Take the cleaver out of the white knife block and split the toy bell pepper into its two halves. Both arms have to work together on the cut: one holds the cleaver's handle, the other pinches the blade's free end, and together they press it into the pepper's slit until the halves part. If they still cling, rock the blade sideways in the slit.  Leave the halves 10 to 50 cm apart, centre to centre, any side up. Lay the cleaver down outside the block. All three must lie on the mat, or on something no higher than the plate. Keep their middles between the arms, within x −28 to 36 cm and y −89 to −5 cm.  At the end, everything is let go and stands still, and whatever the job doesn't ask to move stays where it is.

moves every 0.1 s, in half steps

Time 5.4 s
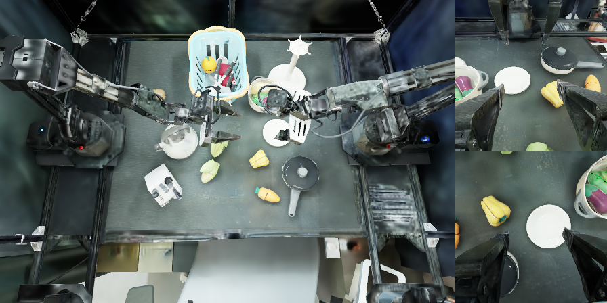C573 R539692329460591507521502598066 L511689328597525494496493400066

L487476490484496503500
L472454479470494505500
L464430470461492504495
L463424463460492503495
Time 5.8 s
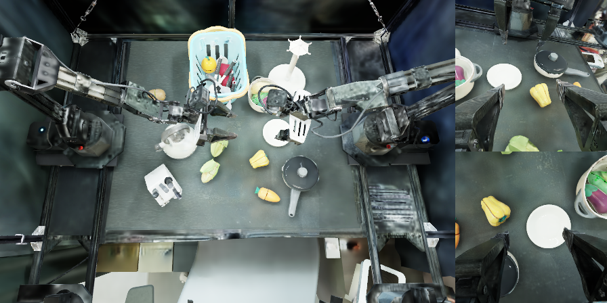C573 R539692329460591507521502598066 L506682326596528494502474404063

L462430464459492504495
L462436464459494504500
L464442467460494505500
R502498499500496500500 L464446467461494507500
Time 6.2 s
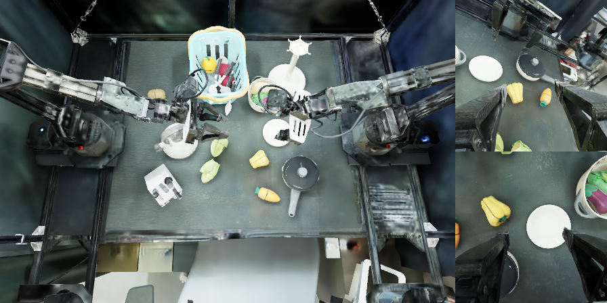C573 R539692329460591506521502598066 L500672320595530492509449415060

R506494498498484501494 L463456466462492508495
R510492497498474501494 L464462467462492511495
R512488495495466504490 L466476466462494514494
R513490491495462504493 L467484470463494516500
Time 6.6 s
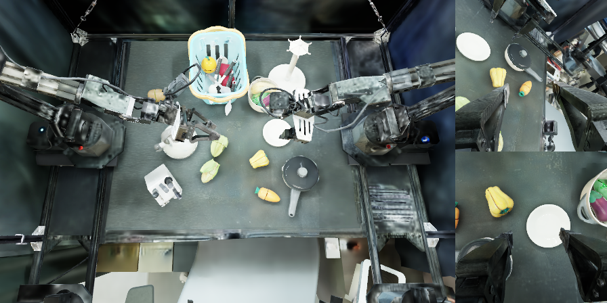C573 R540691329459591499502502600056 L493668315593536490519431431053

R513490491494460505489 L468486469465492517500
R514494488494460508492 L468488469465492517500
R515496490495462510489 L470488465465492517500
R515496487495462512493 L470486468466490519500
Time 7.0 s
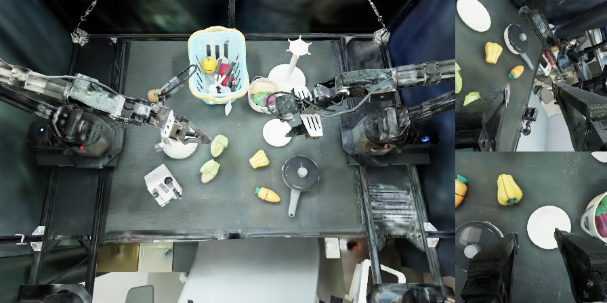C573 R543690327457589487475503597042 L487669310588545486533419451052

R515496487496462514489 L473484468466490519493
R515498487495462515492 L471486469472490519493
R514502488495466515491 L471486469472490519494
R512502490496472514495 L470486468472490519500
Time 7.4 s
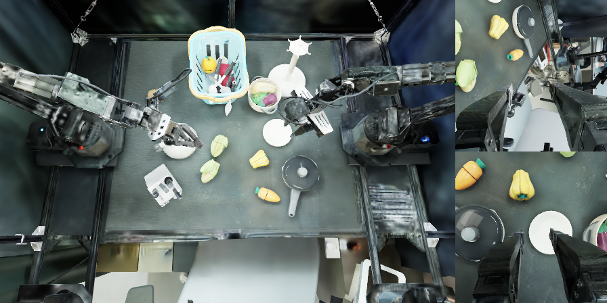C573 R546691326454586475452500588030 L481669305583554483549417472045

R508502491497484508500 L471486469471488522500
R503500492495494504500 L471488467470488523500
R500498497 L471486467473488523495
L470488468473486523495
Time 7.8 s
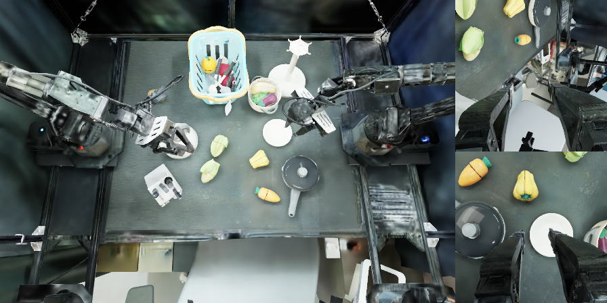C573 R546691326453584472448499586029 L475669300575563480563423494041

L470488468474486525495
L470488468474486525500
L470488468475484526500
L469490466477484528500
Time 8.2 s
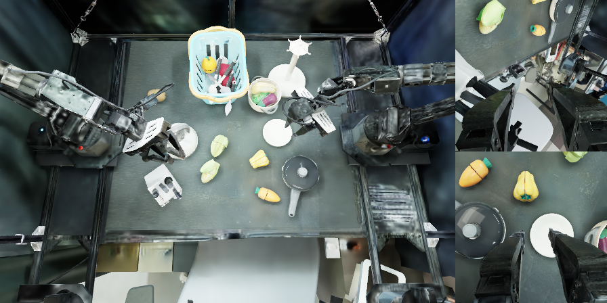C573 R546691325453584472448500586029 L469669296566572477575436514038

L467492468478484529495
L468494469481484530495
L468502469483482533495
L470508468487482534500
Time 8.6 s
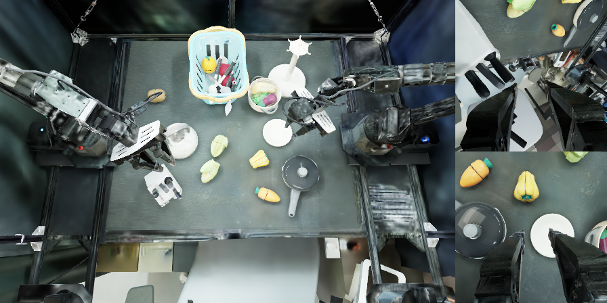C573 R546691325453584472448500586029 L462669291554581475583454531032

L470510468489484536500
L471512469492482536500
L470512471494480536495
L468512469496480538495
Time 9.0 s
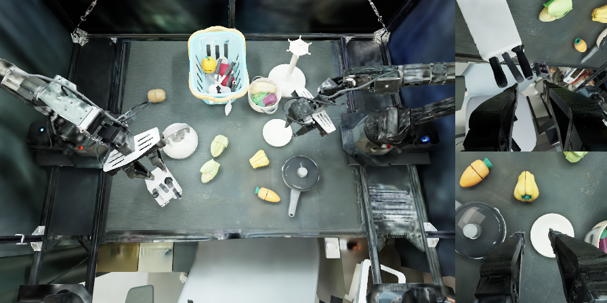C573 R546691325453584472448500586029 L456672286537590476586476545029

L480506480498490523500
L483502480498490520500
L483502480500488521500
L482504479501488523500
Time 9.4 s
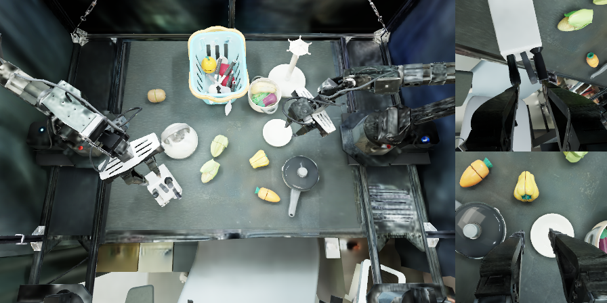C573 R546691325453584472448500586029 L453674284526594478584489553027

L489500484502494514500
L491500487502494511495
L491498487500494513495
L490500488502492514500
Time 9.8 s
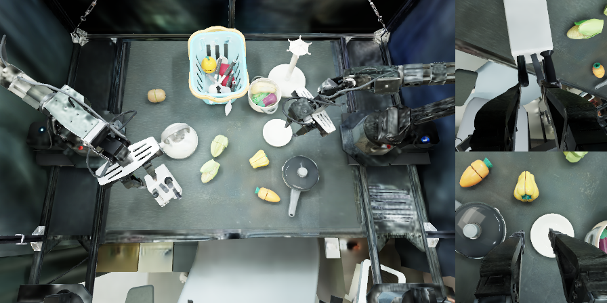C573 R546691325453584472448500586029 L450675282519596480582495557023

L488500486502492514500
L487500485502492514500
L491498487501496510500
L498496491
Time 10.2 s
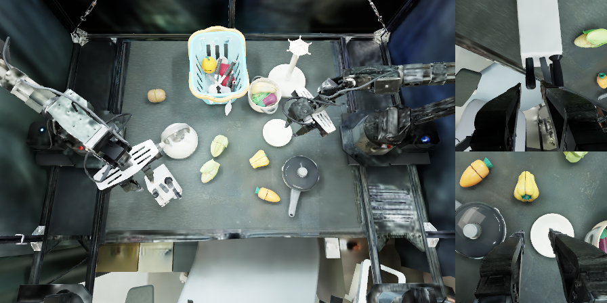C573 R546691325453584472448500586029 L448675280513597482579501561023

L500496494
L503494495
L502496496
L502496496
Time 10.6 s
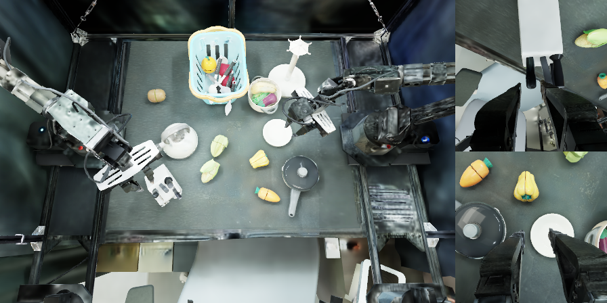C573 R546691325453584472448500586029 L448675280513597482579501561023

L502496496
L500498497
hold
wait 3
L511500488491498492500
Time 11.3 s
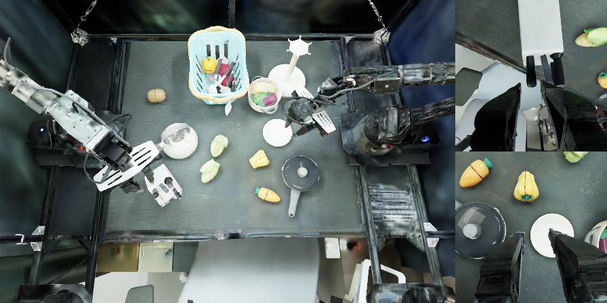C573 R546691325453584472448500586029 L449675279513597481580501561023

L523502475483496486500
L520516477485496486500
L511524488491498492500
L503536497
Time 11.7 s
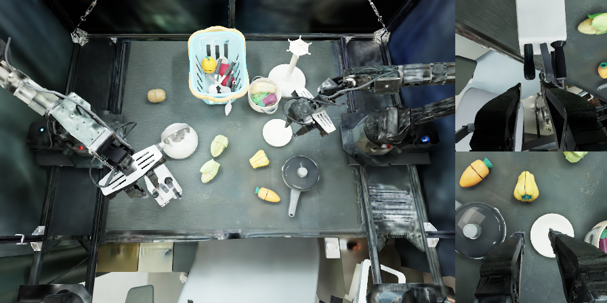C573 R546691325453584472448500586029 L452677276520594474578500562023

L500542500
L498542501
L497538503
L497532503
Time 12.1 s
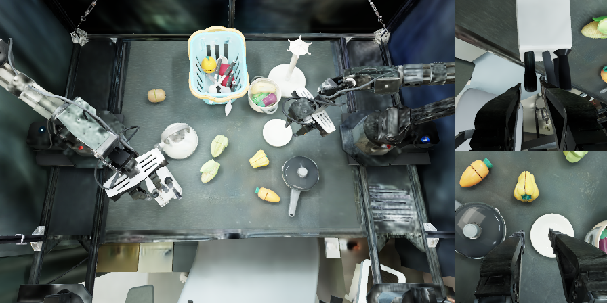C573 R546691325453584472448500586029 L453682275521594473578501562023

L497528503
L497526503
L497526503
L497526503
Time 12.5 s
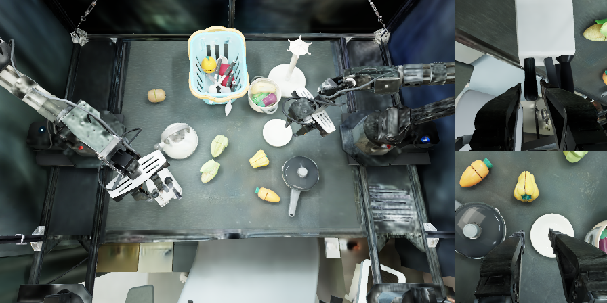C573 R546691325453584472448500586029 L453685275521594473578501562023

L495522504
L495516504
L495512504
L495510504
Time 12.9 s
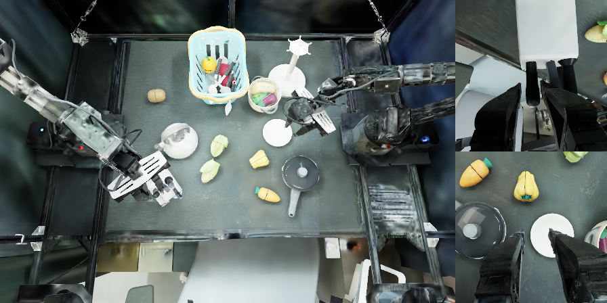C573 R546691325453584472448500586029 L453687275521594473578501562023

L495510504
L495510504
L497506503
L498504501
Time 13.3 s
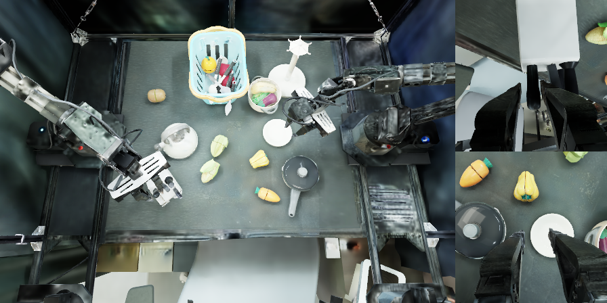C573 R546691325453584472448500586029 L452688275520594474578501562023

hold
hold
hold
L500500500500500500478
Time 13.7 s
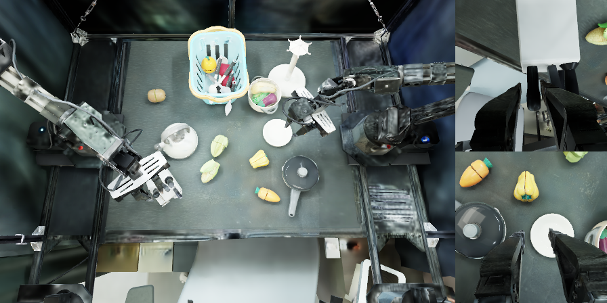C573 R546691325453584472448500586029 L452688275520594474579501562019

L500500500500500500478
L500500500500500500486
L500500500500500500486
L500500500500500500486
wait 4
L505488496
L509476489
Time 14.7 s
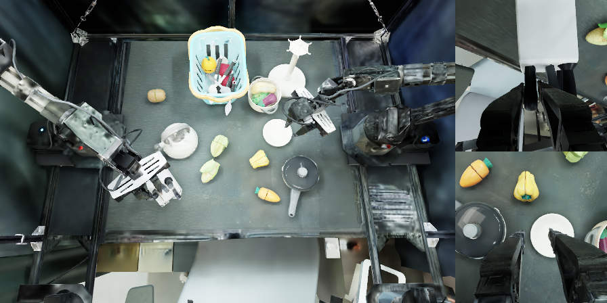C573 R546691325453584472448500586029 L452688275520595474579501562015

L517458480
L523442472
L525434468
L527430467
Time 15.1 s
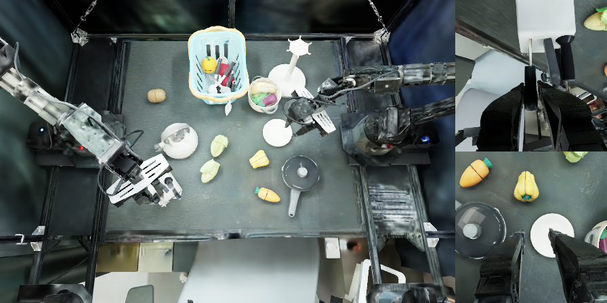C573 R546691325453584472448500586029 L456680271519595474579501561015

L528430468
L527430467
L528428468
L528426465
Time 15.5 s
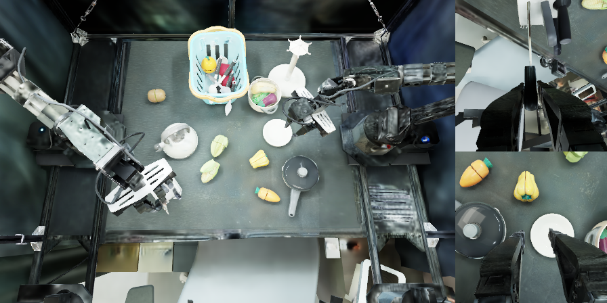C573 R546691325453584472448500586029 L460669266519595474579501561015

L523418475503504497490
L517410480505508496490
L512418487505508496490
L508416491506512495490
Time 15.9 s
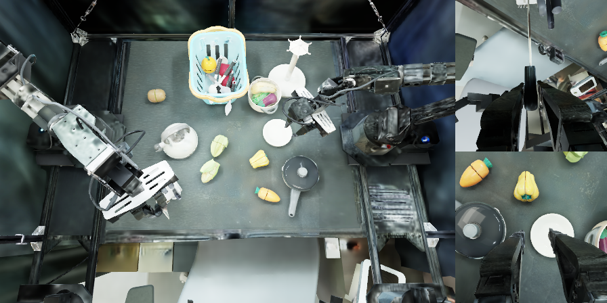C573 R546691325453584472448500586029 L463657263518596477581499558015

R500500500 L506412492507514496490
L505406493509516495490
R503498497502502499500 L513418502510520494490
R507498496503504497500 L522430510515526493490
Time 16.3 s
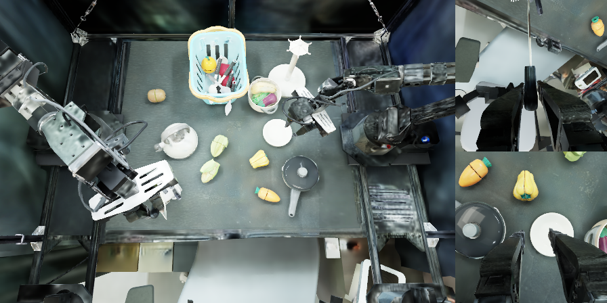C573 R547691326453584473449500586029 L464644262517597481588494547015

R512496492503502495500 L536464527518530493490
R512494490503502495500 L547490539520532493490
R514494488503502495500 L559506550522532492490
R512492490503504497500 L559510550522532492490
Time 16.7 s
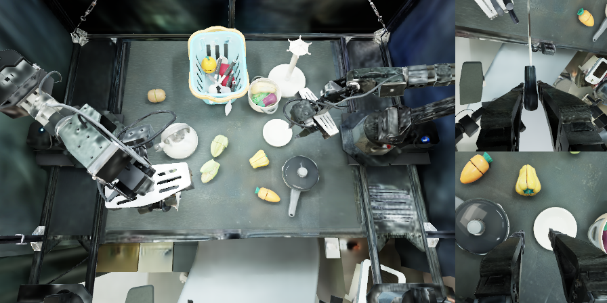C573 R549690324456586475452500588029 L471644266516598490596487523015

R511492491503504497500 L557508551522532492490
R512492492505504496500 L557510551522532492490
R513494491503502495500 L557510551522532492490
R512494490503502495500 L560508551521532490490
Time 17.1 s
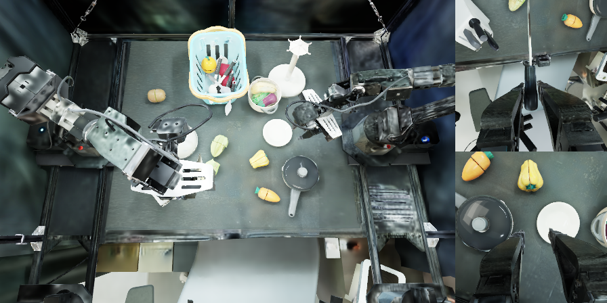C573 R552690323458588478455500589029 L480649274517599500599483498015

R508492493 L560508551522532489490
R503492495 L558508553522532489490
R499492496 L558520553522532489490
R497494497 L560528551522530489490
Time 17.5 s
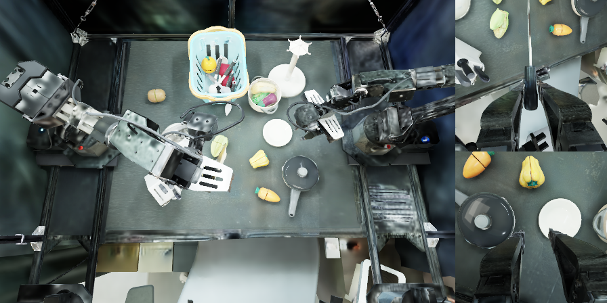C573 R553690323458589479455500590029 L490654280522597509594482473015

R497494497 L542520540515518493490
R496496498 L537528537513518494490
R496496498 L541536541516522491490
R496496498 L538532541515520493490
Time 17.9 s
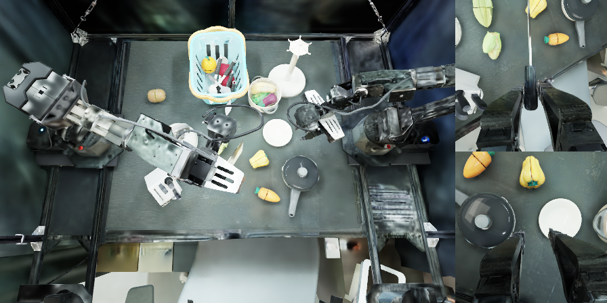C573 R553689323459589479455500589029 L496661285525596514589483457015

R496496498 L539534543515520493490
R496496498 L543538545516524491490
R497496500 L539532540515520493490
L542534543516520491490
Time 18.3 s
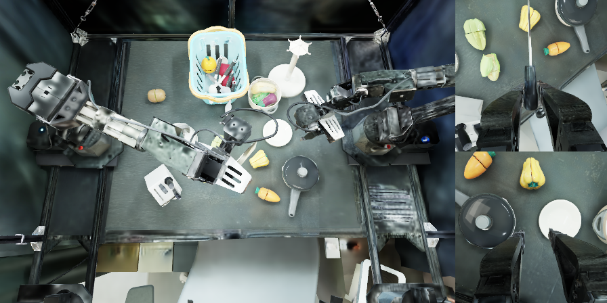C573 R552689322458588479455500589029 L502670290530594518581486443015

L546538545519524492490
L541530541515520493490
L541532544516522491490
L545536546518526490490
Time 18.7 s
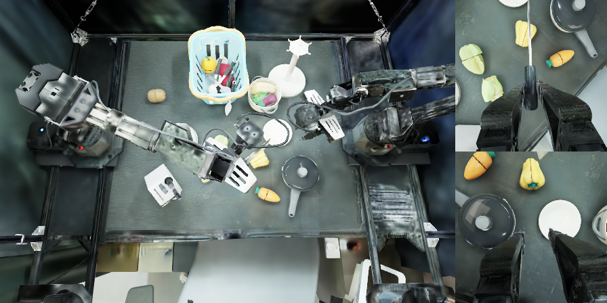C573 R552689322458588479455500589029 L509679295535591522570490429015

L539528540515520493490
L537528537515518493490
L533526532513520491490
L530528532513520491490
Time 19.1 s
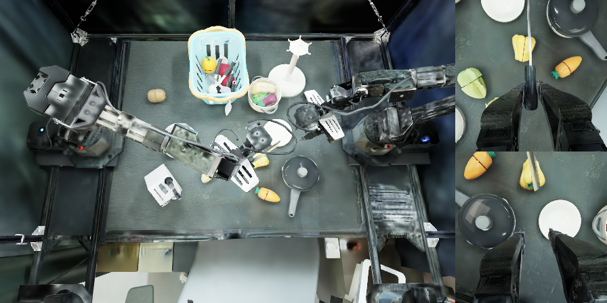C573 R552689322458588479455500589029 L514687299540588524559495419015

L523512527509514492490
L517508523509510492490
L510506518508510493490
L506508513508510493490
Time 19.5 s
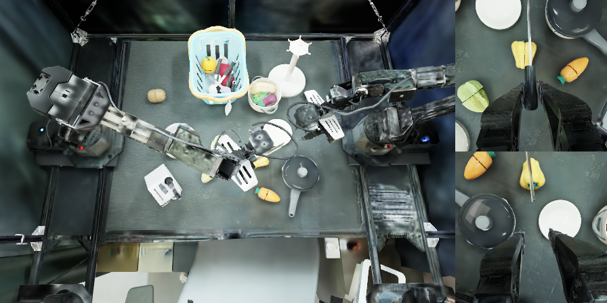C573 R552689322458588479455500589029 L516692301543587525553498415015

L506504510506508495490
L508500512506506495490
L508498509506508495490
L507498508505508493490
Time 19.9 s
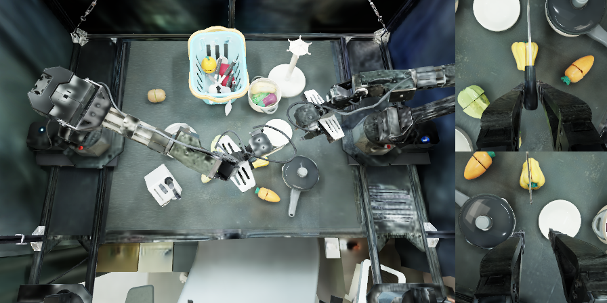C573 R552689322458588479455500589029 L516695302544586526549501413015

L507498508505508493490
L505492506503504495490
L505486506
L505484506
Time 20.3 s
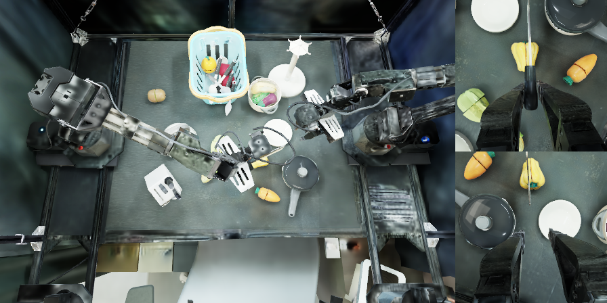C573 R552689322458588479455500589029 L516697302545585526547502412015

L505484506
L504484505
L505484506
L505482503
L504484502
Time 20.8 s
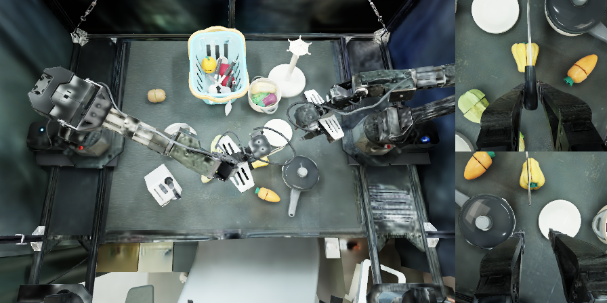C573 R552689323458588479455500589029 L516697303546585526546502411015

L504484502
L503486500
L503488503
L501490502
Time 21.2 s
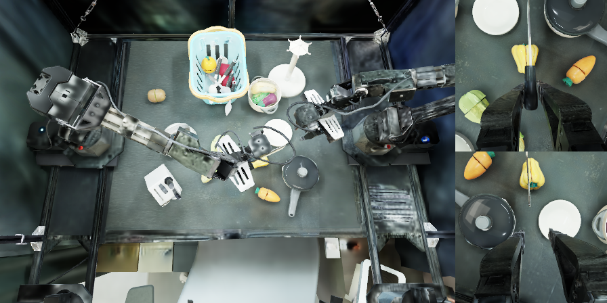C573 R552689323458588479455500589029 L516695303547584526546502411015

L503494500
hold
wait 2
R487502490 L490508501
R476504481502502499500 L479516500500502500490
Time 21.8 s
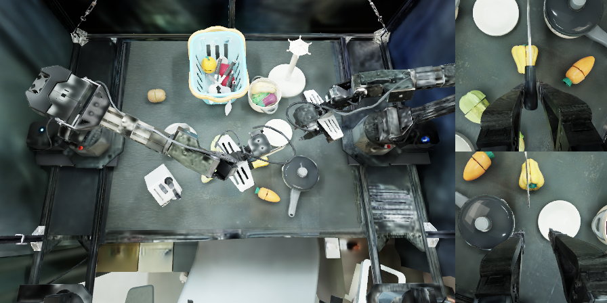C573 R551689322458588479456500590029 L516695303547584526546501411015

R467508473 L479514500
R464508470501502502500 L486510496
R466522476 L492508497
R469530479 L493508498
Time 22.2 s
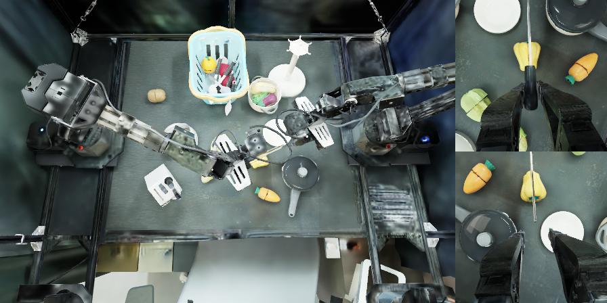C573 R545692318458588481457499590029 L515696303548584526545501411015

R474532485 L492508497
R485522489 L493508498
R488518489 L495504497
R488516489 L497504497
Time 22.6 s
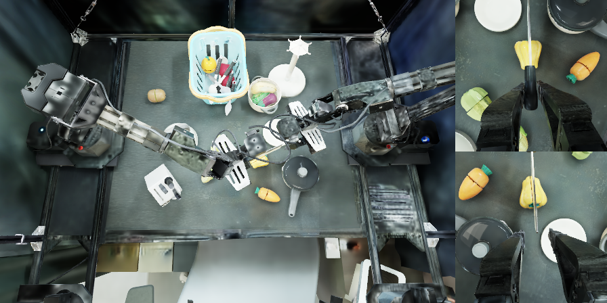C573 R542695317457588481457499591029 L514697304547584526546502411015

R490520488 L497502497
R491516489 L499498496
R492514488
R492514491
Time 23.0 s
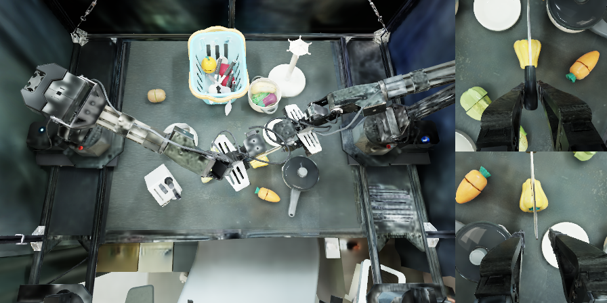C573 R540698316457588481458499591029 L514697303547584526545502411015

R491514489
R495510491
R496506493
R499500493
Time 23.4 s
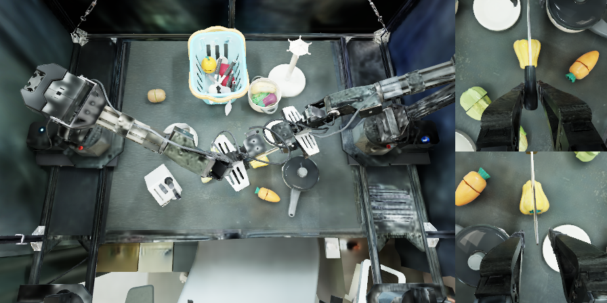C573 R539700316457588481458499591029 L514697303547584526545501411015

R500500494
R500498494
R500500494
R500498494
hold
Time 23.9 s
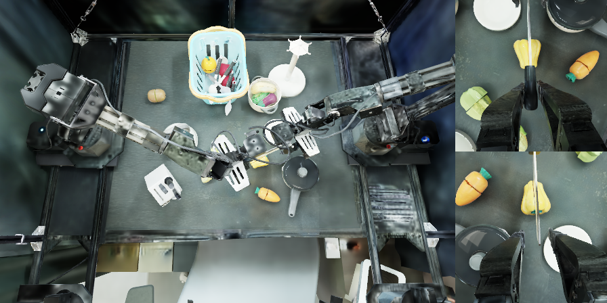C573 R539700315458588481457499590029 L514697303547584526545502411015

hold
hold
hold
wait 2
R498500501500500500471
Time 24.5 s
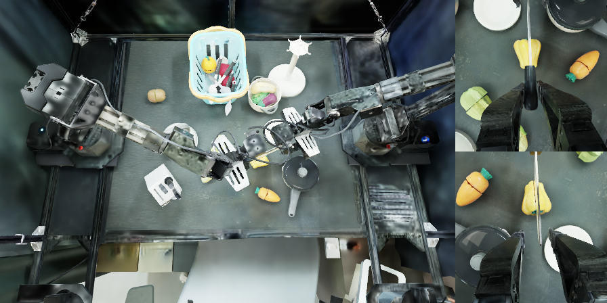C573 R539700315458588480457499590022 L514697303547584526545502411015

R498500501500500500471
R498500501500500500485
L501502504
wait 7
R500506503 L498506504
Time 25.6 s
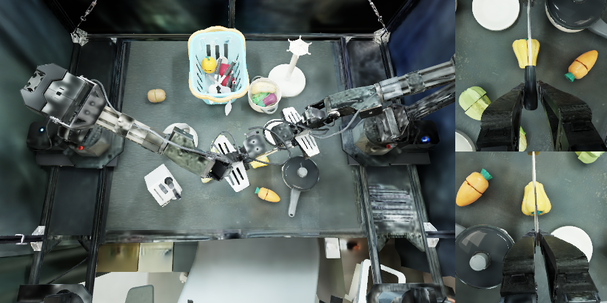C573 R539700315457588480457499590002 L514697303548584525545501411015

R500512506 L497510505
R500512506 L497512505
R500514506 L500514506
R503518503 L500516506
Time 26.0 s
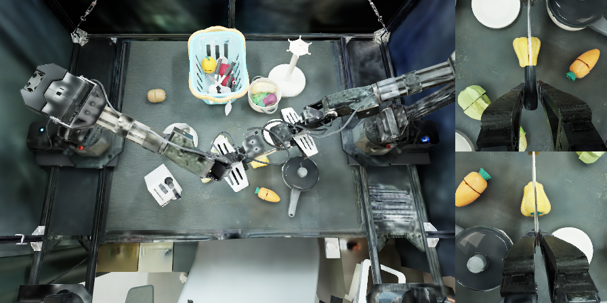C573 R539701315458588480456499590002 L513698303547584525546501411015

R503516503 L500516506
R505512503 L502512506
R505508503 L502510506
R505506503 L504508505
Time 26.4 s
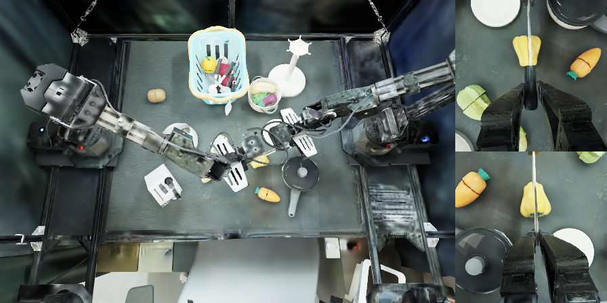C573 R538702315457588480456499590002 L513699303547584525546501411015

R505508503 L504508505
R505508503 L502508506
R505506503 L502506506
R505504503 L502504506
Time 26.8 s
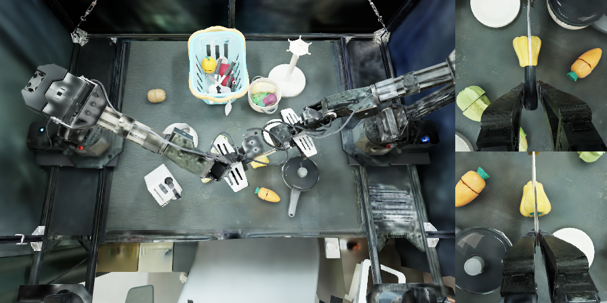C573 R539702315457588480457499590002 L513699303548584525545501411015

R504502502 L501502504
hold
L500502503
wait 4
R500502500 L499502498
R502502499 L498504501
R500506500 L500506500
R500508500 L499510498
R500512500 L499514498
R499516498 L497516500
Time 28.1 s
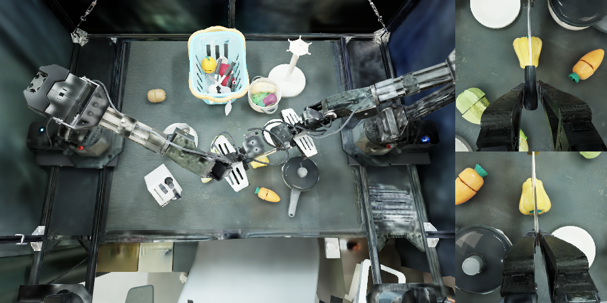C573 R539704316457588481457499590002 L514701303548584525545501411015

R497518500 L497518500
R497520500 L496520498
R499518498 L499518498
R499518498 L497520500
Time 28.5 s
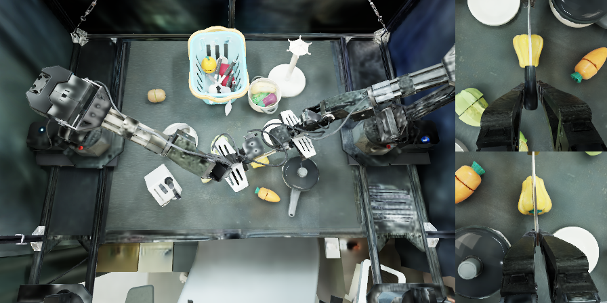C573 R539706316457588481457499590002 L514704303548584525545501411015

R500518500 L497520500
R499516498 L497516500
R497516500 L497518500
R497520500 L497520500
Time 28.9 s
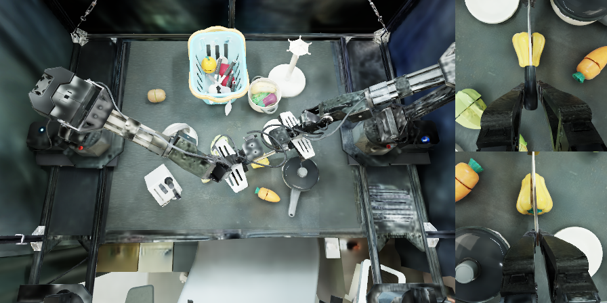C573 R539709316457588480457499591002 L514706303548584525545501411015

R497516500 L497518500
R500518500 L497516500
R499516498 L497518500
R499516498 L497516500
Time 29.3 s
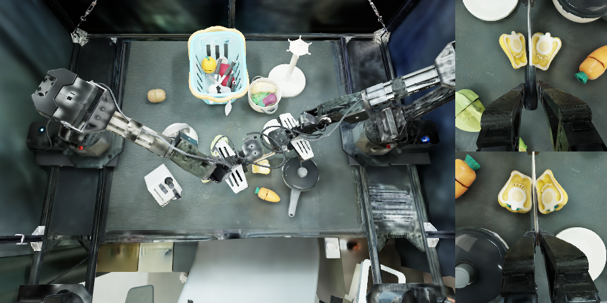C573 R539711316457588480458500591002 L514709303548584525545501411015

R497510500 L497512500
R499506498 L497508500
L496504498
L497502500
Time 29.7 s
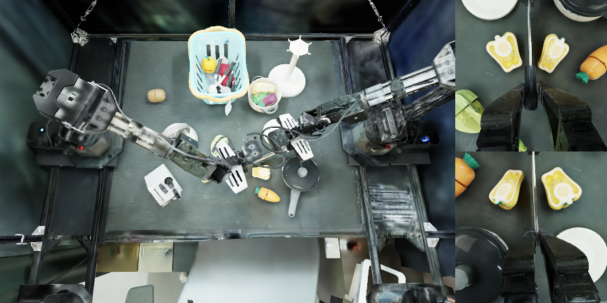C573 R539712316457588480458500591002 L514709303548584525545501411015

L497502500
L497504500
hold
L497504500
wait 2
R500496500500498500521
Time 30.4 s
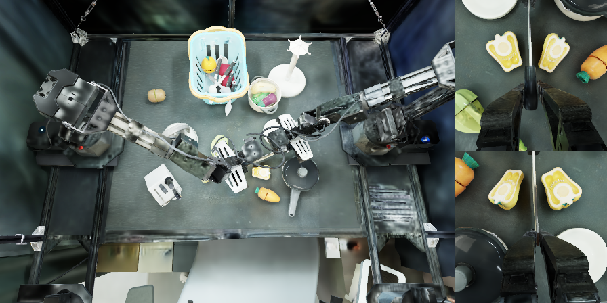C573 R539713316458588480457500590004 L514710304548584525545501411015

R501494502500498500521
R508476503500500500519
R512456508501500502506
R517438514 L499488498
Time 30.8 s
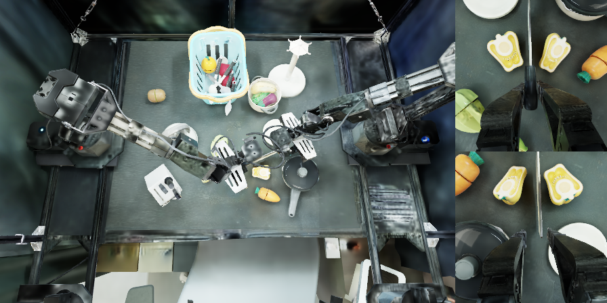C573 R542709316459589480457501590026 L513710304547584526545502411015

R518428518 L500474497
R520418520 L502442496
R520414520 L505410493
R516416518 L495406475506502498490
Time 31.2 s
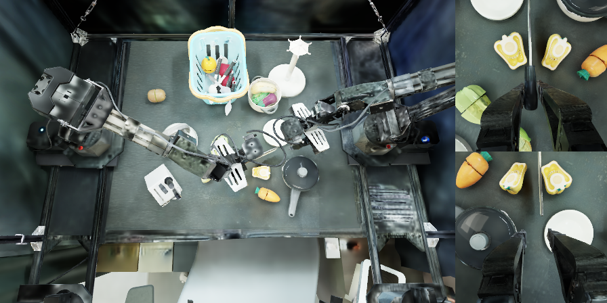C573 R547698318460589480456501590026 L512704305545585528546504411015

R513420518 L478422459514502501490
R498448513501502504507 L463452435522504505490
R482472510500502503507 L452470420525506505490
R477488507 L458484426524504506490
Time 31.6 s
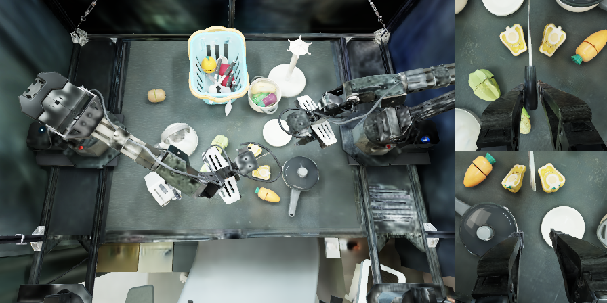C573 R548691320460589480457501590032 L505697296541583539545518413015

R470496505501502502506 L456496430526504509490
R466502506501500502506 L453502432528502511490
R464504504 L456502433526504509490
R463504503501500504506 L453500430526504509490
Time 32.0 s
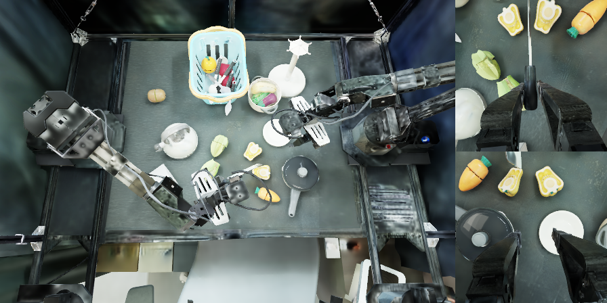C573 R545693320461590480457501590039 L497699287536578551543536417015

R461504504501502504506 L452500428526504509490
R463502503 L454500434525502508490
R463504503503500503506 L451500431525502508490
R461506504503500503506 L450502429526502509490
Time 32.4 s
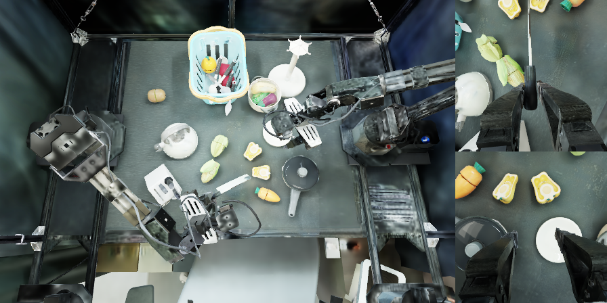C573 R540696320461590481458501591047 L489700277531571564539551424015

R464504504 L454500434523502509490
R460506503501500502506 L462512443519504507490
R454508502501500502506 L467526455516502507490
R454510502503500503509 L481536469510502502490
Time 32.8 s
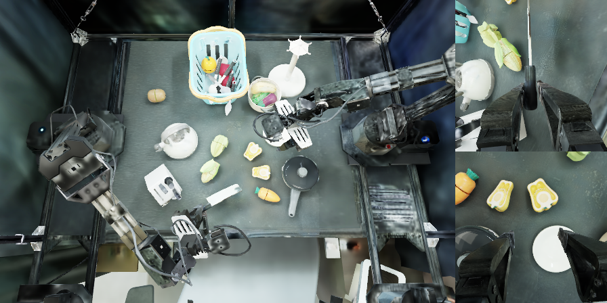C573 R535700320463591481458501591055 L482704269527564572536562431015

R459508504503500503506 L490536479
R463502503 L497532487
R473498502 L498520489
R474494501501498504506 L495516491
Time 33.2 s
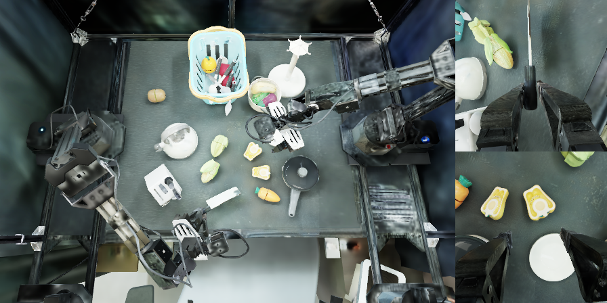C573 R531702320463591482458501591061 L482709268528564572536563431015

R476494502501498504506 L495518494
R476494502 L495518494
R477494504 L495518491
R477494504 L495516491
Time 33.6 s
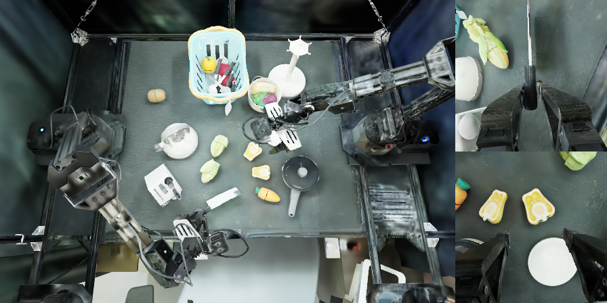C573 R529703320464591482457501590065 L482713268528564572536563431015

R477494504 L493514492
R477492504 L493514492
R481490503 L493508492
R485488505 L493504492
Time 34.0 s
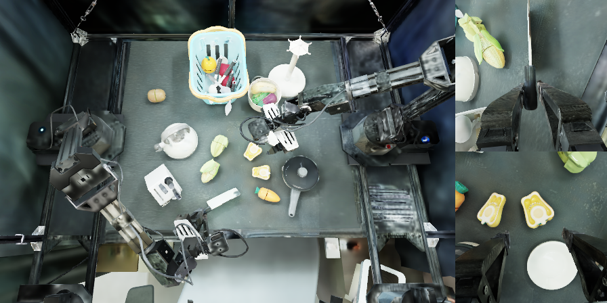C573 R528704320464591482457501590065 L482715268528563572536563431015

R485488505 L495500494
R485486505 L493500492
R490490503 L493500492
R495494504 L493500492
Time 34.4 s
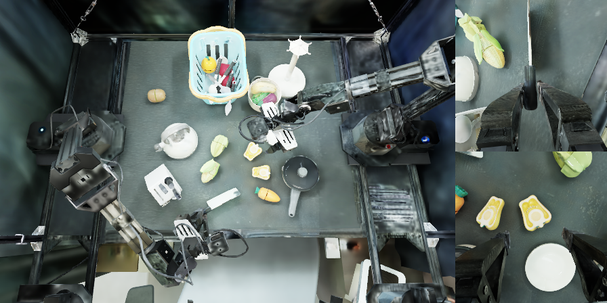C573 R527703321462591482457500590065 L482715268528563572536563431015

R497496503 L495500494
L496500495
L497500497
hold
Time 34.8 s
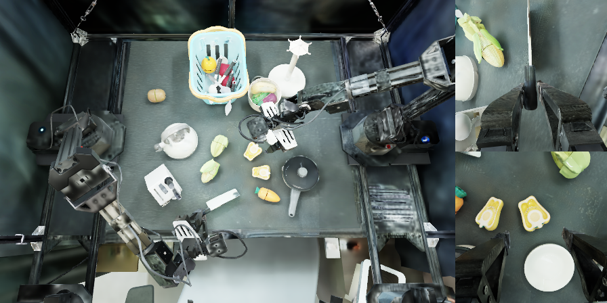C573 R526703321462591482457500590065 L482715267528563572536563431015

hold
R496506498500484500500 L500498497500500500520
R493514498500468500500 L500498497500500500520
R490522498499462498500 L502498499500500500518
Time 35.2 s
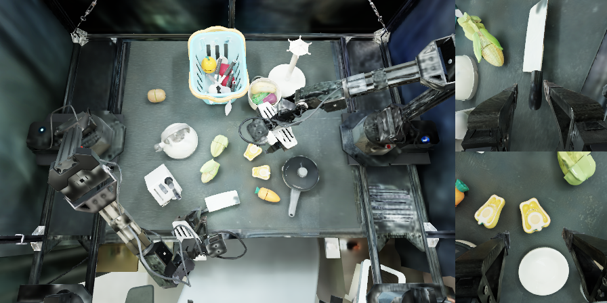C573 R525704321464591478445498583065 L481715267528563572536563431033

R493528498497464497500 L503496497500500500505
R490526495497462497500 L506490495
R490526495497462497500 L508484491
R492534494497472497500 L508472485
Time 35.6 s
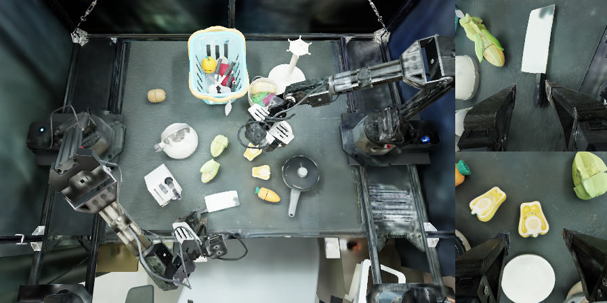C573 R523708321470591470427498568065 L482713266528563572536563431036

R495546491496484495500 L510466481
R495548488497494497500 L508446485
R497546490 L503430492
R497542490 L503424495
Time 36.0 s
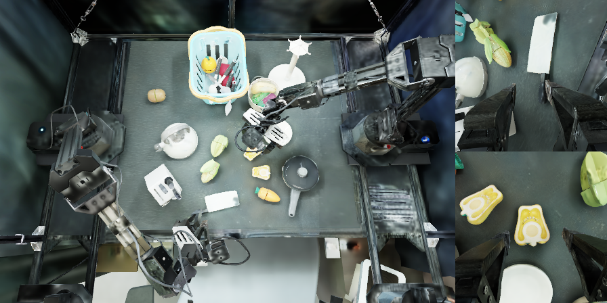C573 R521714320472591469424498565065 L482707264527563573535565432036

R504530489 L505438496
R508522488 L506440498496502495500
R511518488 L506442498
R511518488 L505440496
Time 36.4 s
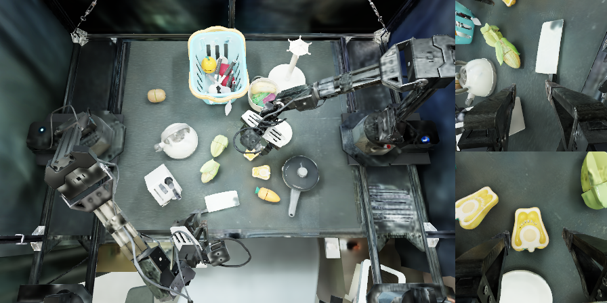C573 R520717320471590469424498565065 L483700264527562573535565432036

R514518488 L505444496
R514516488 L503452497
R514516488 L503456497
R514516488498498494500 L504458499
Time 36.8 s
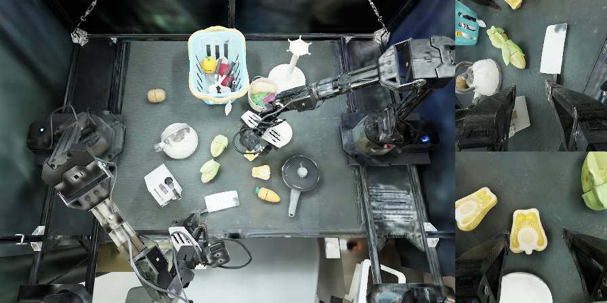C573 R520718320471590469424498565065 L483695264527562573535565432036

R515516490498498494500 L504458499
R514516488 L504458499
R512512490 L506460498496500495500
R513512491 L504468499
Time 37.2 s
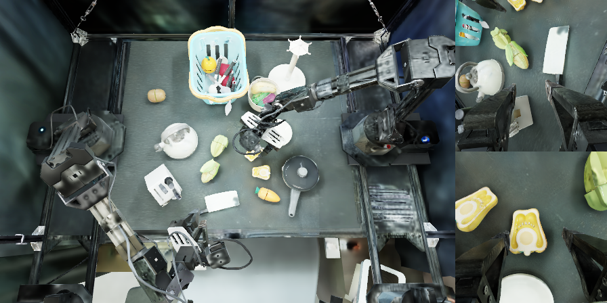C573 R520718319471590468424499565065 L483692264527562573535565432036

R513510491 L503472497
R513510491 L504476499
R513510491 L504476499
R510508494 L506476500
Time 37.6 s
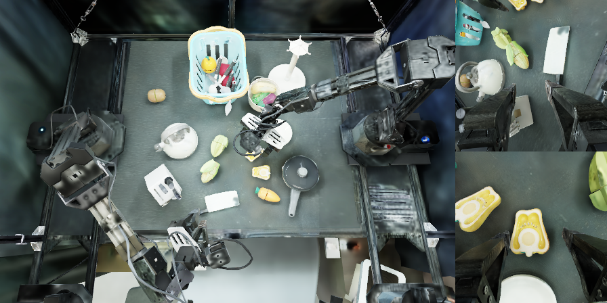C573 R521719319473591468423500564065 L483692263527562573535564432036

R506506498 L504476499
L502482499
L503492500
L503496500
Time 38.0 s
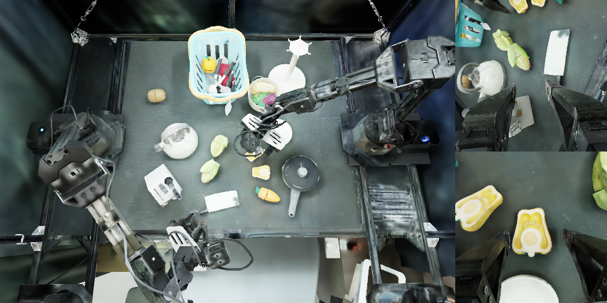C573 R521720318473591468423500564065 L483689263528563572536563431036

hold
R502500499500498500460
R500498500500500500460
R500498500501500502460
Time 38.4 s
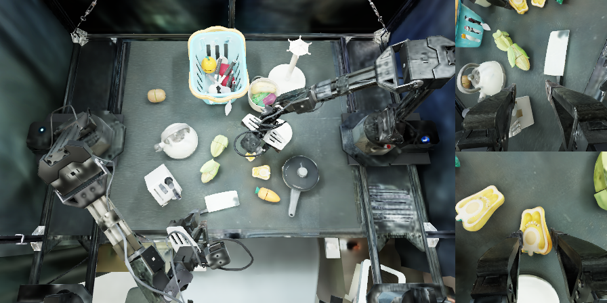C573 R521720318473591467423501564032 L483689263528563572536563431036

R500500503501500502467
R500500503501500502469
R501502502500500500469
R500502503500500500469
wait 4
R501474502
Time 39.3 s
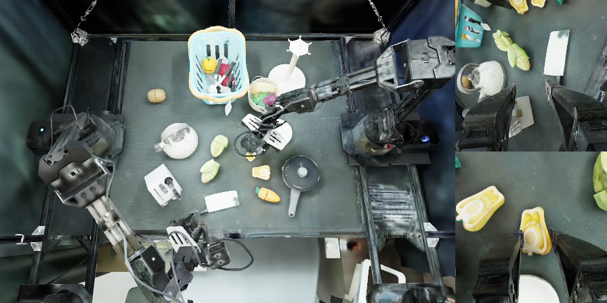C573 R521719318473591467423501564030 L483689263528563572536563431036

R501446502
R515440514501500502472
R521440524501500504476
R539458540501500504476
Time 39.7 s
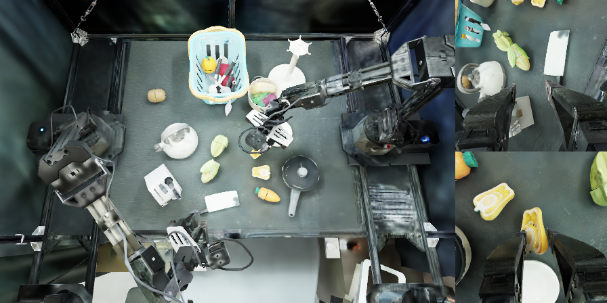C573 R525712319474591467422501563024 L483689263528563572536563431036

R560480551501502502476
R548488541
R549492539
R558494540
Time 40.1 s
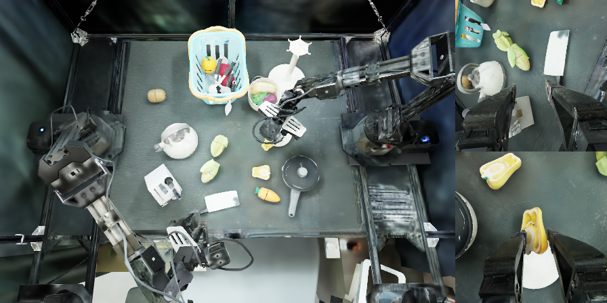C573 R535710326475591467422501562024 L483689263528563572536563431036

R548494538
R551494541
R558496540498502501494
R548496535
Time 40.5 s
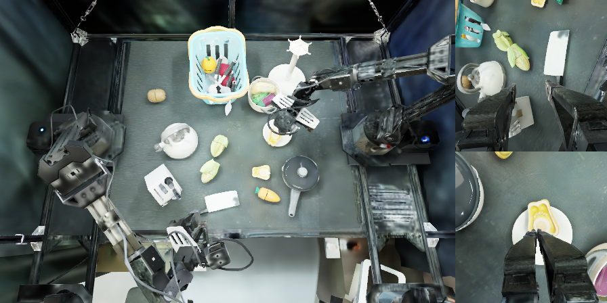C573 R545710332474591467422500563000 L483689263528563572536563431036

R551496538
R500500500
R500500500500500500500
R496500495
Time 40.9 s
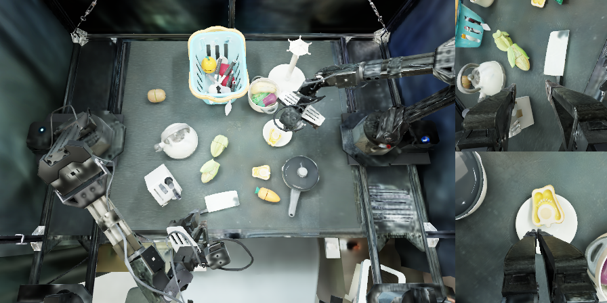C573 R548710334474591467422501563000 L483689263528563572536563431036

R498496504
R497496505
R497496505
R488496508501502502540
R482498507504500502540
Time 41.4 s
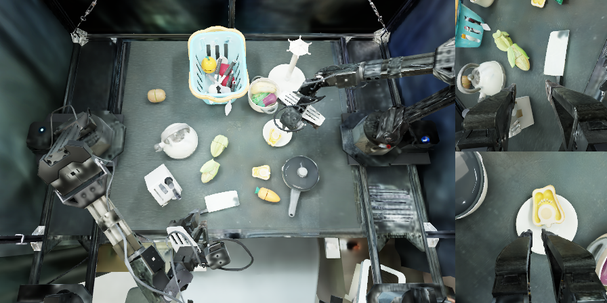C573 R548710334474591467422500562020 L483689263528563572536563431036

R477498507515498503540
R474500504525496505531
R473500502534492505518
R471500503536492506507
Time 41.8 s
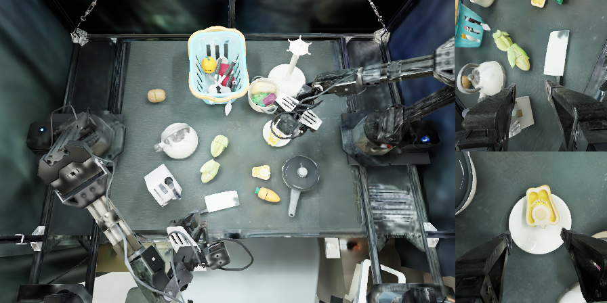C573 R546712334475595480421492560061 L483689263528563572536563431036

R470496505536490508500
R470496505536490508500
R475502505525494508500
R480506501512494505500
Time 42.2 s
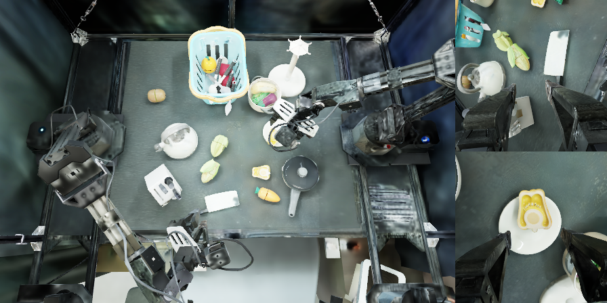C573 R543712335473596496419479554061 L483689263528563572536563431036

R485512505505498503500
R490512503
R493508501
R496506498
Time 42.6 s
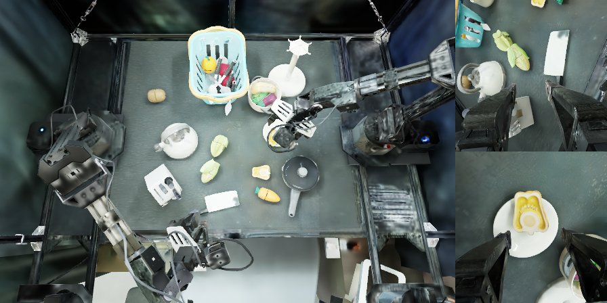C573 R542714335472596497419477553061 L483689263528563572536563431036

R499504498
hold
hold
hold
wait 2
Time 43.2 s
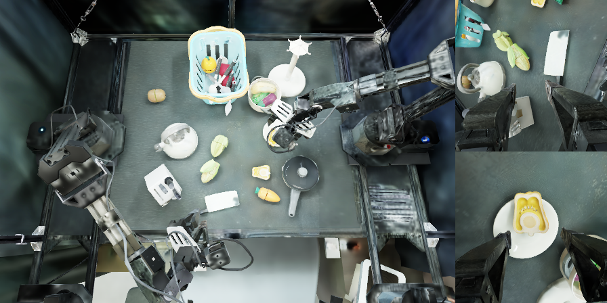C573 R542714335472596497419477554061 L483689263528563572536563431036

hold
hold
R499508498
R499512498
R500516497
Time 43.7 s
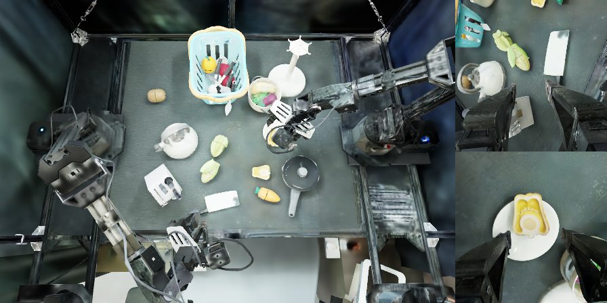C573 R541715335471596497419477554061 L483689263528563572536563431036

R502516496
R502516496
R502518499
R501516502
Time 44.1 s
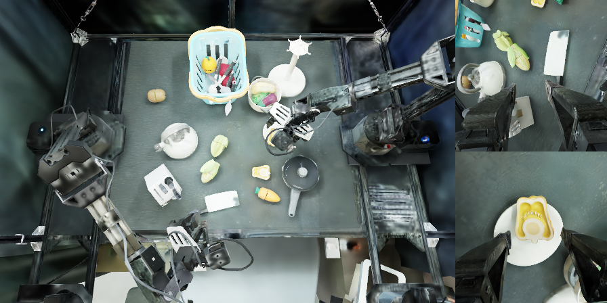C573 R541718334471596497419477554061 L483689263528563572536563431036

R500516500
R503512500
R501506502
hold
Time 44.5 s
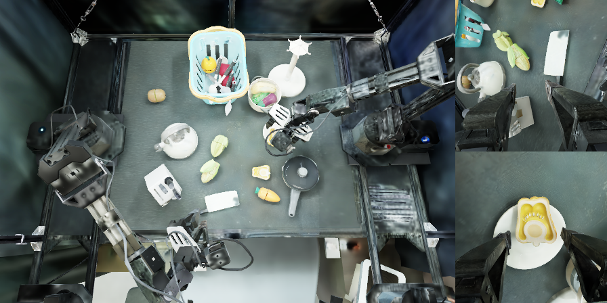C573 R541719334471596497419477554061 L483689263528563572536563431036

hold
R503500500502498499481
R503500500502498499481
R502502499502498499489
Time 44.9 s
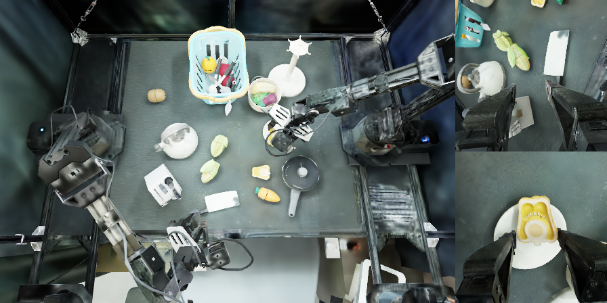C573 R541720334472596498418477553049 L483689263528563572536563431036

R502502499500500500494
R500500500500500500494
R500500500500500500494
R500500500500500500504
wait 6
R500480500
R498460501
R480454501501490502500
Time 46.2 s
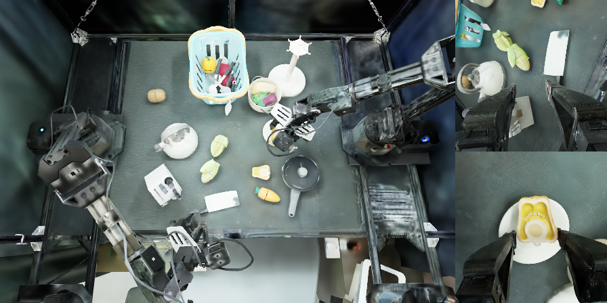C573 R543718334474597497417479552049 L483689263528563572536563431036

R457456502500482503500
R436470505500470506500
R424482510498466504500
R420490514498464504500
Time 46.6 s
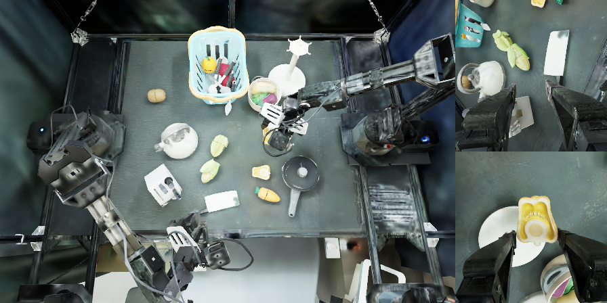C573 R534714334475596492408479534049 L483689263528563572536563431036

R418490512498464504500
R420492511498464504500
R427492510498468504500
R443490510498478504500
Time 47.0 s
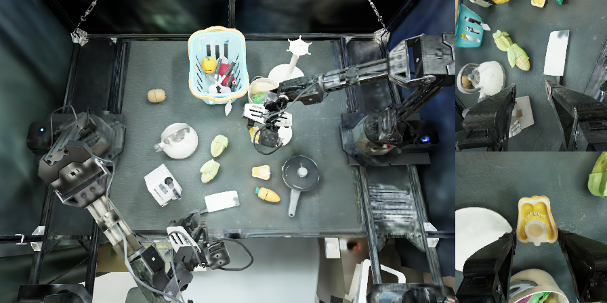C573 R523715335477596486403479512049 L483689263528563572536563431036

R455498509498486504500
R464504510500490503500
R468506509500492503500
R477502510
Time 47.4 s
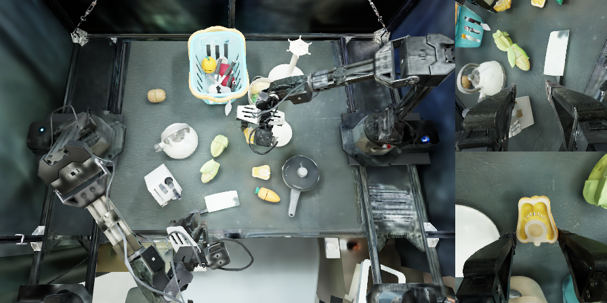C573 R519718335479597485402480505049 L483689263528563572536563431036

R482502507
R484502509500502506500
R487504509500502506500
R489506509
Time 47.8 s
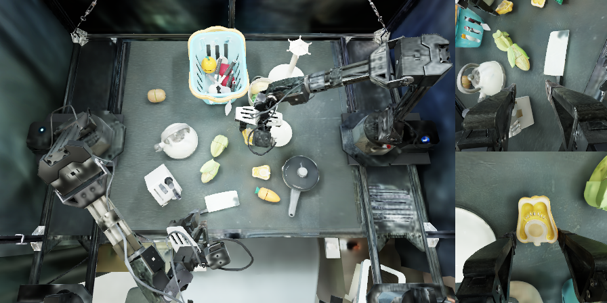C573 R518720335478596484402479504049 L483689263528563572536563431036

R491504508
R495502507
R495500507
R498500507
R498498507
R498500507
R498500507
R498500507
R498500507
R498500507
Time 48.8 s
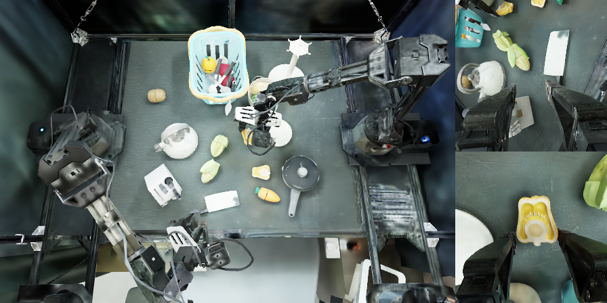C573 R517720335478596484402478505049 L483689263528563572536563431036

R498498507498502501515
R498498507500502500515
R497494505500502503512
R498494504
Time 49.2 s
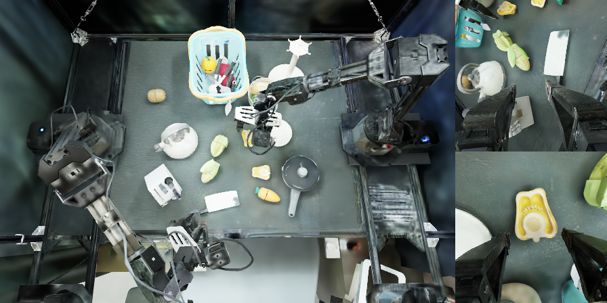C573 R517721336478596484403478505064 L483689263528563572536563431036

R498486504
R500476503
R497458503
R495444504
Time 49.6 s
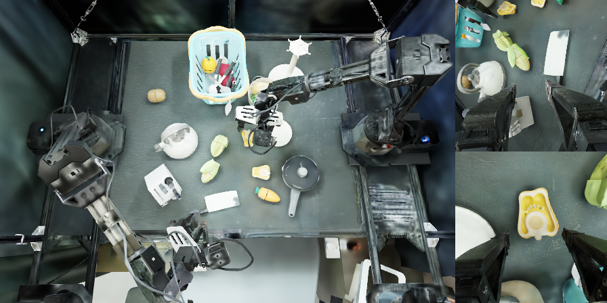C573 R519719335479596484402480505065 L483689263528563572536563431036

R491412505
R485386505
R485366505
R488360505
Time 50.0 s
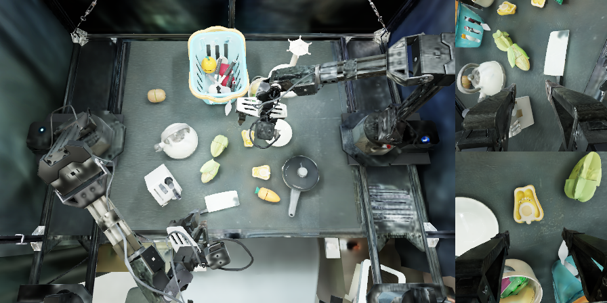C573 R519703335479596484402480505065 L483689263528563572536563431036

R488400505
R490442503
R490470503
R490476503
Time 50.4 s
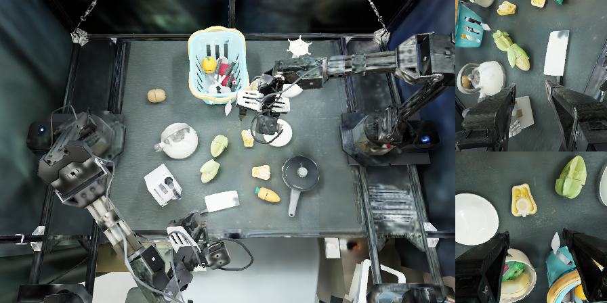C573 R519697336479597484402480505065 L483689263528563572536563431036

R490476503
R489476502
R491482502
R494488502
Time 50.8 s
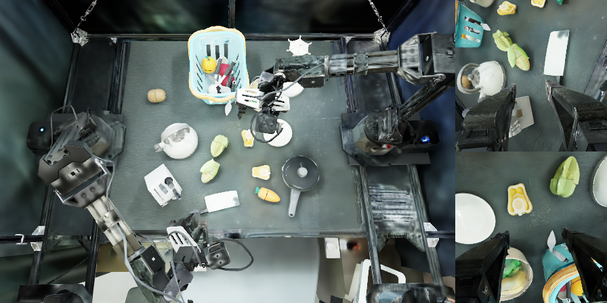C573 R517694336477596484403478505065 L483689263528563572536563431036

R497494503
hold
hold
hold
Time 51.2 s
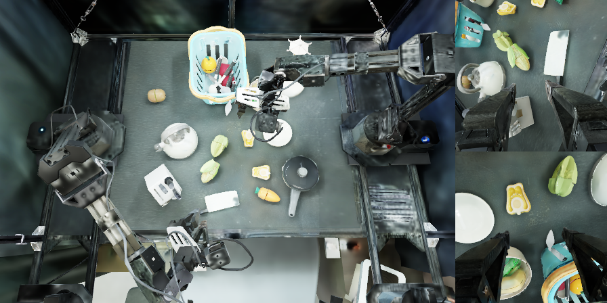C573 R517693336477596484403477505065 L483689263528563572536563431036

hold
hold
hold
hold
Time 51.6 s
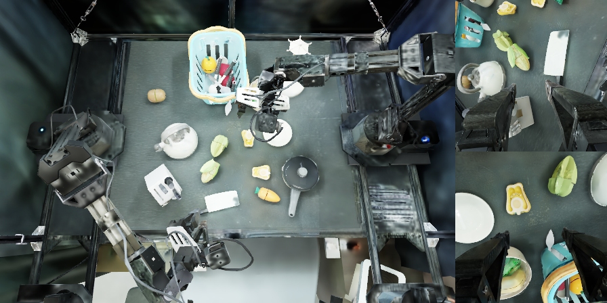C573 R517693336477596484403477505065 L483689263528563572536563431036

hold
hold
hold
hold
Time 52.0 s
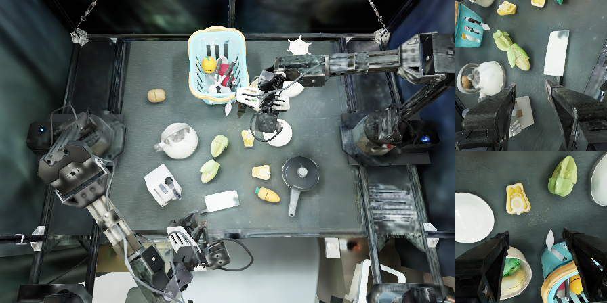C573 R517693336477596484403477505065 L483689263528563572536563431036

hold
hold
hold
hold
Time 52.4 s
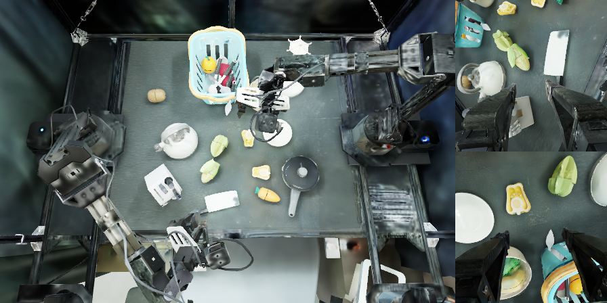C573 R517693336477596484403477505065 L483689263528563572536563431036

done
